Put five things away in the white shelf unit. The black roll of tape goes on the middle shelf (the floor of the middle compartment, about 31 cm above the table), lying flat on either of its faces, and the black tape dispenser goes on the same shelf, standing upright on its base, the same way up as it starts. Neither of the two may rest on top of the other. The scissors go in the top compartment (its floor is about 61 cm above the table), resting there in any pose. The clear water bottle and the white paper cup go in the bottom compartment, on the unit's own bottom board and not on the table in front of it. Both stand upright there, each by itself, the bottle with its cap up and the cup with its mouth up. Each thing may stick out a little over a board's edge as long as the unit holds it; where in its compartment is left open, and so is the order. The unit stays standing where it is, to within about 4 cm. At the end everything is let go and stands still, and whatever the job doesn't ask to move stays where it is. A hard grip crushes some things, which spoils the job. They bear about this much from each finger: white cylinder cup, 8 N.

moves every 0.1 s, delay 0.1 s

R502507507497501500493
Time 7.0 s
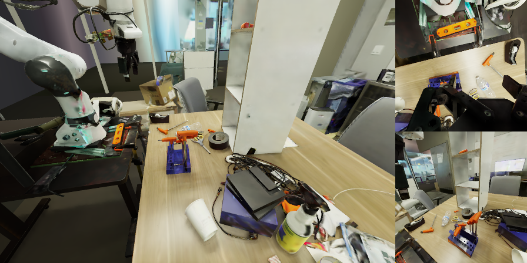C534 R429547424489598514506486599083e317466404

R504513515495501501493
R507524527490502501494
R509532537488504501500
R511542548484505502500
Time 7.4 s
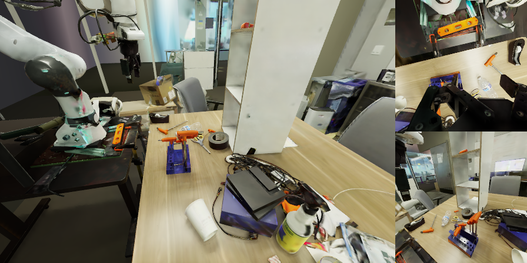C534 R430550428489599508506492599076e320464405

R513549555482506502500
R515555562480506503500
R517557566479507503500
R518558570480506502500
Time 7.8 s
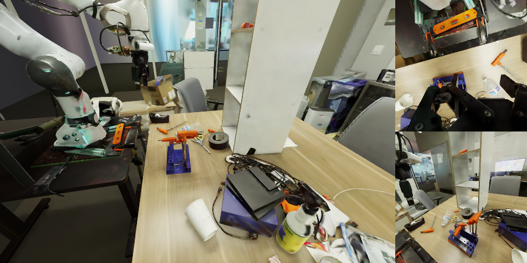C534 R433566444489599487512514598076e337456412

R520558571481506501500
R519559571484505499500
R518560572487504498500
R514561573492502495500
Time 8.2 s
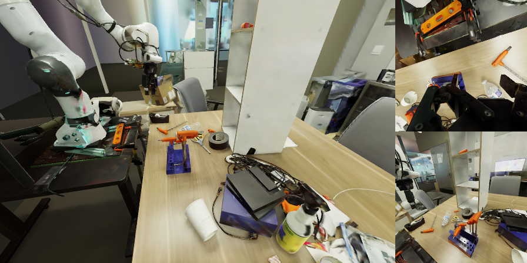C534 R436580461491595470515531594076e360451421

R509561575497501492500
R501561576503498488500
R494559576507496485500
R486554571512493482500
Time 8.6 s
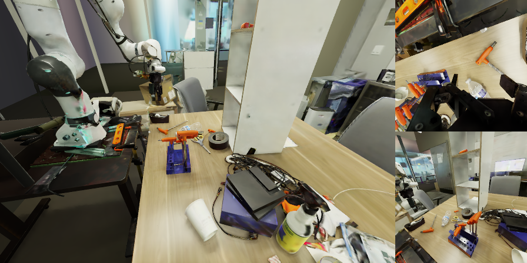C534 R438600484504594467516532593076e388456430

R483548565514492480500
R483540555515491481500
R484534547514492482500
R487529539513493483500
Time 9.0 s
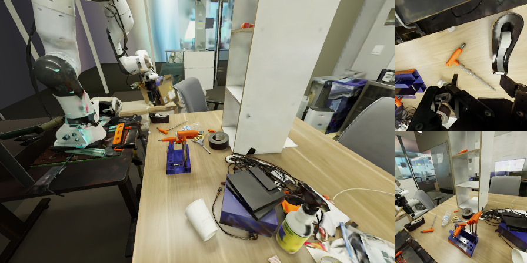C534 R432613502526595482511516598076e398462438

R489525535511494485500
R492520531510495487500
R494517529509495489500
R497513524507496491500
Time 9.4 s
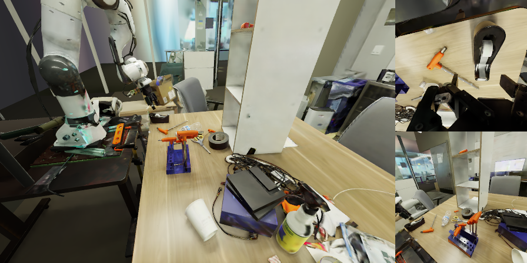C534 R428619509539592492506506600076e400466445

R500511519505497492500
R503506513503499494500
R505503508502500496500
R506500505501501497500
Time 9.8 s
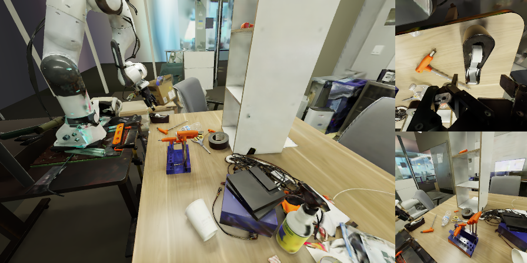C534 R426623514544590498503501600076e401469449

R507499503501501497500
R506498502
R505499502
R504499502
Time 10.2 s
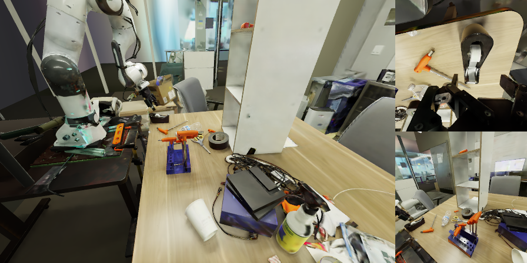C534 R427623515545589498504500600076e401469450

R502499502
hold
hold
hold
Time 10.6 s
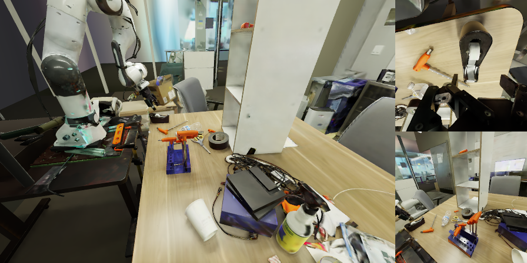C534 R428622515546589498504500600076e400469450

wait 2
R500510498500499501500
R499519497
R499532497
R498543498
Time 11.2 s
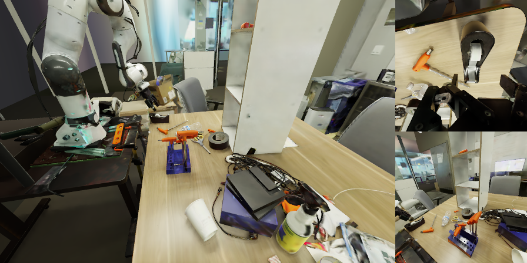C534 R428625515547588498503500600076e402471451

R498545500
R499544502
R499537503
R499530504
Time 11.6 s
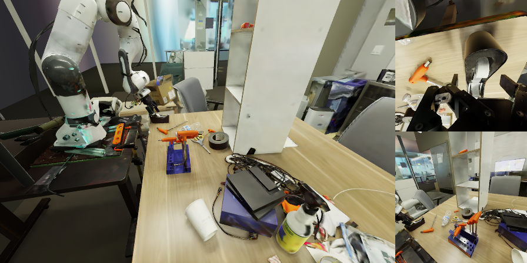C534 R428637513546589498503500600076e407478457

R499523504
R499519504
R500512503
R500506502
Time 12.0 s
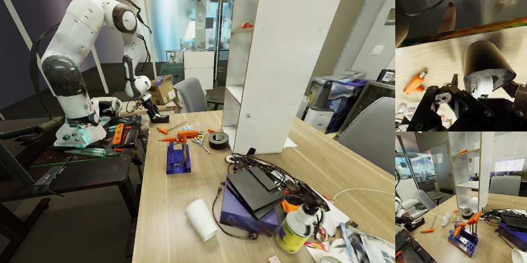C534 R428644514546589498503500600076e410484460

R500502502
hold
hold
R498499500
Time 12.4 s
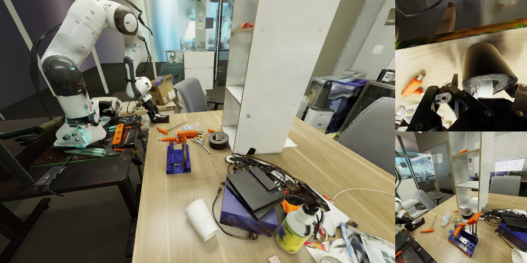C534 R428645514546589498503500600076e410486461

R498499500
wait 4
R500499499500499500460
R500499499500499500460
R499499499500499500460
R499499499500499500460
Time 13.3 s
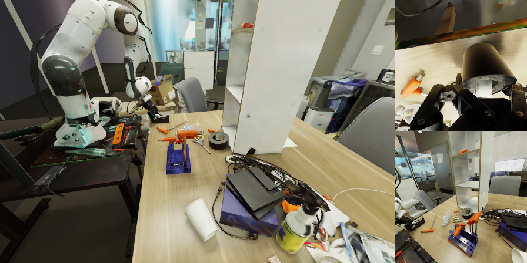C534 R428645514546589499503500600063e410486461

R499499499500500500460
R499499499500500500460
R499499499500500500460
hold
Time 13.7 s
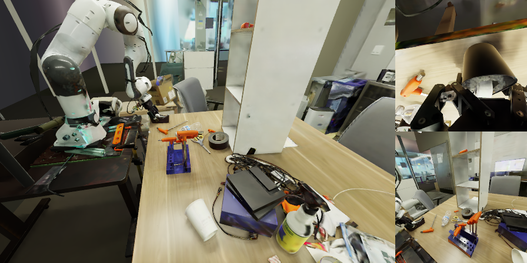C534 R428645514546589499503500600063e410485461

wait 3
R499489499
R499478499
R507466492
R515455486499501499490
R533448473497502499490
R548446461495503500490
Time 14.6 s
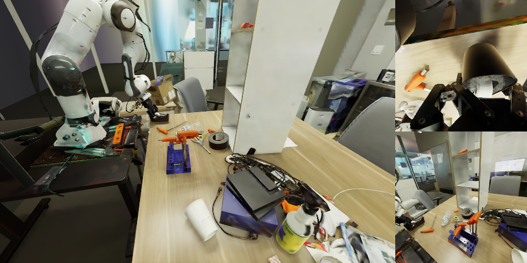C534 R429640512547588499503500600063e408481458

R560446451494503501490
R566446445494503501490
R566445445495503501490
R564444447496502501490
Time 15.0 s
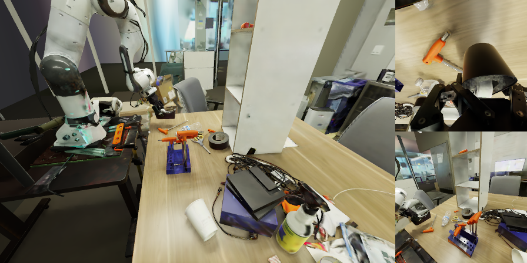C534 R448626497547588492507505600063e406470445

R562443451497501500490
R562441454
R562440456499500499490
R563439457499499498490
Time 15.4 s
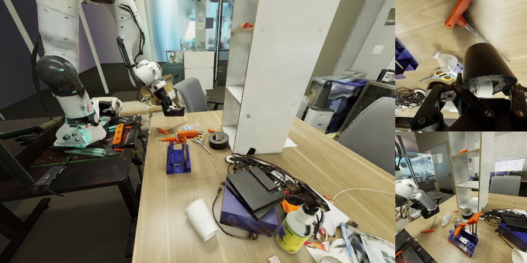C534 R464615484547588489510508599063e403463435

R564438458500499497490
R564437458501498497490
R564437459501498497490
R565436460502497497490
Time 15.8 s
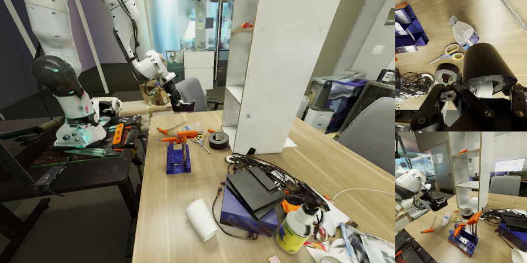C534 R481600471548587489510507599063e398458426

R567435462502497496490
R570434463503496495490
R571434464502496495490
R572435464502496494490
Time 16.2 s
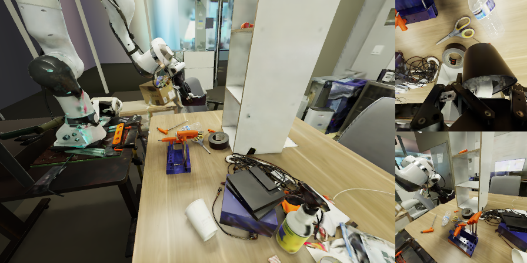C534 R500582457551586492510504599063e393455419

R569439466502496495490
R565443468502496495490
R557450473502496495490
R550456477501497495490
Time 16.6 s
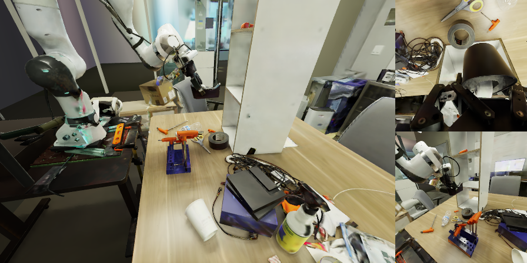C534 R515569448554584494509501600063e392454416

R540465483501497496490
R534471487501497497490
R526479492500497498490
R521484496500497498490
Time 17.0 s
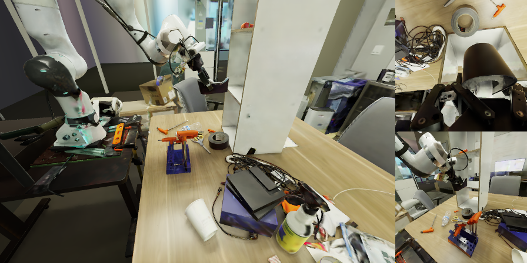C534 R523561442556583495508500600063e392454415

R517487498500498498490
R516489499
R516489499
R516489499
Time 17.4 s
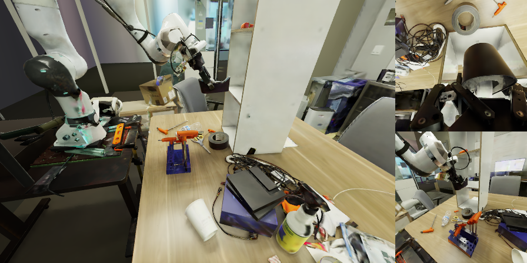C534 R524561442556583495508500600063e392454414

R514491499
R511494499
R506499500
R502501501
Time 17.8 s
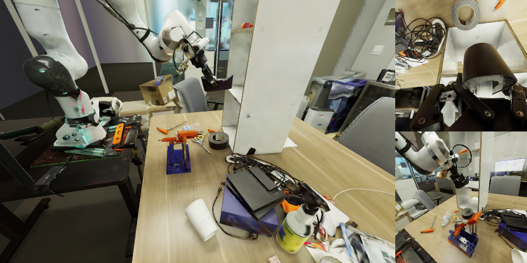C534 R527558441557582496507500600063e393455414

R499502501
hold
hold
hold
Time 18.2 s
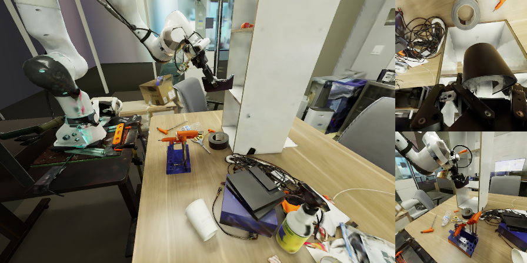C534 R528558442557582496506500600063e394455414

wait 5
R509500499
R520500499
R538501498
R554503498500499500490
R568506498
R575509498
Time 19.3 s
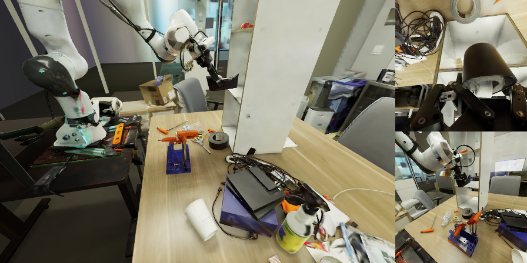C534 R538557441558581498506499600063e401458414

R579511500
R580511502499499502490
R574511503
R567511503
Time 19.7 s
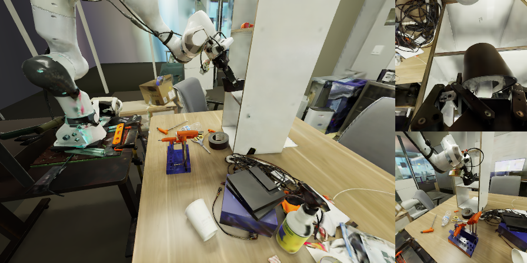C534 R558558439558581498505500600063e414467414

R552514503
R539517503
R526519504
R518519504
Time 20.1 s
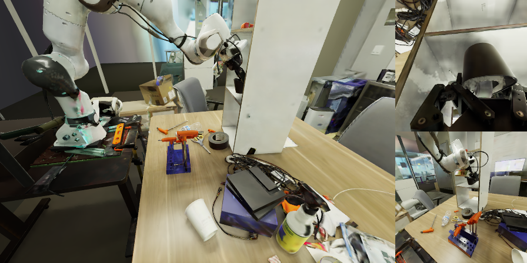C534 R569560439558581498505499600063e423474414

R514517504
R513515504
R510512504
R507509504
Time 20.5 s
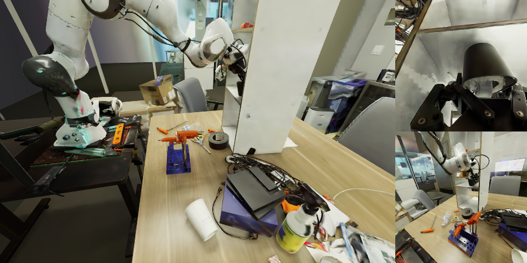C534 R573564439558581498505499600063e427478414

R504507504
R503506504
R502506504
R501505504
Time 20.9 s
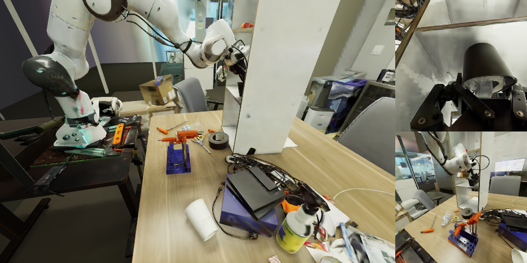C534 R573564439558581498505499600063e428479414

R501504503
R501503502
R500502501
R499502500
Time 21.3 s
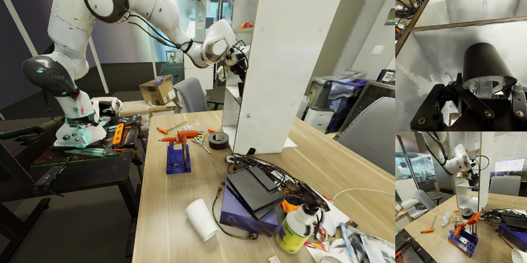C534 R574565440557582497504500600063e429480414

R499502500
R499502500
R499502500
R499502500
R499502500
R499502500
R499502500
R499502500
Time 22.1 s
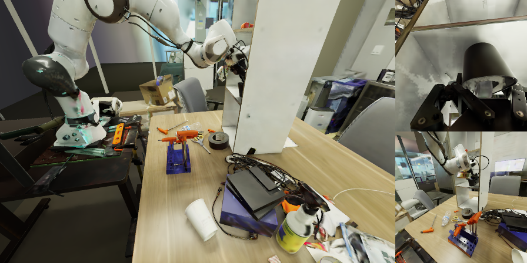C534 R574565440557582497505500600063e429480414

R499502500500499500520
R499502500500499500520
R499502500500499500520
R499502499500499500514
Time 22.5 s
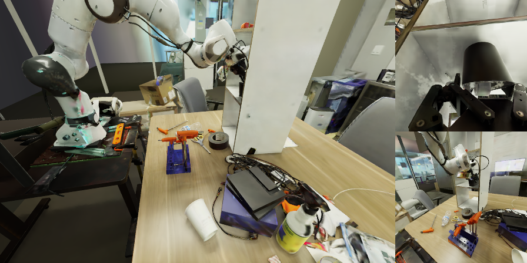C534 R574565440557582497504500600073e429480414

R499502499500500500505
R499501499
R499501498
hold
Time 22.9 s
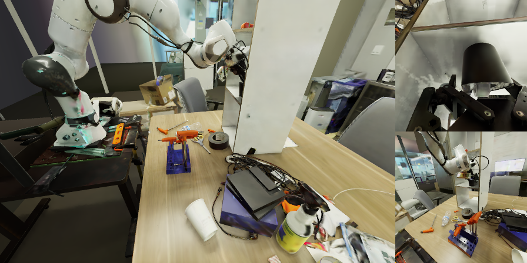C534 R574565440557582497504500600083e429481414

hold
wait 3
R494494500
R489488500
R484483499
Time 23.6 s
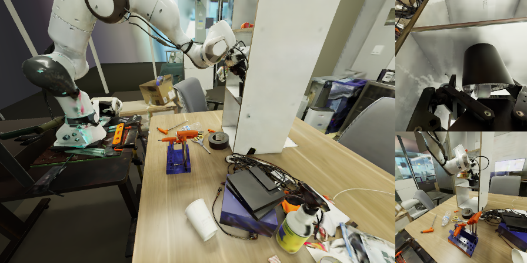C534 R574565440557582498504500600083e428480414

R479478499
R472475499500500500500
R467473498
R453476498
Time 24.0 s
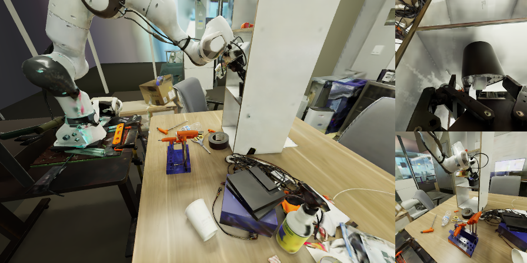C534 R570560440558581498503500600083e424475414

R441479498
R425490500501505503500
R413500502502509504500
R413516503502517506500
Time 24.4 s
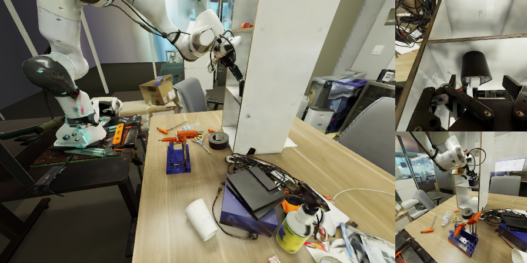C534 R558557441557582498504500600083e416468415

R418528505501524507500
R431545500499531508500
R443557494496536509500
R459568488493541507500
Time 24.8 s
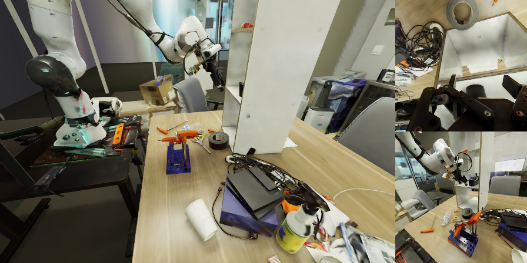C534 R536567443548587488526499597083e406461418

R471574485491543505500
R483581489491544501500
R492585493491545497500
R502581500491542492500
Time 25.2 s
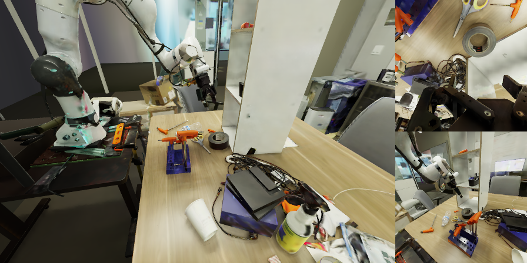C534 R521594440528589465567508574083e413468427

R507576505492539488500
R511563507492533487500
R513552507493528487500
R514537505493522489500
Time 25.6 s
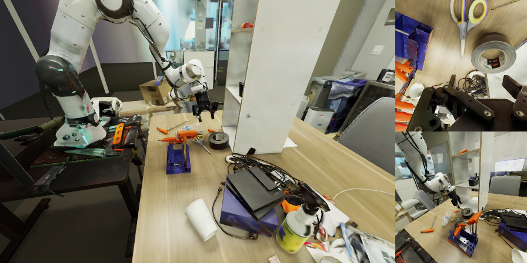C534 R518615441520586453587506548083e423479436

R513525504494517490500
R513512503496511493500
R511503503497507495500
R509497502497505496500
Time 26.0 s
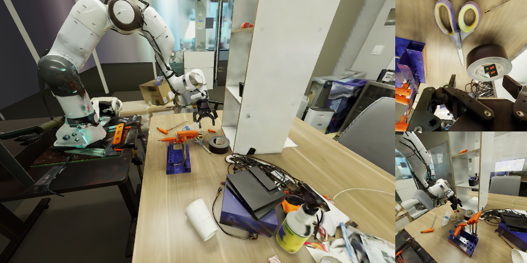C534 R519624442518583448593502536083e427488442

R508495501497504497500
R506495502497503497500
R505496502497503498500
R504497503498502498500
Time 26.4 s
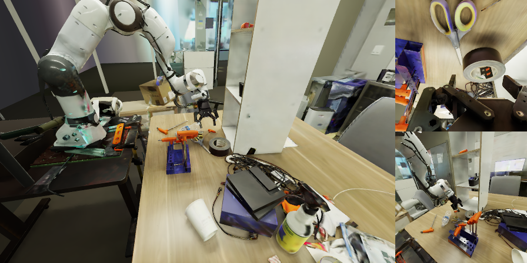C534 R520623442518583447594501533083e427489442

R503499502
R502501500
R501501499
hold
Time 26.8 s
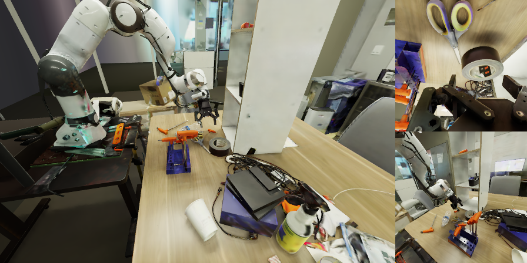C534 R521623443519582445595500532083e427490443

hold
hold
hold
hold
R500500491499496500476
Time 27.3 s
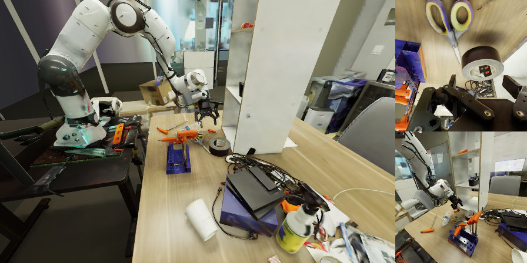C534 R521623442519581445595500532083e428490443

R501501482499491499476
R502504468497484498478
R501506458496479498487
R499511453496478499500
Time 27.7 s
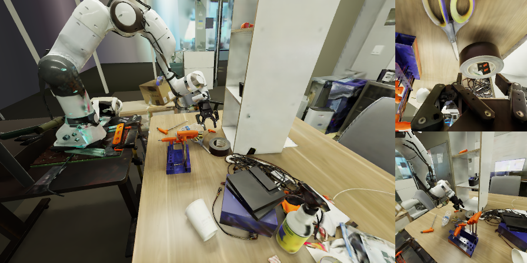C534 R524624437524579444592499539060e428490443

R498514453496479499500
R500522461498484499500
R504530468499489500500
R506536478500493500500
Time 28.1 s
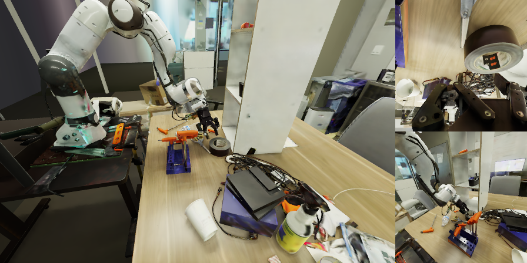C534 R526628422535576446584500555058e429491441

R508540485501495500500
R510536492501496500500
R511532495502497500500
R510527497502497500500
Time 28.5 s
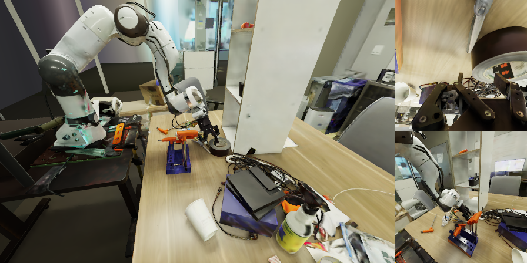C534 R526638416536576446582502557058e433498441

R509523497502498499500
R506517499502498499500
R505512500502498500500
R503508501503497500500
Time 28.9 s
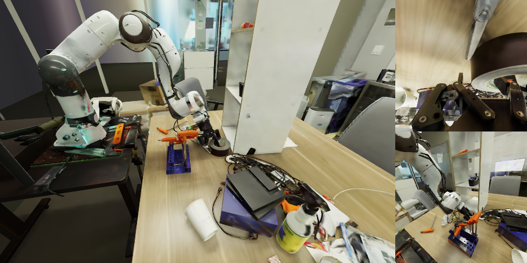C534 R528643415537575445582502557058e435503442

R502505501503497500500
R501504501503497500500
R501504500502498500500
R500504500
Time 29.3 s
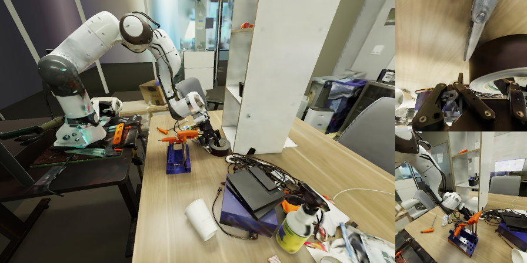C534 R529644415538575446581501558058e435504442

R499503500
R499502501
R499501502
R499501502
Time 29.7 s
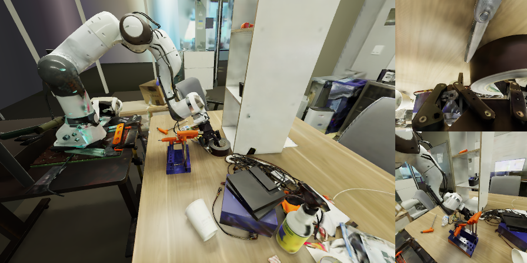C534 R529644415538576447581500559058e436504441

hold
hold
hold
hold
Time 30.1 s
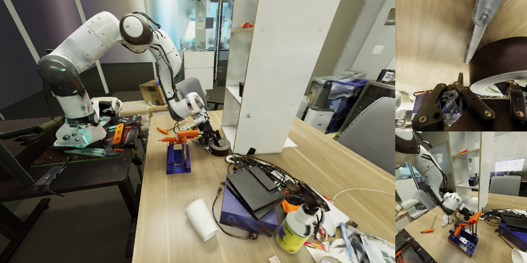C534 R529645416538576448581500559058e436504441

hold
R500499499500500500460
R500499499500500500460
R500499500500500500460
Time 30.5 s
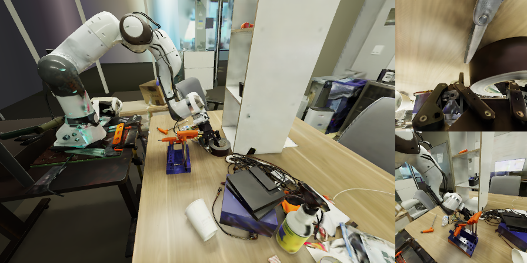C534 R529645415538576448581500559051e436504441

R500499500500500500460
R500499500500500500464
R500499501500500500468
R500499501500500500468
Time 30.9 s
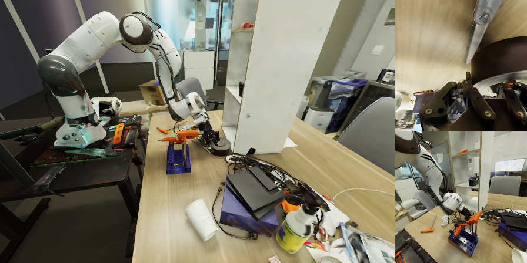C534 R529645415538576448581500559032e436504441

R500499501500500500468
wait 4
R499489503
R497478506
R494460506500496501490
R491443504500493501490
R487423504501488503490
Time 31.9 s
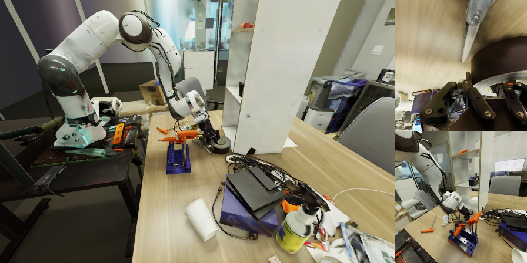C534 R529642418539577449580499560032e435501440

R483409507502485504490
R480400511504483506490
R476396514505483507490
R474397517506483507490
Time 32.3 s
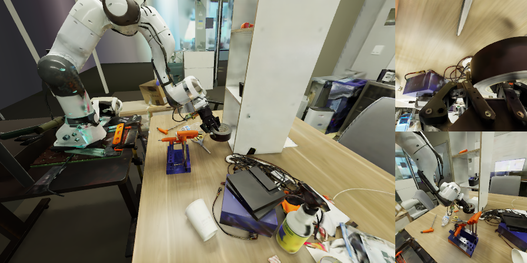C534 R530616422546578457569499572032e425482434

R472400519507484508490
R473403522508484508490
R474406523507485507490
R479409526505486505490
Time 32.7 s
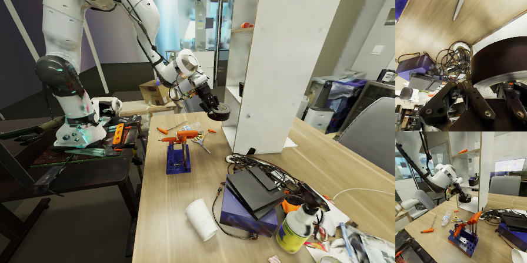C534 R528591429547582469558497581032e412467426

R482412529503488504490
R492427535499494501490
R501441540497500499490
R511464540494505497490
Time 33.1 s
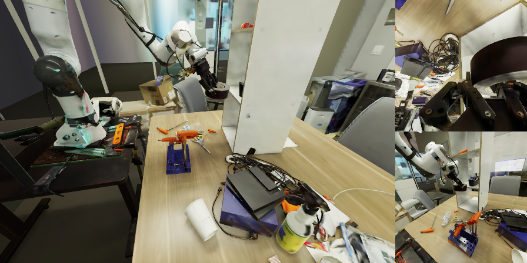C534 R527565438550583475550496587032e399458421

R520481540493509495490
R522493533494510495490
R524500526495509494490
R520502514497507496490
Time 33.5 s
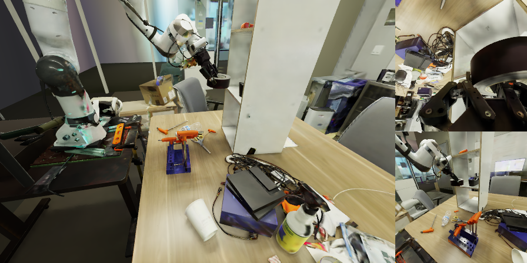C534 R530557450552579466555500583032e399458425

R515502506498505497490
R511499501499503498490
R507498500
R505497500
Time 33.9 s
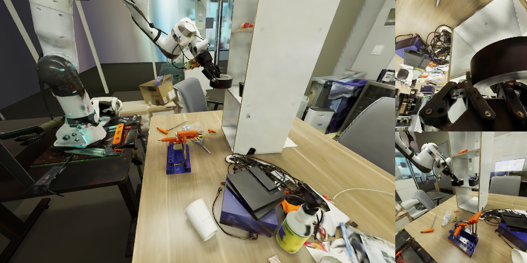C534 R533558452552578464557500582032e402460427

R504497499
R503498500
R502500500
hold
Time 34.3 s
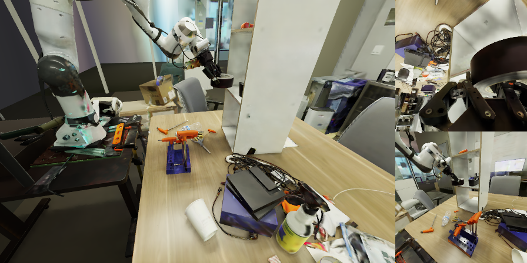C534 R534557452552577463558500581032e402461427

hold
hold
hold
hold
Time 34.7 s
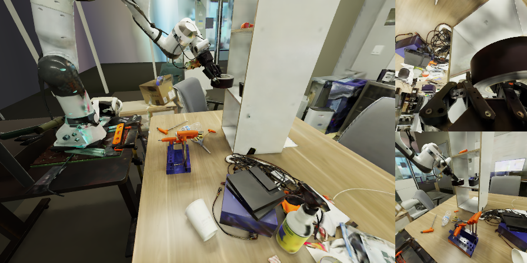C534 R534558452552577463558500581032e403461429

hold
R509500502
R518501504
R533504506
R545507509
R554510510
R558512511500499503490
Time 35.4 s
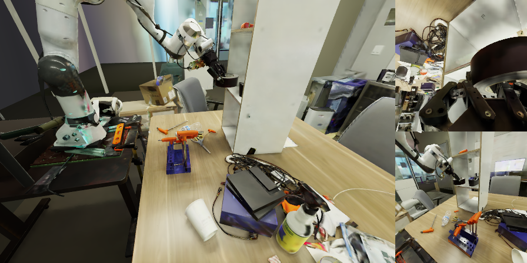C534 R542557453554575462559499581032e407465431

R554514510500499504490
R548515510500499504490
R535517508501499503490
R523518506501498503490
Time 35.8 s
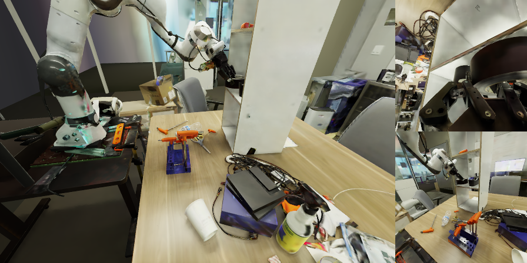C534 R556560455553575460560500580032e417473435

R514518504502498503490
R508517502502498504490
R505512501502498504490
R503508501502498503490
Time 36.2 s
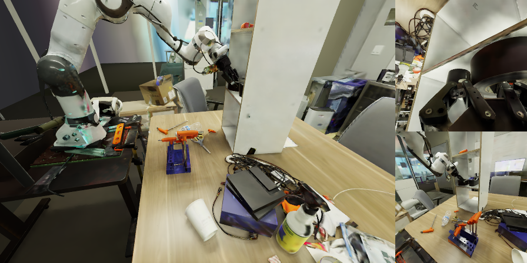C534 R560564456553574460560501580032e421478437

R502505501503498503490
R501504501503498503490
R501503501503498503490
R501504501503498503490
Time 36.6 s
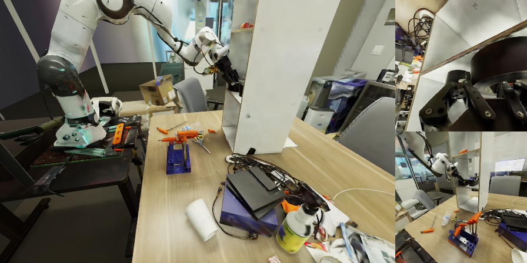C534 R560565456553574460560501580032e422479437

R501504501502498503490
R501503501502499502490
R501502502
R501501502
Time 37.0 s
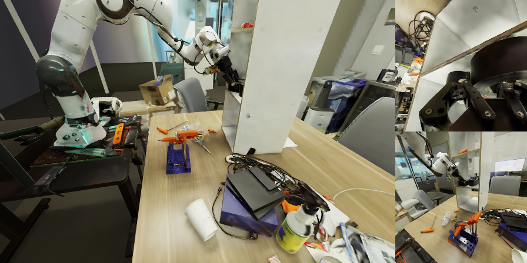C534 R560565456552576461559501581032e422479436

R500501502
hold
hold
hold
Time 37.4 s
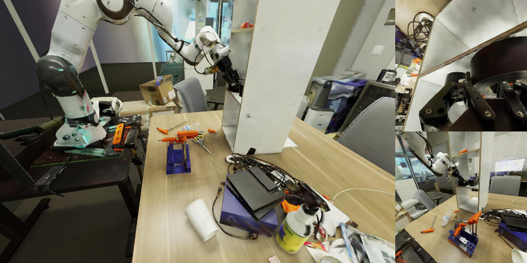C534 R561566457552577462558501581032e423479436

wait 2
R500499499500500500519
R500499499500500500519
R500499499500500500519
R499501499500500500512
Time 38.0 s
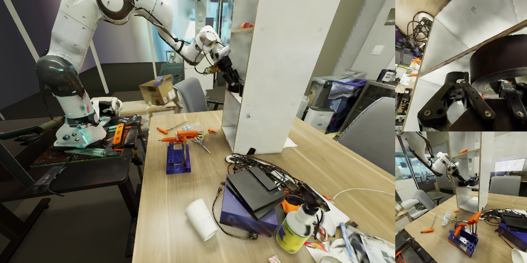C534 R561565457552577462558500581042e423479436

R497504498
R497505498
R497505498
R497505498
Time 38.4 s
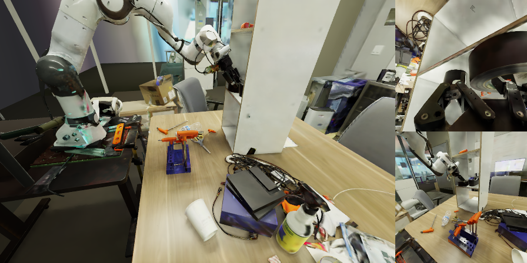C534 R561564457552577463558500581050e423479436

R497504499
R498503499
hold
hold
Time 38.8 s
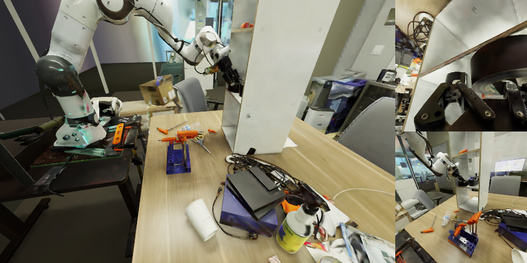C534 R561566456552577462558501581050e423479436

hold
R497489502
R493479505
R479471504
R464466502
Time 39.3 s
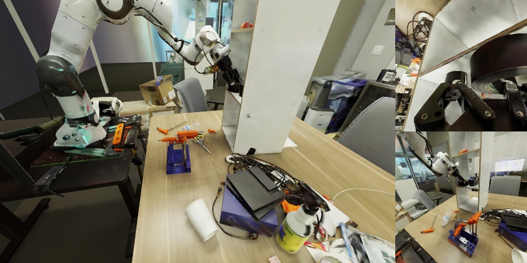C534 R561564457552577463558500581050e422478436

R442479498499497503500
R426493494498494506500
R416516495496487514500
R412534497494480521500
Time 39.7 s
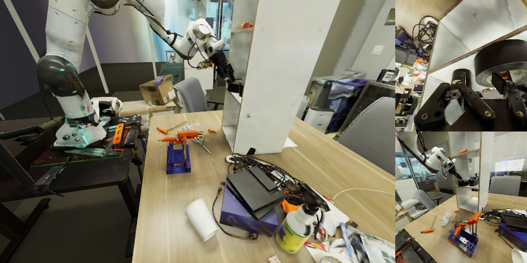C534 R550559458552578465555501583050e414470433

R408550498494476525500
R409560500496474527500
R418559501499471524500
R425556501501469521500
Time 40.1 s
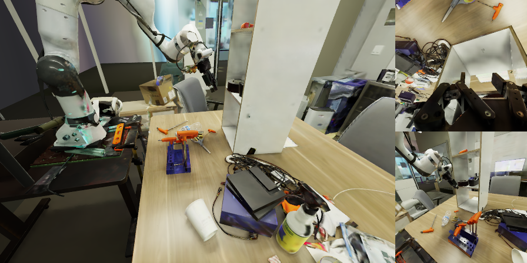C534 R523577459537589473529517594050e406463429

R431557502503466517500
R433558504505465515500
R436560506506464512500
R438560507507463510500
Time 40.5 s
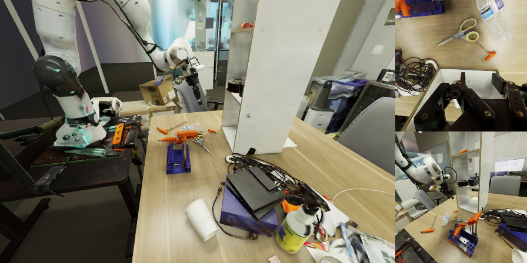C534 R506594461529595486496515599050e406462426

R444557508508465507500
R450556508508468506500
R460548508507473504500
R468542508506476503500
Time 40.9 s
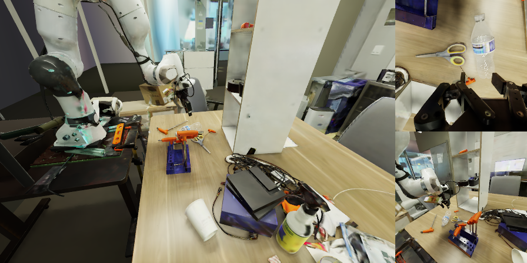C534 R489611463524597503462506592050e410464424

R478531507505481501500
R484523507504485500500
R492513505502490500500
R497506504501494500500
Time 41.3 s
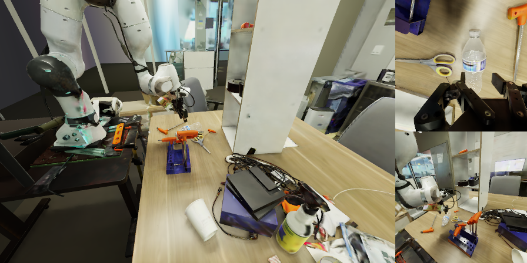C534 R481621464520597512446500584050e416468423

R501502502500496500500
R502500502
R502500502
R502500502
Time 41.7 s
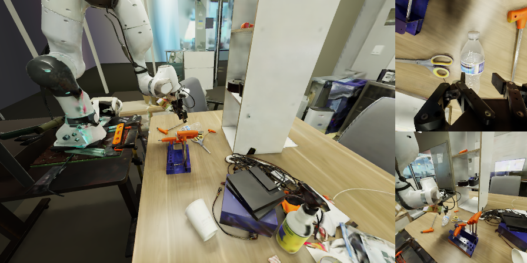C534 R480622465520597514444500583050e417469422

R502500502
R503500501
R503500501
R502501500
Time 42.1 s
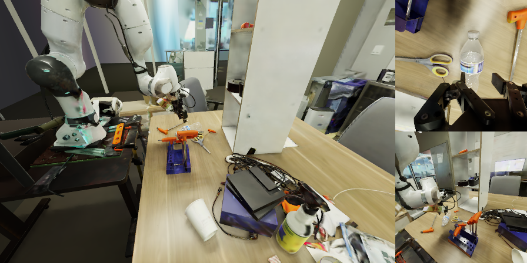C534 R480622465520597514442500582050e417469422

R501502500
hold
hold
hold
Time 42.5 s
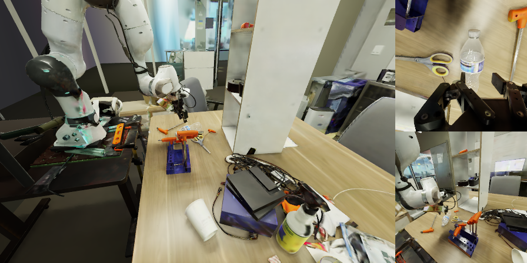C534 R481622465520597514442500582050e417470421

hold
hold
hold
R502509501500501500533
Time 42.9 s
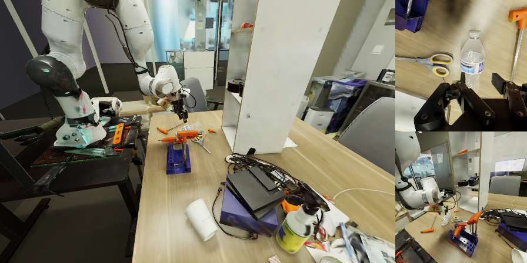C534 R481622465520597514442500582050e418470422

R504519502500501500533
R507534503500501500531
R510545506500501500521
R511549509501501499513
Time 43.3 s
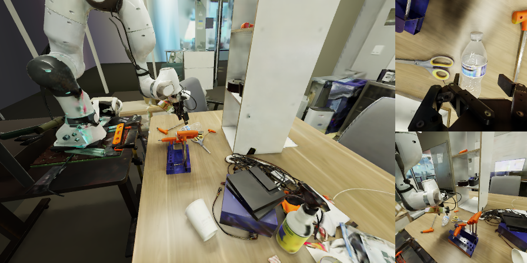C534 R481627465519597512442501582074e420473424

R513550510
R513542509
R512535508
R512526506501502498500
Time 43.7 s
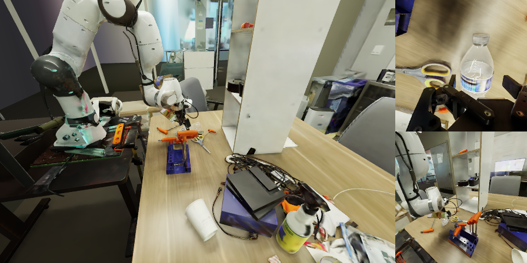C534 R483640466518598512441500581082e428483431

R511520505501502498500
R509512504501503498500
R507507503502503498500
R505502502502503498500
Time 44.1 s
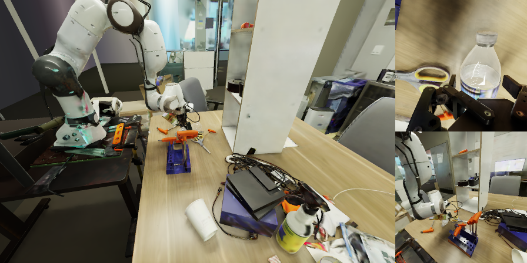C534 R484646468518598512441500581082e431489434

R504500501501503498500
R504499500501503499500
R504499500501502499500
R502500501
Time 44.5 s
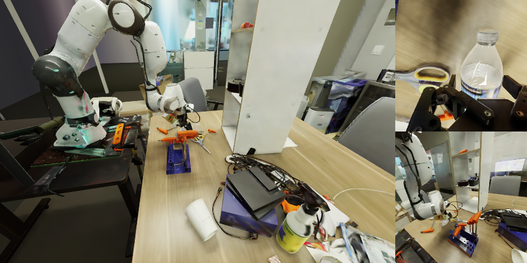C534 R485647468518598513442500582082e431489434

R501500500
hold
hold
hold
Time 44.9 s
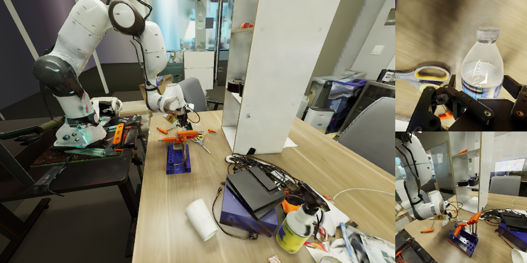C534 R486647468519597513443500582082e431490434

hold
hold
R499500499500500500460
R499500500500500500460
R499500500500500500460
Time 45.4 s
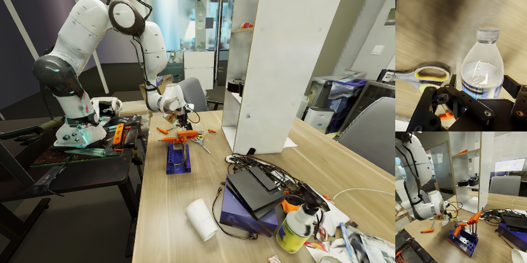C534 R486647468519597513443500582076e431490435

R499500500500499500460
R499500499500499500460
R498500499500499500460
R498500499500500500460
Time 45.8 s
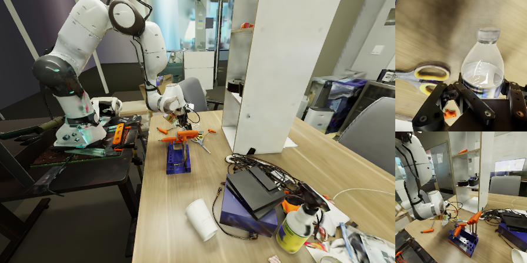C534 R486646468520597513443500582057e431490435

R498500499500500500460
R498500499
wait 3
R499490499
R499479500500499500490
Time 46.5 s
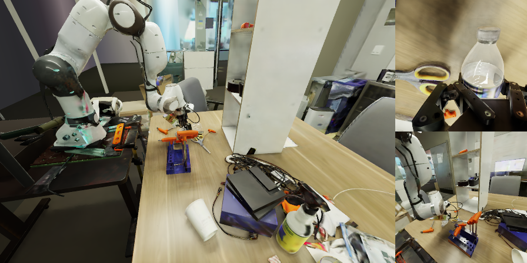C534 R486646468520597514443500582057e431489435

R507468502496494497490
R516457504493488494490
R521442495485481493490
R522432485479475493490
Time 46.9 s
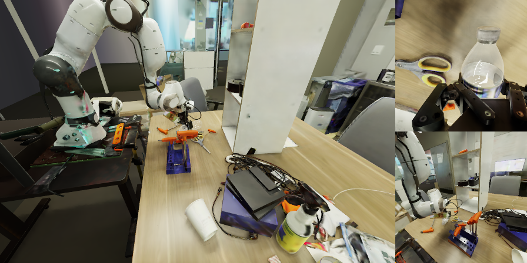C534 R488641469522597512438504578057e428485434

R522420473473472495490
R521411464471470497490
R520410458469469498490
R519412457470468499490
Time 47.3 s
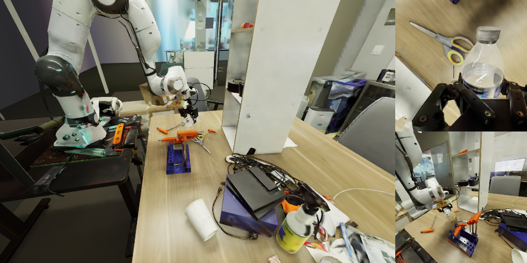C534 R495622463524597495419523554057e418473432

R522426457470468498490
R525439459471467496490
R531456462471467494490
R537467465471467493490
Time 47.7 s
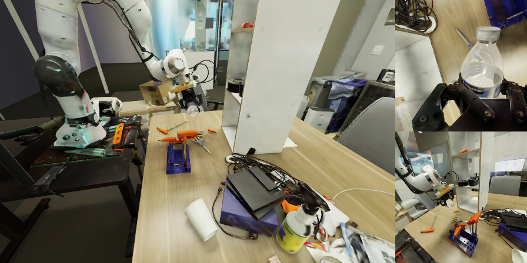C534 R500602453531592476408535516057e407463427

R543479468471468491490
R549486473470468489490
R553495478470469488490
R556503482469470487490
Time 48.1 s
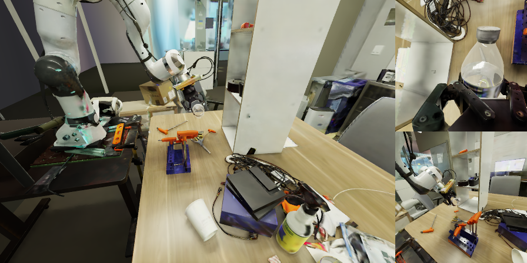C534 R509598442548580464413538468057e408464428

R560511485469472485490
R562515488469474484490
R563518490469476483490
R564519493468477483490
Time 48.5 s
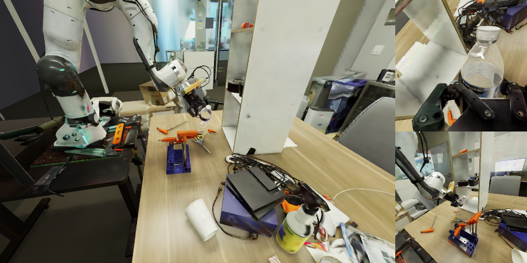C534 R519602436564564458429530437057e414470432

R562517495470479483490
R559516498471481484490
R553513500476485486490
R548510502479487487490
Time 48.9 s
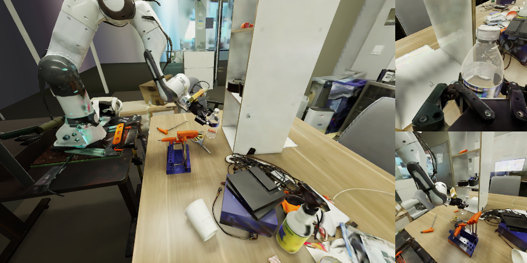C534 R531609431579542455446511417057e422481441

R541505504484490489490
R535501505488492491490
R528496507493494493490
R523493509496495494490
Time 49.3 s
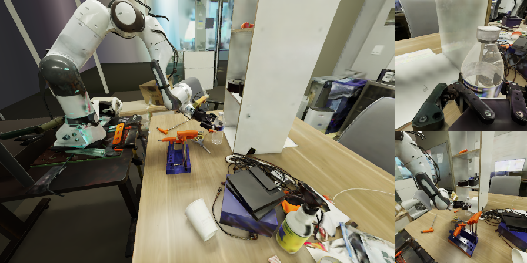C534 R538614429584529454452500412057e427491446

R520491509499495494490
R518490509500496495490
R516490508500496495490
R515491508501497495490
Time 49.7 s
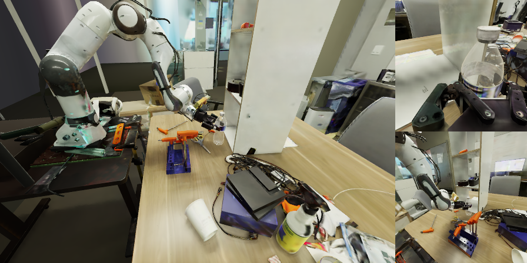C534 R539613429585527455454498411057e427493447

R513493506501497496490
R508497504502498497490
R504500501
R501502498
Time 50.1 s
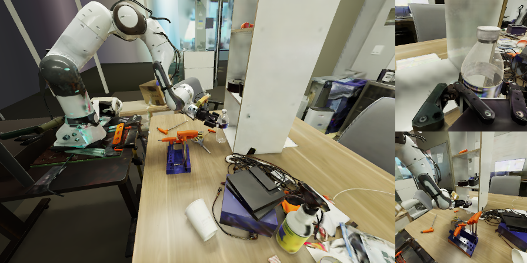C534 R543611432587524458457499410057e428493447

R500502498
R500501498
hold
hold
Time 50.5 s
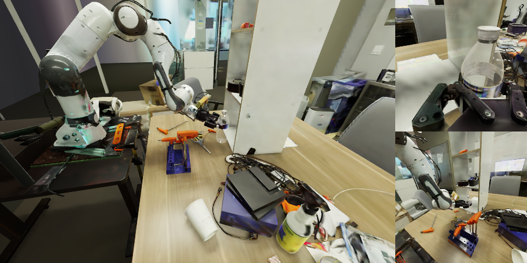C534 R543612431588524458457500410057e428494447

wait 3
R508501502
R517502502
R532503503500501501490
R543507504
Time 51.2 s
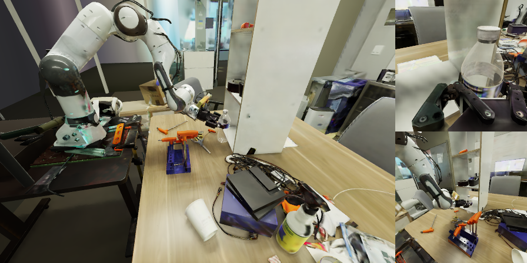C534 R546611431588523458456502410057e429495446

R551510504498501503490
R554512505498502503490
R548516504498502504490
R542519506499502504490
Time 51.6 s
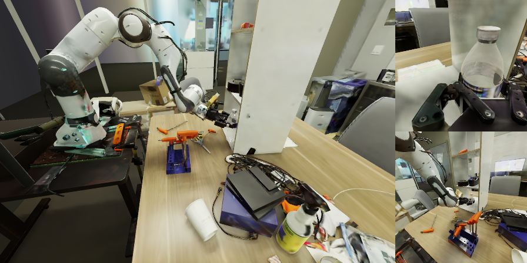C534 R559610431588522458456502410057e433501444

R529522506499502504490
R519523505499502503490
R511522505499501503490
R506521505499501503490
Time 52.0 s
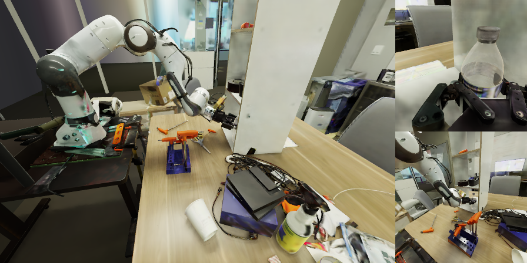C534 R567614432587523457455502410057e437509442

R503516504499501503490
R502511504499501503490
R501507503499501503490
R500505503499502503490
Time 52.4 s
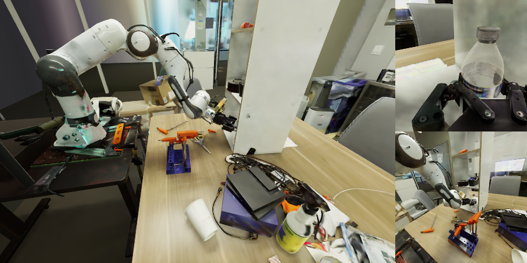C534 R569618432588522457456502410057e438513442

R500504502499502503490
R499504502499502504490
R499504502499501503490
R499503502
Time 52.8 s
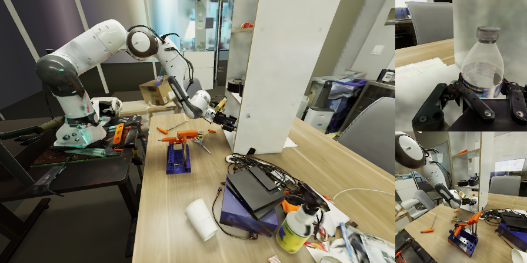C534 R569618432587524456455501411057e438514442

R500502501
hold
hold
hold
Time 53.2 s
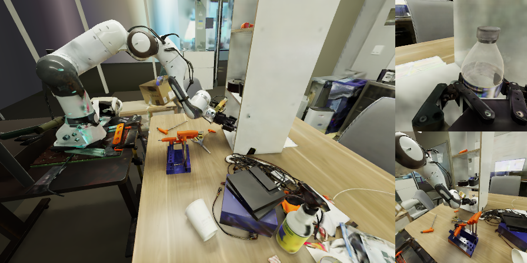C534 R569619433586525456454499411057e439514442

hold
hold
R499500500500500500526
R499500500500500500526
R499500500500500500526
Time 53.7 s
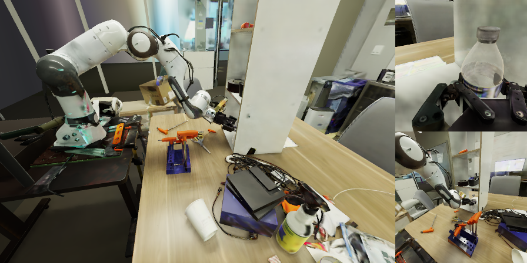C534 R569619433586525456454499411059e439514442

R499500500500500500520
R500500499500500500512
R500499500
R500499500
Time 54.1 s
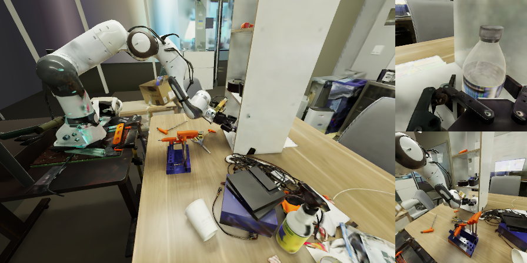C534 R569619433586525456455499411083e438514442

R500499499
R500499499
R500499500
R500499500
R500499500
R500499500
R493499503
R486498506
R480497509
R474495512
R467490514
R462485514
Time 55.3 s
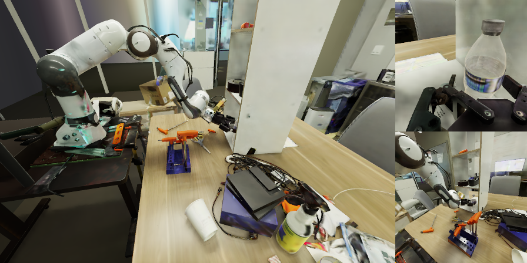C534 R566620435586526457455498410083e437513444

R455473515501501498500
R449463516
R449442511504501500500
R449426506507501502500
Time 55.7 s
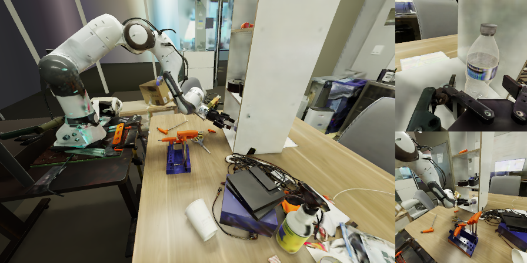C534 R557616441586526457456498410083e433505447

R442417496511504511500
R432417488514507520500
R424427484514509527500
R421436483513510529500
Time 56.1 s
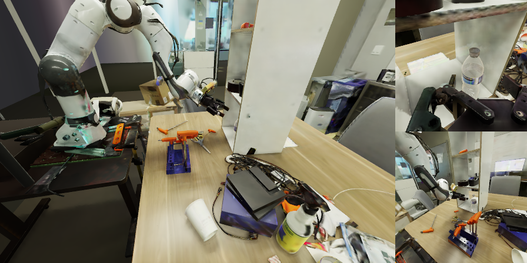C534 R544594443579543456450502413083e421481441

R423450484511510529500
R427461486510509528500
R432471488509509527500
R436476488509509526500
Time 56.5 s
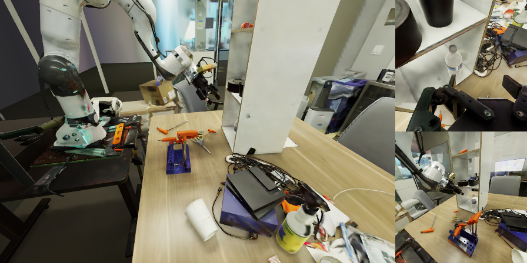C534 R528580440560566455441499419083e408465430

R440483486510509526500
R443489484512510527500
R450501483515511528500
R456510482518511528500
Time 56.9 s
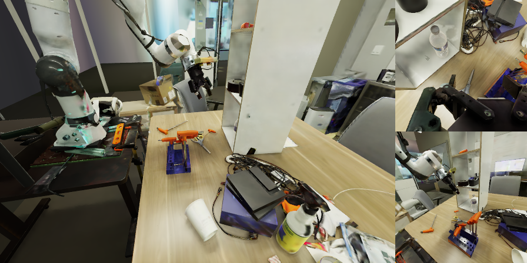C534 R514575439536585461434493425083e399458424

R468526482522512527500
R477538483525512526500
R491554485528512524500
R503567488531511523500
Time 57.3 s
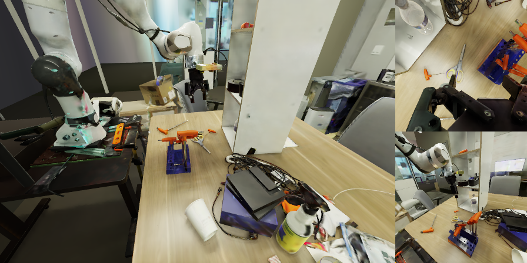C534 R505581434508598482427494432083e401459420

R514579490532511523500
R521586492534511523500
R524584495532510522500
R525580498531509520500
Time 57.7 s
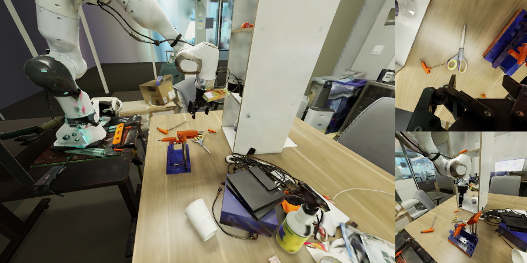C534 R507602428488598515419499442083e417469414

R523568502527507518500
R521556505524505516500
R517540507519503513500
R513528508515502510500
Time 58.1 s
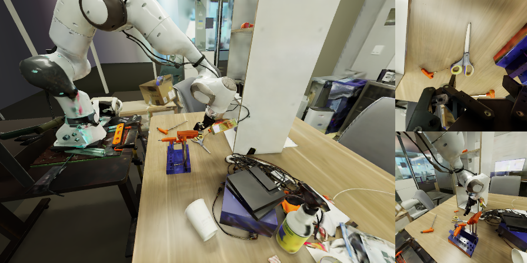C534 R512622425476588541414500450083e434488404

R508516509510501507500
R503507509506499504500
R499501509504498503500
R496498508503498503500
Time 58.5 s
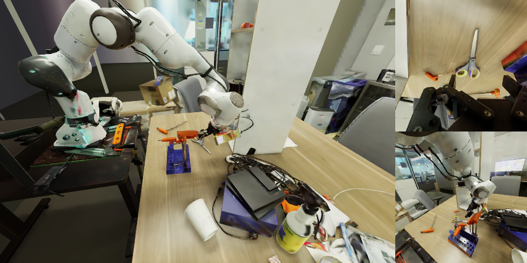C534 R516628426474583549412501452083e439499400

R494498506503498503500
R493500505502499503500
R494501503502499503500
R496502502
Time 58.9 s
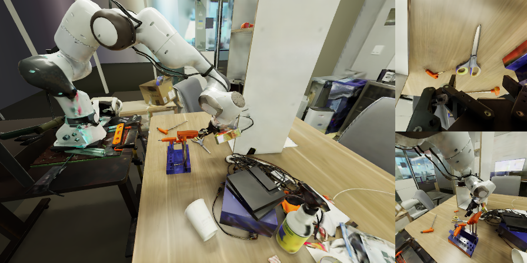C534 R516627427472582550413500451083e439499400

R498501501
hold
hold
hold
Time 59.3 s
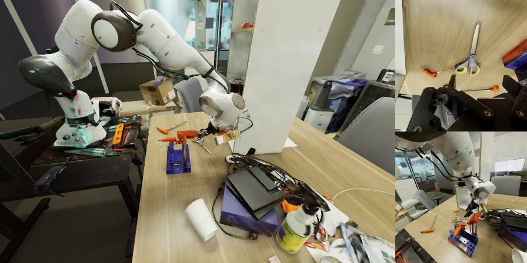C534 R515627428471581551413499451083e440500399

hold
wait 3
R495507505499500500460
R492515510499500499460
R486527518498500499460
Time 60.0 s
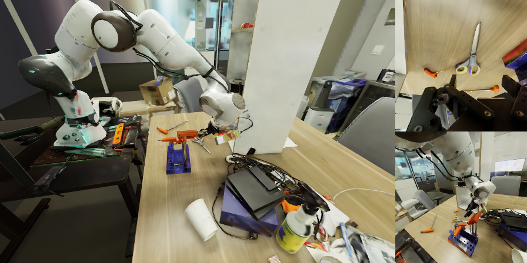C534 R515627428470581551413500450076e440500399

R483538523497501498470
R482543524497501498479
R483543524498500498488
R487537517
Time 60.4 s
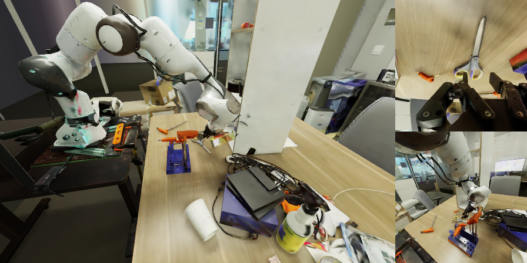C534 R511637434470581551413499451041e441503401

R492532511
R496525506498501498500
R498521503498501498500
R500514502498500498500
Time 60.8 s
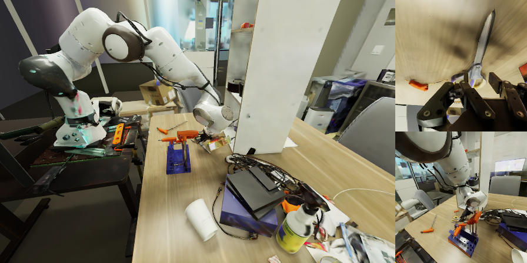C534 R507645438470581551413499451040e443507402

R502509502498500498500
R503506501498500497500
R504505501498500497500
R504505501498500497500
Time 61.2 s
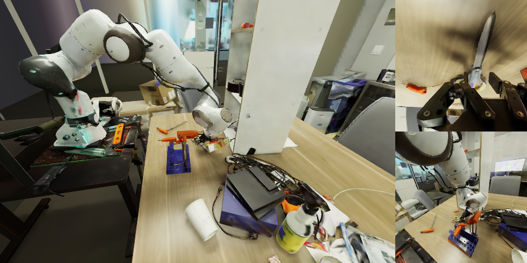C534 R507647439470581551413499451040e443508402

R503504501
R501504501
R499503500
R498502498
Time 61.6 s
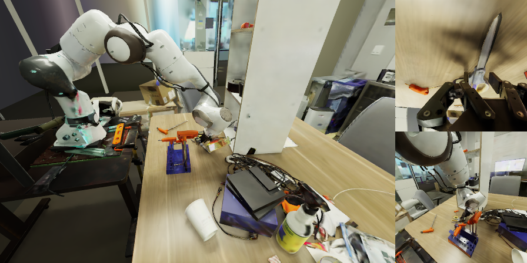C534 R508648440472582550413501451040e443509403

R497501497
R497500497
R498499498
R499498499
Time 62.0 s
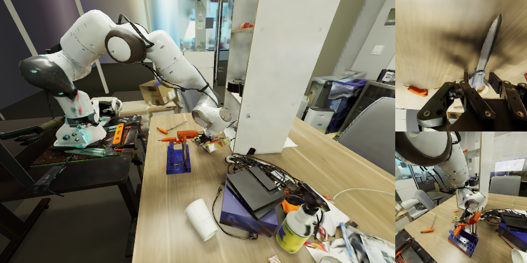C534 R508649439472582550413500451040e443509403

R499498500
R499498500
R499498500
R499498500
R500498500500500500460
R500498500500500500460
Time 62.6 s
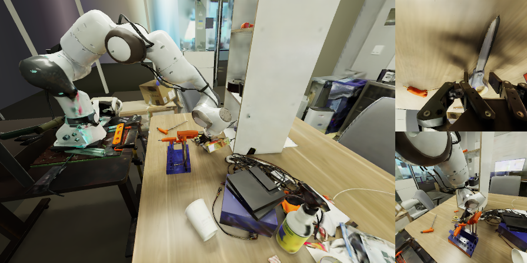C534 R508649439472582549413500451039e443509403

R500498500500500500463
R499499500500500501472
R498500500500500501480
R498500500500500501480
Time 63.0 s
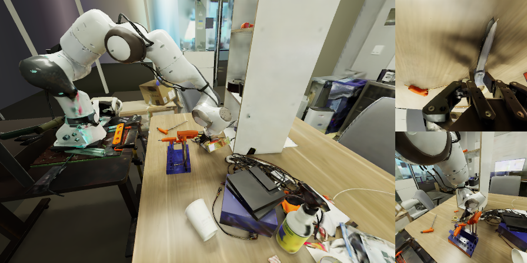C534 R508648439473582550413500451021e443508403

R498500500500500501480
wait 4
R499490499
R501480497
R507464497498502501490
R514449498497505501490
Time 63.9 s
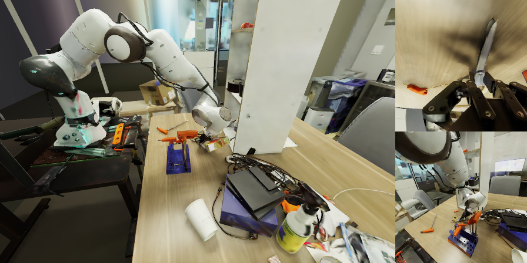C534 R508646439472582550413500451021e442506403

R521433500494511501490
R524423502491515502490
R519415502489522505490
R513409501487526507490
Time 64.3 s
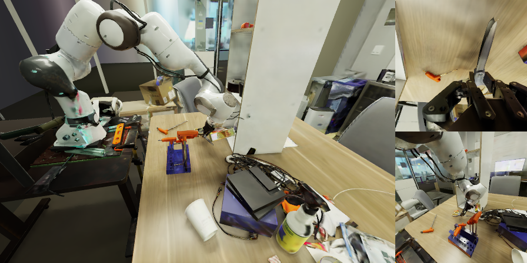C534 R514630439475584548408496460021e439497405

R508405499487531508490
R500404498487533510490
R493405496487536511490
R490407495488537512490
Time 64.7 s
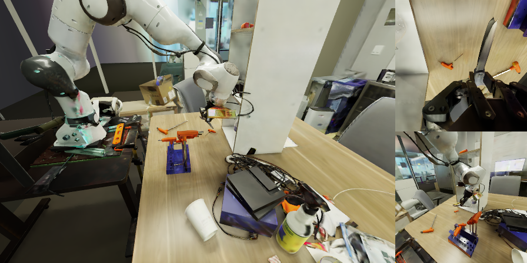C534 R518604439482588543402485489021e429481409

R488408495488538511490
R487409494488538511490
R488410494488538510490
R489411493487538509490
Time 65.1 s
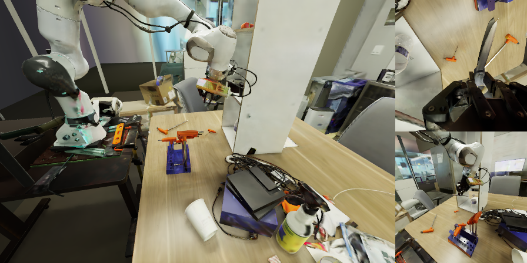C534 R516576438487590541407474527021e415467411

R492412493487538506490
R494412493488538504490
R496412493489537501490
R499412494489537498490
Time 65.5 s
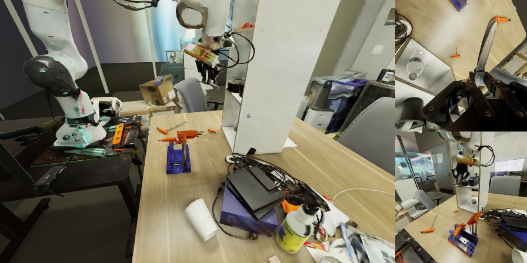C534 R514546437496594535429473565021e399457412

R502412494490536494490
R505412496490536491490
R511411497491535485490
R518410499492534480490
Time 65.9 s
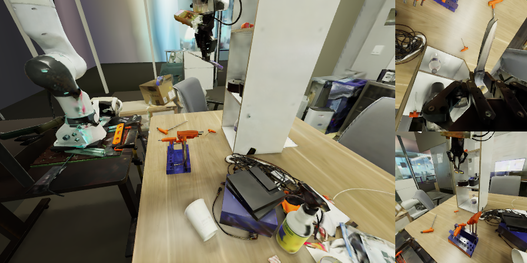C534 R513523437510596527451481585021e386453412

R523411502493531475490
R525412504494530472490
R525419504496526472490
R523425504497524473490
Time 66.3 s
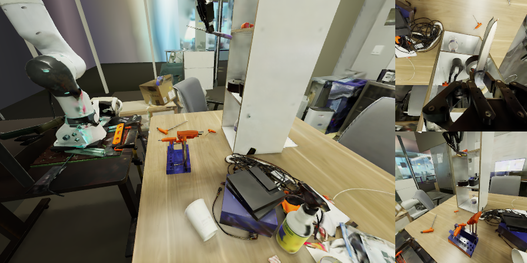C534 R518497437538591514477495597021e374450412

R520437503498520476490
R519446503499517479490
R516458502500513483490
R515467500500510486490
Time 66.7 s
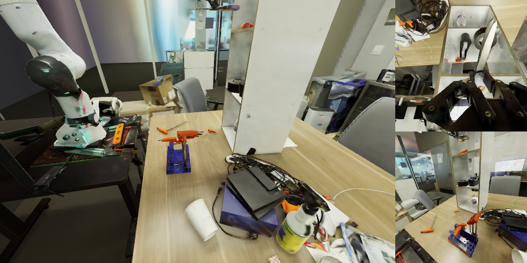C534 R522477439560580503496499600020e368450412

R513478498499507490490
R511485497499505493490
R509490497498503495490
R508491498498502496490
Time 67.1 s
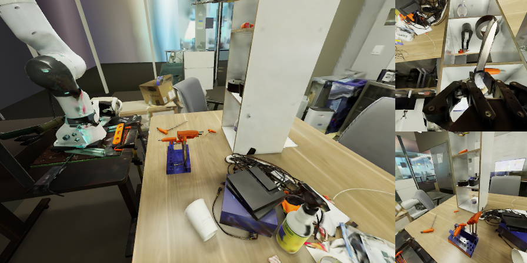C534 R523474439564577501500498600020e367450412

R508492498498502496490
R508491499498502496490
R507493499499502497490
R505495500
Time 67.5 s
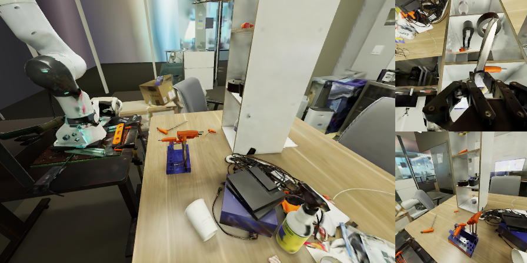C534 R524473438566575499501500600020e367450413

R504497500
R504498500
R503498500
R503499501
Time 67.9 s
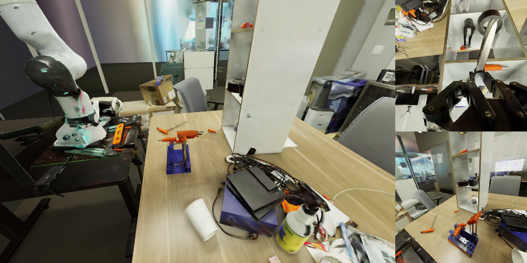C534 R525472438567575499502500600020e367450413

R503499501
R503499501
R502500501
hold
hold
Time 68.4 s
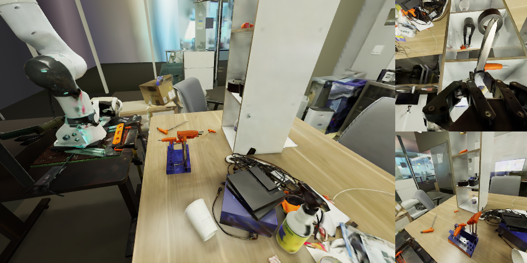C534 R525472438567574499502500600020e368450413

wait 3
R509502500
R519504500
R535507501499500500490
R549509500
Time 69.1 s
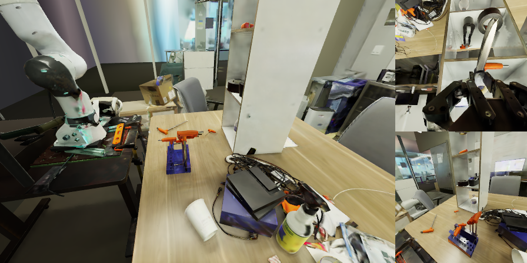C534 R528472439566575499502500600020e372450413

R561510500499500499490
R570510500
R574510500500499497490
R576509501500499497490
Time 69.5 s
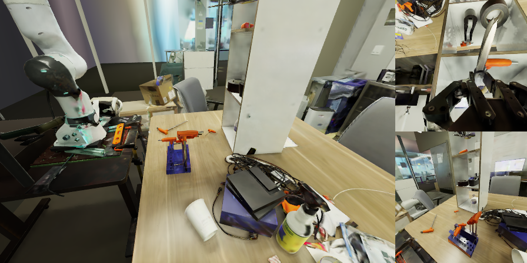C534 R542476438566575498503500600020e384452414

R576508501500499497490
R576507501499499497490
R571505501499498497490
R566505501498498498490
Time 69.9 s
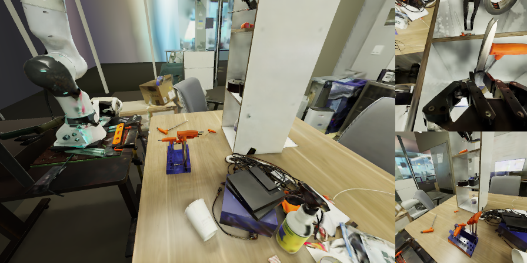C534 R564480438568573499504498600020e405461416

R553509501498498499490
R542511502497498499490
R527512503497497499490
R516512503497497499490
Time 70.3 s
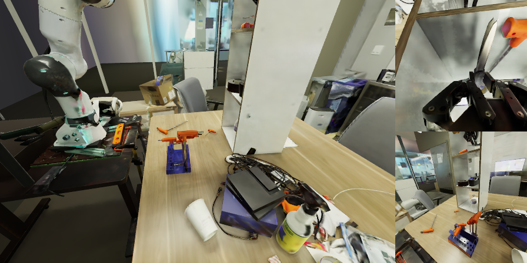C534 R578485437569573499504498600020e418469417

R508511504497497500490
R504509504497497499490
R503509504497497499490
R502510503497497499490
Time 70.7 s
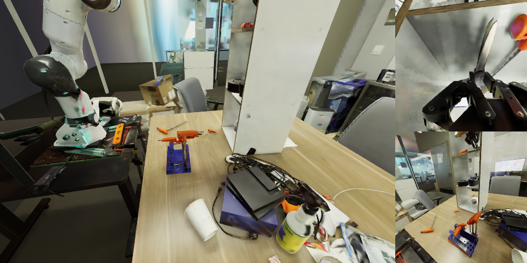C534 R579488437568573499504498600020e421472417

R501512503497497499490
R500513503497497499490
R498514502497497499490
R497514501497498499490
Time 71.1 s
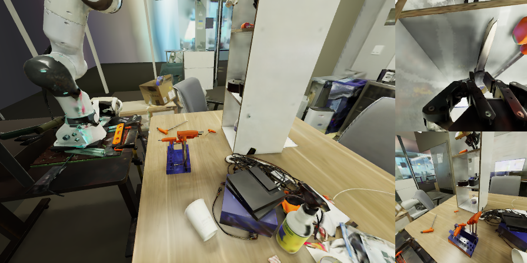C534 R581491438568573499504498600020e421473417

R496511501497498499490
R495509500497498499490
R495507500497498500490
R494505500497498500490
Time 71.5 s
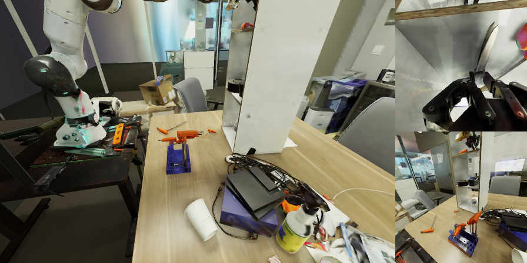C534 R581493438569572499503498600020e421473417

R494504500497498500490
R494504500497498500490
R493504500
R493504500
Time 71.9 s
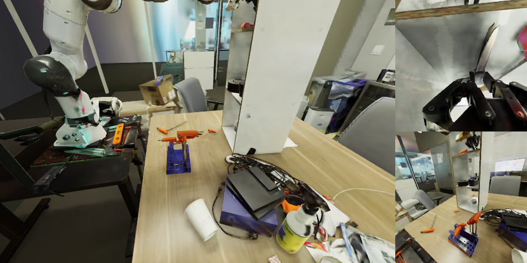C534 R581493438569572499502499600020e421472417

R494504500
R496502501
R498501501
hold
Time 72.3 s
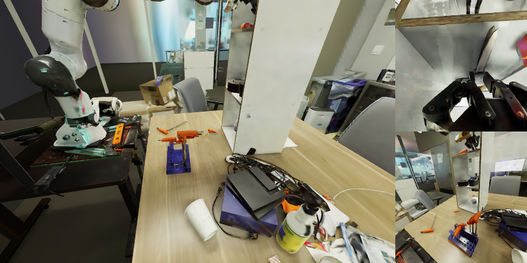C534 R580494438569572498501501600020e419471417

hold
R502499501
R502499501
R502499501
R502499501
R502499501
R502499501
R502499501
R502499501501500500519
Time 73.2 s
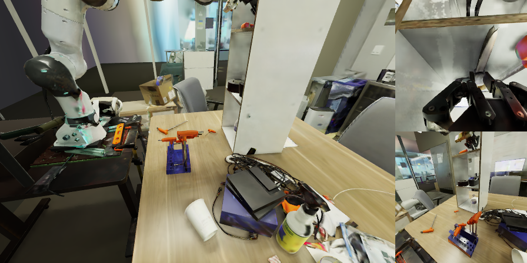C534 R579495438569573498501501600020e419470417

R502499501501500500519
R502499501501500500519
R502500501501500500512
R502500501
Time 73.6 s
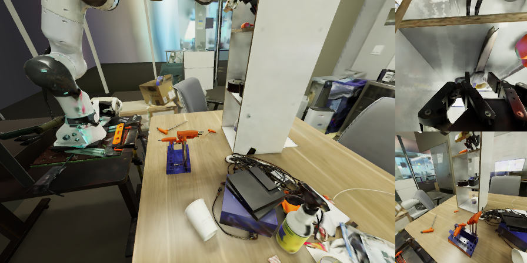C534 R579494438569572498501501600039e419470417

R502501501
R502501501
R502502501
R501502501
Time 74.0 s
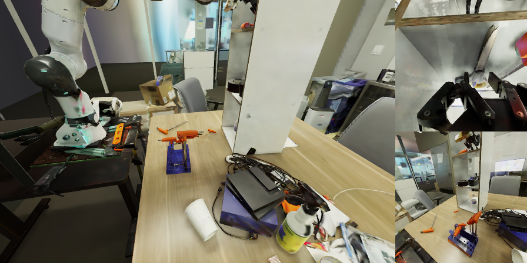C534 R580494438569572498501501600039e419471417

hold
hold
hold
R495490500
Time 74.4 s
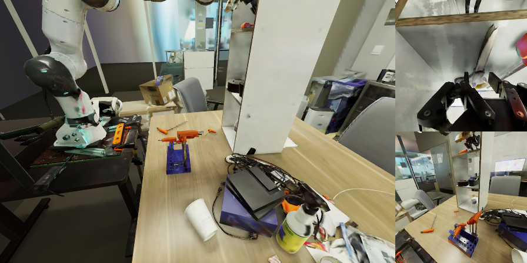C534 R580494438569572499501500600039e420471417

R492480500501501500500
R476476500
R461475500
R440483500
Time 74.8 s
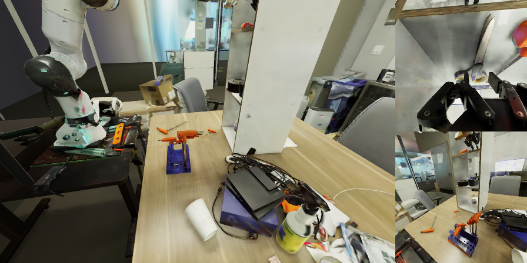C534 R579489438571571499501499600039e418470417

R423491500
R410498495501502503500
R403501491502503502500
R411513469508507505500
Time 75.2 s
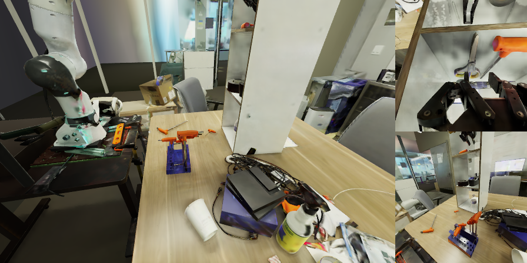C534 R565483439570571500501500600039e405461416

R421524448514511507500
R432541434520514509500
R440554428523515509500
R443564433523515510500
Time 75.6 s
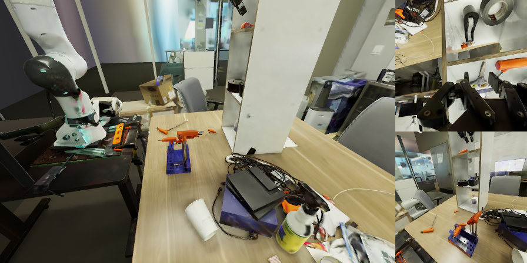C534 R546487428565576505511485598039e387453413

R444567439523514510500
R444567445523514510500
R444565447523514510500
R445565447521515510500
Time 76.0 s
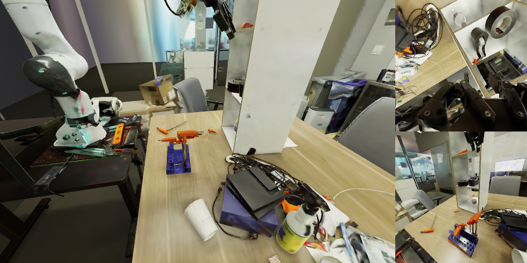C534 R534506410557581516528463589039e379451409

R447565447519514510500
R450566448517513511500
R452566449515512512500
R456567449513511512500
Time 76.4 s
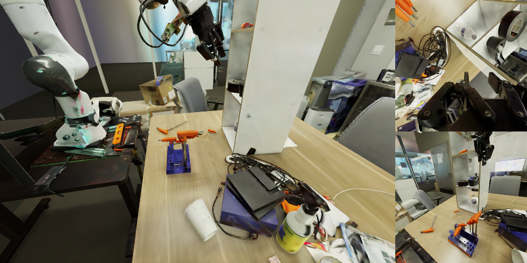C534 R521527391551582525546449572039e376451406

R462568448511511511500
R468570447509510511500
R472572447507510511500
R476574446505509511500
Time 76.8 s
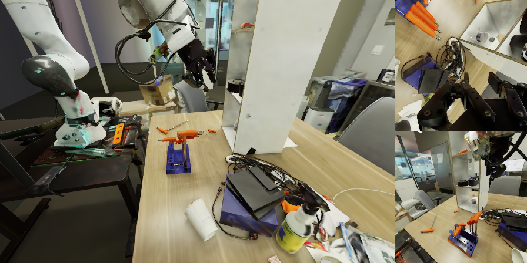C534 R512546374546584528559447561039e381452403

R478574446503508511500
R482574445501507510500
R486573444500506509500
R491572442498506508500
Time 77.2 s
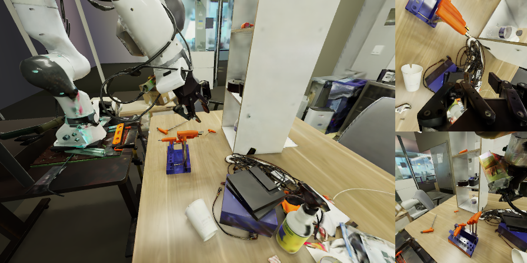C534 R506565361540587527568452555039e391455400

R494573440497506508500
R496573439495506507500
R497574437494506507500
R497574437494505507500
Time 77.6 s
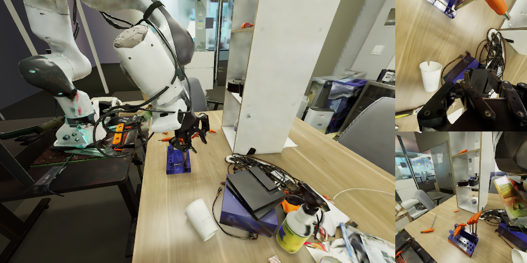C534 R503588342534591522575459552039e408464394

R497574437494505507500
R498569441494505506500
R499565445494505505500
R501555454495504504500
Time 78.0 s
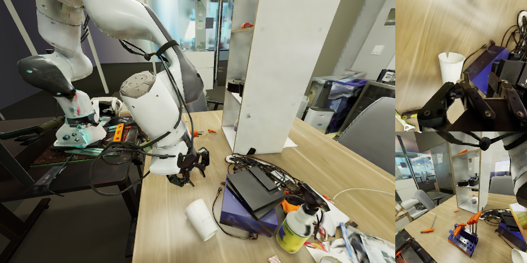C534 R502606328529594517580466550039e419475388

R501546460496504503500
R502534469496503502500
R501525475497503501500
R501514484
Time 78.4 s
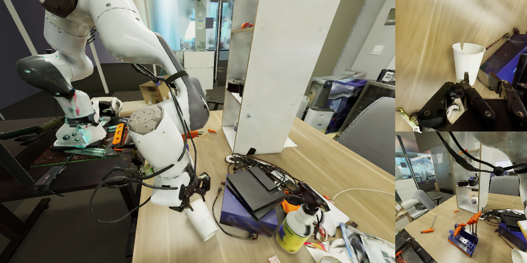C534 R501621316525596512582472549039e427486383

R500506490
R499501494
R498499496
R497500496
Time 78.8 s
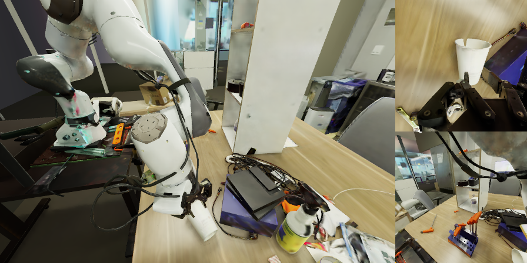C534 R502622315525596511582473550039e429489382

R496500497
R496500498
R497500499
R497500501
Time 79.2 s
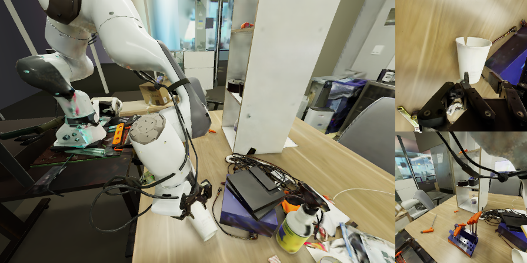C534 R502623313526596510583472549039e428489381

R498499502
R498499502
R498499502
R497499502
R497499502
R498498502
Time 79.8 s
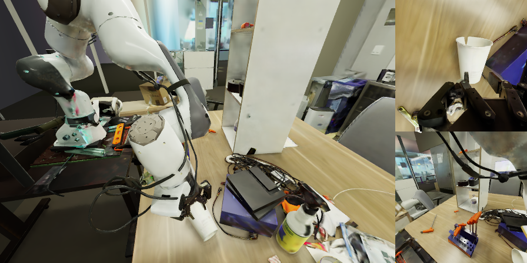C534 R502623314526596510583472548039e428489381

R499498502
R500497501
R500497501
R500498501
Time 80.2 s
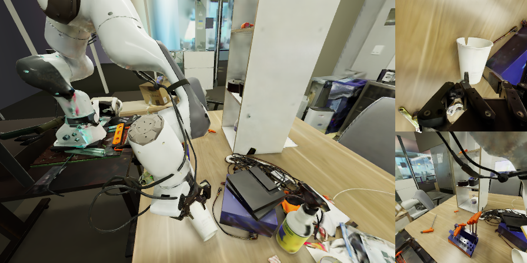C534 R501623314526596510583472548039e428489381

hold
hold
hold
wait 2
R503511499500500501539
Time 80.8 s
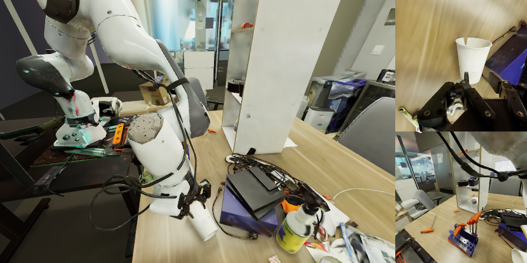C534 R501622314526596510583472548039e428488381

R506520499499501501539
R511535499499501501537
R515548497499501501528
R518554496499501500519
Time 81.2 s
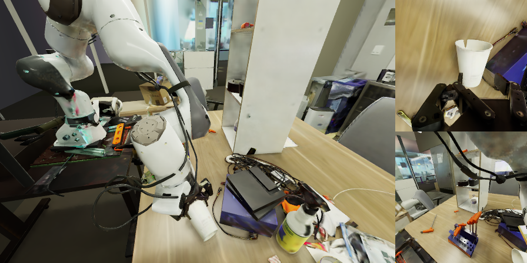C534 R502626316525596510584473548063e429490381

R520555493499501499510
R519547492
R518539490
R517531490
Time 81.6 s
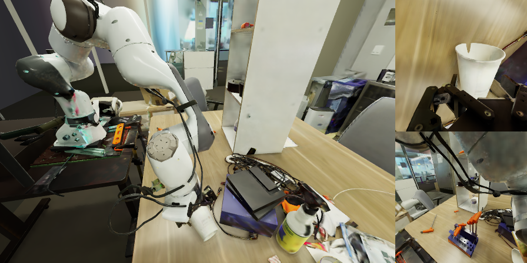C534 R504639317523597509584475548078e433499380

R516526491501501497500
R514520491501501497500
R512515491501502497500
R510511492501502497500
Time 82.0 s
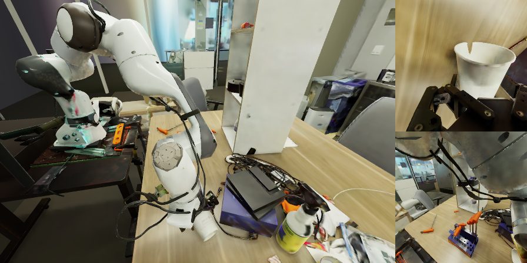C534 R506644317523597509584475548078e435504378

R509509492501502497500
R509508493
R508508493
R506508494
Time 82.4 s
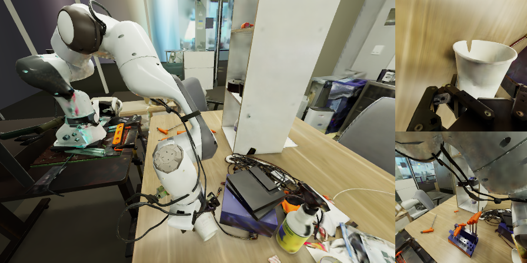C534 R507645316524597509584474547078e435505378

R504506496
R502504498
hold
hold
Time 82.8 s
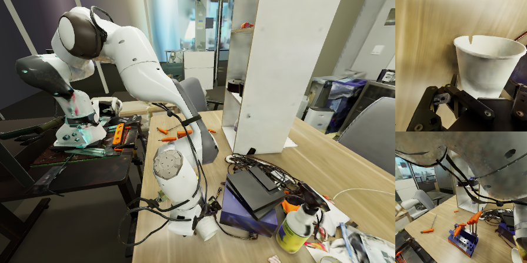C534 R508647315526596509585473546078e436508376

R500497502
R499497501
R498498501
R498498502
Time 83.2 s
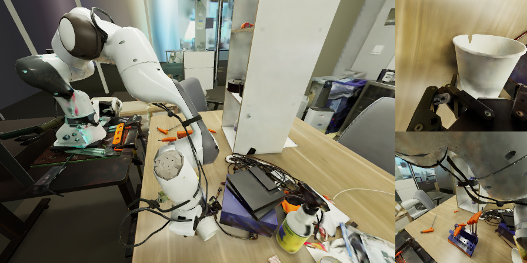C534 R509647315526596509584472547078e436508376

R498498502
R498498502
R498498502
R498498502
R494498507502499504500
R491497512503498507500
R487496516505498509500
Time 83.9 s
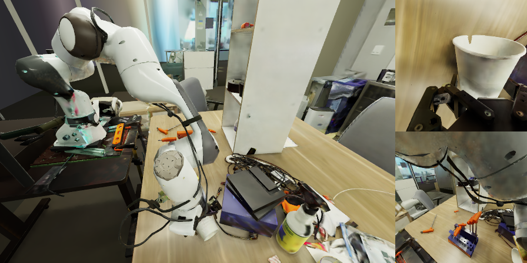C534 R509647316526596511584472547078e436508376

R484496517505498512500
R482496518505498513500
R481496518504499514500
R481497519505499516500
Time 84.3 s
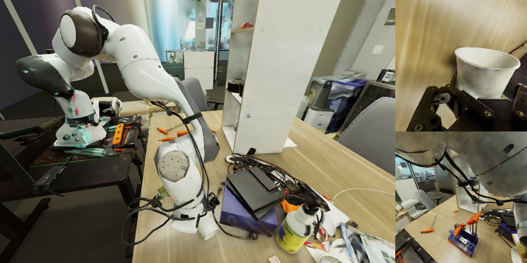C534 R506647321519597518584475549078e436507378

R480497519506499519500
R479498519508498522500
R480499518509498525500
R482502514509498526500
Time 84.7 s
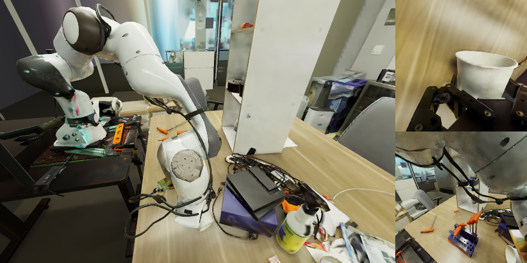C534 R501645329504596529585482549078e437507379

R483507511508498526500
R484509509505498522500
R485510508503499519500
R484504509502500515500
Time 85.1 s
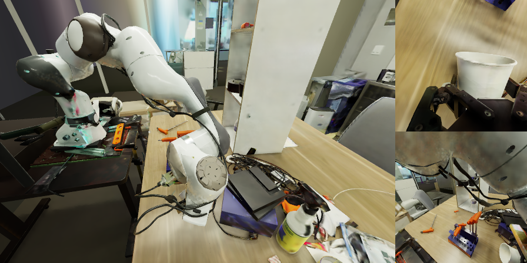C534 R497643336485590541586491551078e438512378

R483496510502502513500
R482484511504504512500
R482475513506505513500
R484464510509506513500
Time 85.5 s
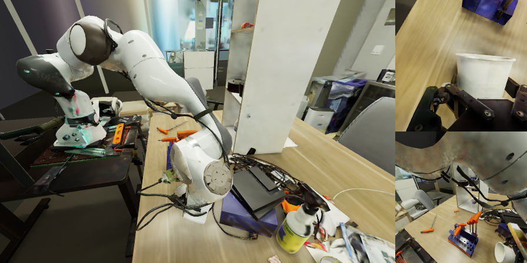C534 R493642342478585548586495550078e438514378

R487456506510507513500
R491453499509507512500
R494453495508507511500
R497454494508505511500
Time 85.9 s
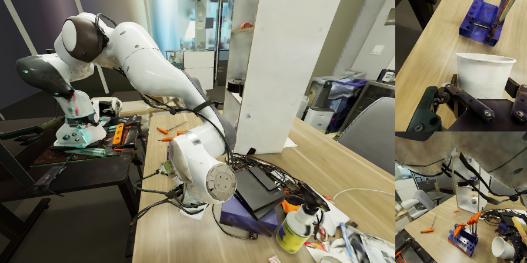C534 R490628346474575561589495545078e436512374

R498455495508504512500
R494451498508507512500
R489448500508511512500
R480440505508518511500
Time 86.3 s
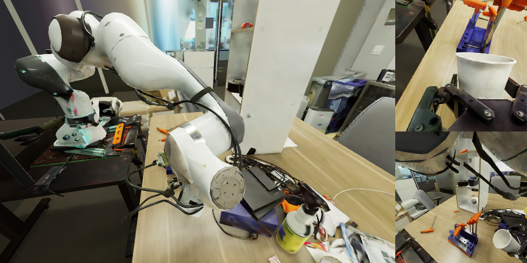C534 R489614346473566570591494541078e433510370

R474430510508524510500
R469421518509529509500
R465414525510532509500
R470413538511533508500
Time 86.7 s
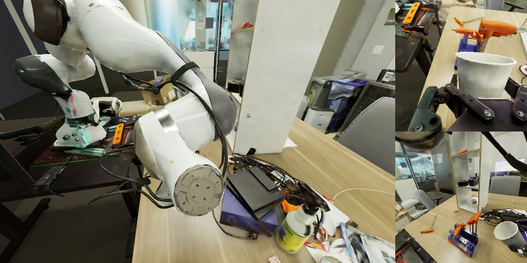C534 R485595347484558580597495522078e426498369

R476416550511533507500
R491427565511530506500
R503438574510527506500
R517455581508522506500
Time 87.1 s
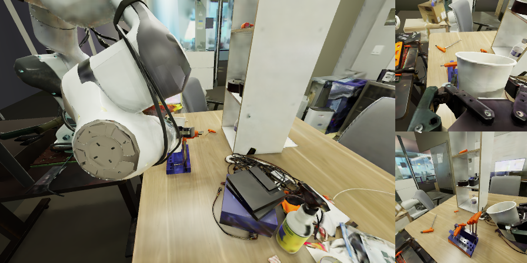C534 R482569358508546589600494493078e413476376

R526467584506519507500
R534479584505515507500
R538485582504514507500
R540494579504514507500
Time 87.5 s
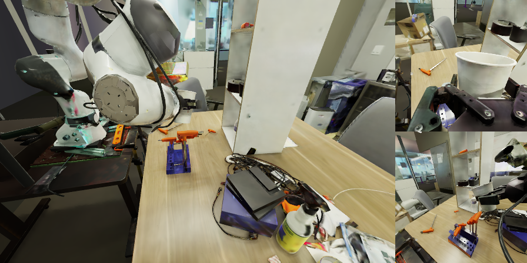C534 R492557382523538590597494478078e404464387

R541501576504514506500
R540512573504516506500
R539520571504517506500
R536531569504519506500
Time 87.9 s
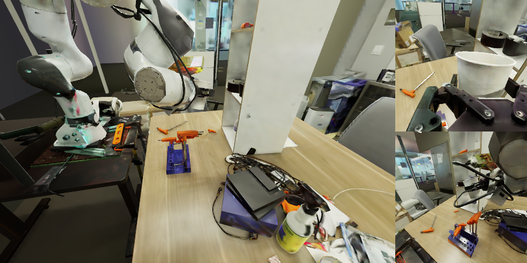C534 R507556406534533588594495466078e402460396

R534539567504520505500
R531549563504520504500
R529558560503520503500
R528568555502521503500
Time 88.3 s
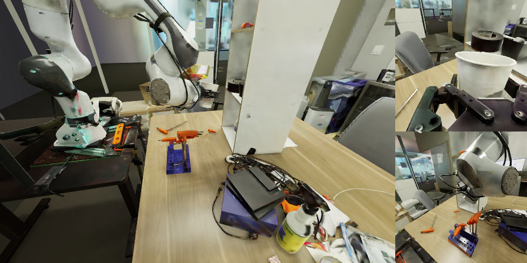C534 R520565430553527581584498446078e407462403

R527575551502521503500
R526579550502521502500
R526580548502520502500
R527577544501519502500
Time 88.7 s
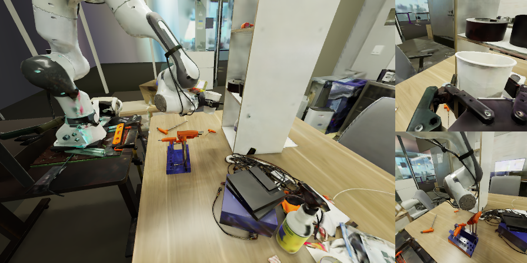C534 R526582445568524570572499430078e416467409

R529572542501517502500
R528563536501514502500
R526555531501512501500
R521544523500509502500
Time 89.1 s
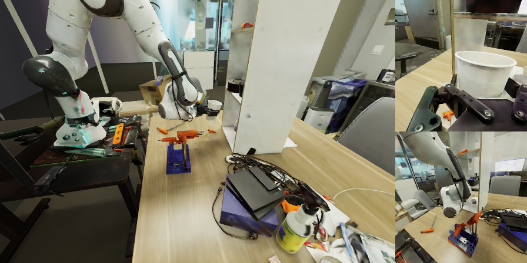C534 R532599458579522557558499419078e427478415

R518535517500507501500
R513525510500504502500
R510517506501502502500e510515501
R507512503e507511499
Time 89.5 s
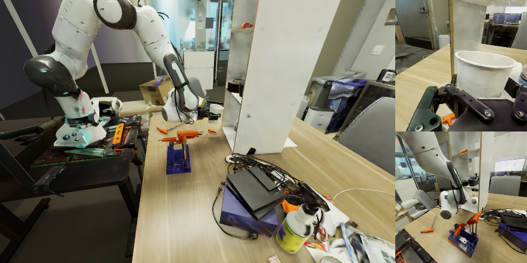C534 R535607462583522551553499415078e432485418

R505510502
R504510500
R503510500
R503510500
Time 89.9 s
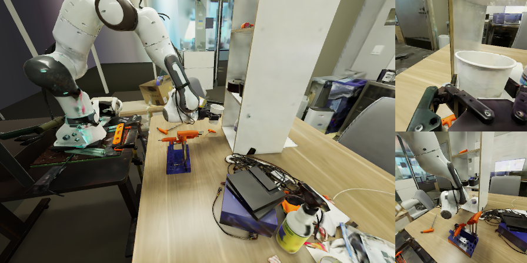C534 R536607463583522551552499415078e433486418

R502507500
R501504501
R501501501
hold
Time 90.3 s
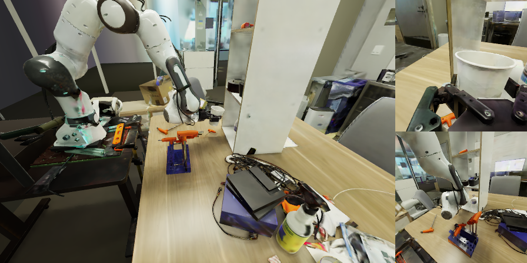C534 R537610463583523551552500415078e434488418

hold
hold
hold
hold
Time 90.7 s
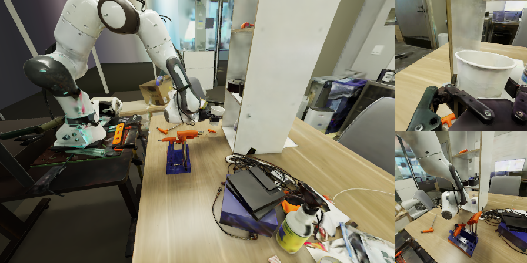C534 R537610463583523551552500415078e434488418

R498499500
R498499500
R498499500
R498499500
R508503503
R517507506499501500500
R532513510
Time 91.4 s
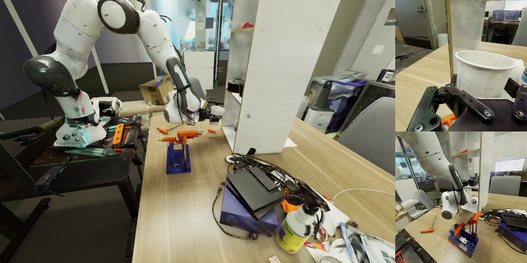C534 R538610463583523551552501414078e434488418

R544520516
R555528520500502499500e525551506
R561534523e527562507
R564537524500503499500
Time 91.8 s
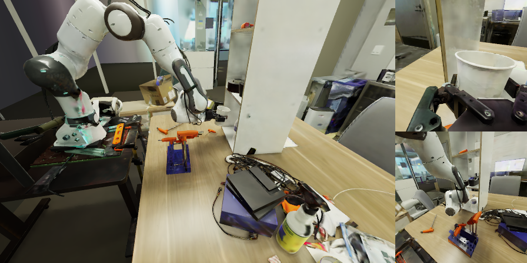C534 R548612466584523550551500414078e437495419

R566538521500503499500
R560536518499503499500
R554534518e516572508
R541531516e511564505
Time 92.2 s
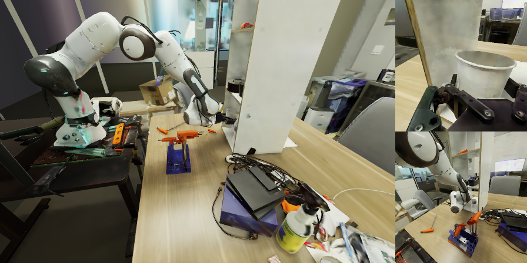C534 R564619470585523548549500413078e443510421

R531529514
R521527508
R514526504
R507524503e503533494
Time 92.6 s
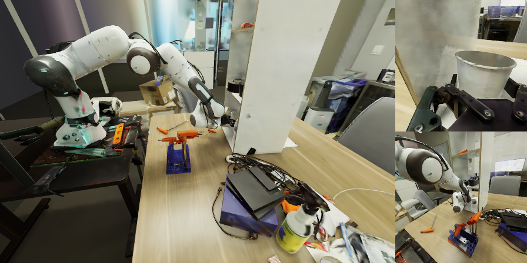C534 R573626473586523546547501412078e446523422

R503522503e503528492
R500519502
R499518499498499498500
R497517498497499498500
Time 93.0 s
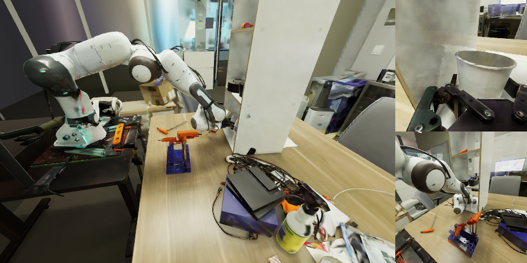C534 R573631473586524546547503412078e446529420

R495517500497499497500
R496513501497498497500e501514490
R498509502498498497500e501512490
R500506501498499497500
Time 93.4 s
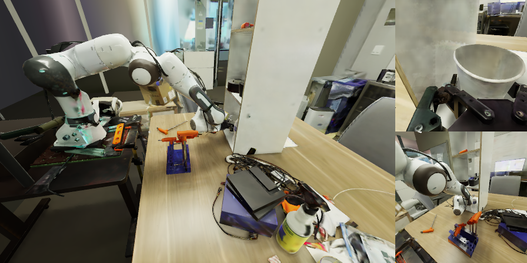C534 R572633473585524546547503412078e446530419

R501506500497499497500
R500506502497498497500
R499507503497498497500
R499506503498498498500
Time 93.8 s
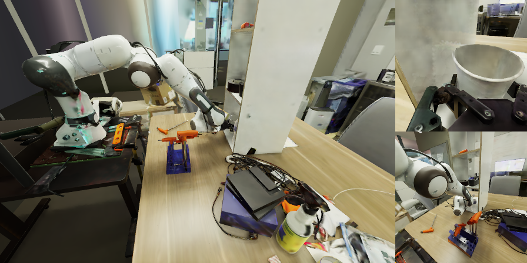C534 R572633473586523546547502412078e447531418

R500505501
R500502500
hold
hold
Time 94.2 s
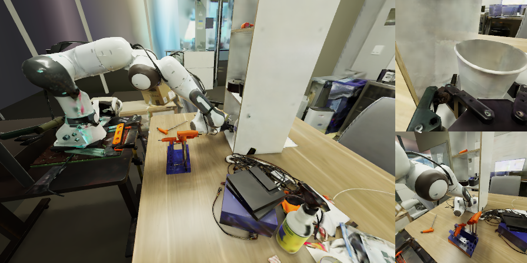C534 R572635473585523547548499412078e447533418

R500498501
R500498501
hold
hold
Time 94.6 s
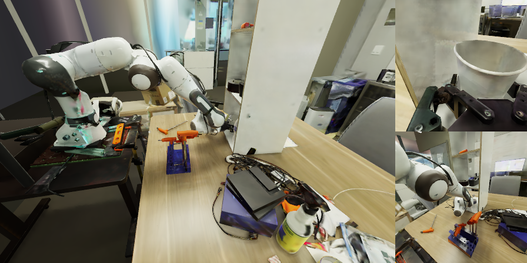C534 R572635473585523547548499412078e447533417

hold
hold
R499500500500500500505
R499500500500500500505
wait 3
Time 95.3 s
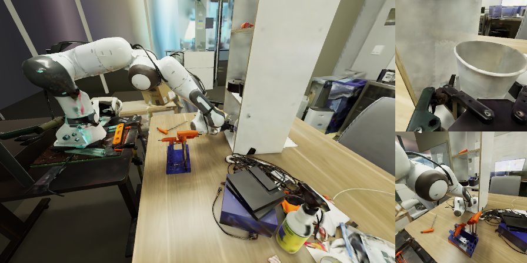C534 R572635473585522547548499412083e447533417

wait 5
R494500497
R489500494
R484499490
R482497487
R480494485e501477477
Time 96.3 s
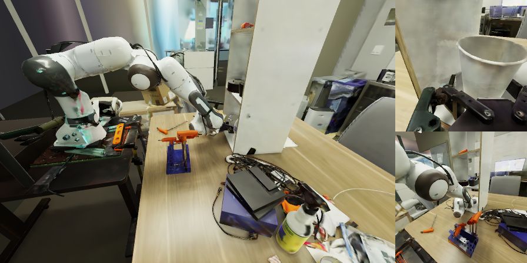C534 R570636473585522547549500413083e447532416

R479492485e500476474
R473484483
R468478481500501501500
R466467482
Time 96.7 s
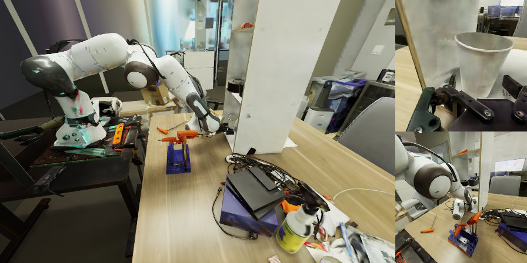C534 R563636468586522546547500412083e447526410

R467457484
R472457487
R477461489e489456478
R483473492e492470483
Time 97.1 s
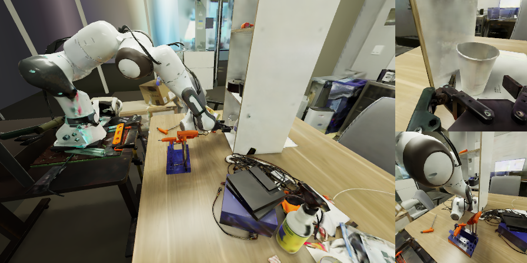C534 R557628465586522547548501412083e445517404

R489484494
R493492495
R497496497
R499496498
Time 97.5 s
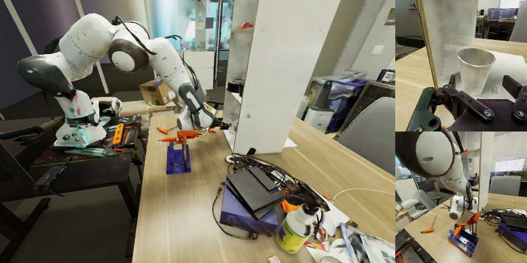C534 R554624463585522547548501412083e444511401

R500495498
R501494497
R501496497
R501498498
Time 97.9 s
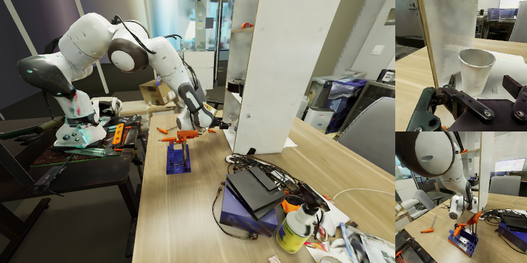C534 R554623463586522547548500412083e444511400

hold
hold
hold
hold
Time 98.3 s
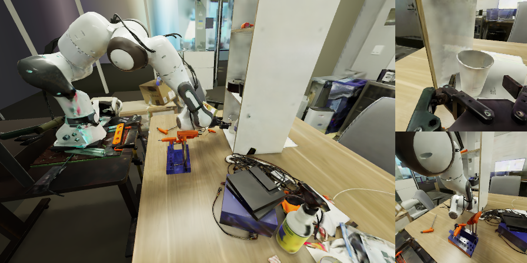C534 R554622463586523546547500412083e443510400

hold
hold
hold
hold
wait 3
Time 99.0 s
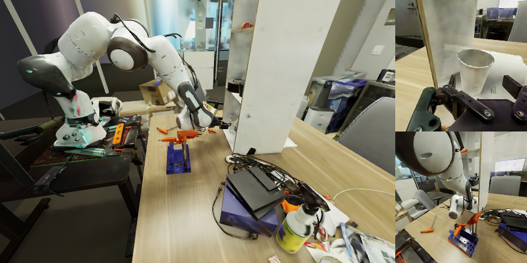C534 R553622463586523546547500412083e443510400

hold
hold
hold
hold
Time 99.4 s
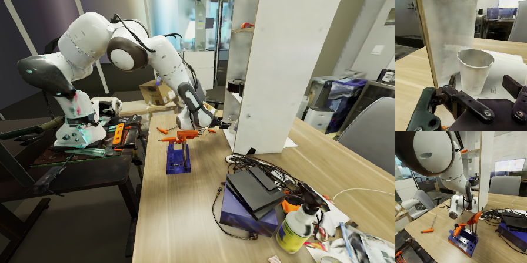C534 R553622463586523546547500412083e443510400

done
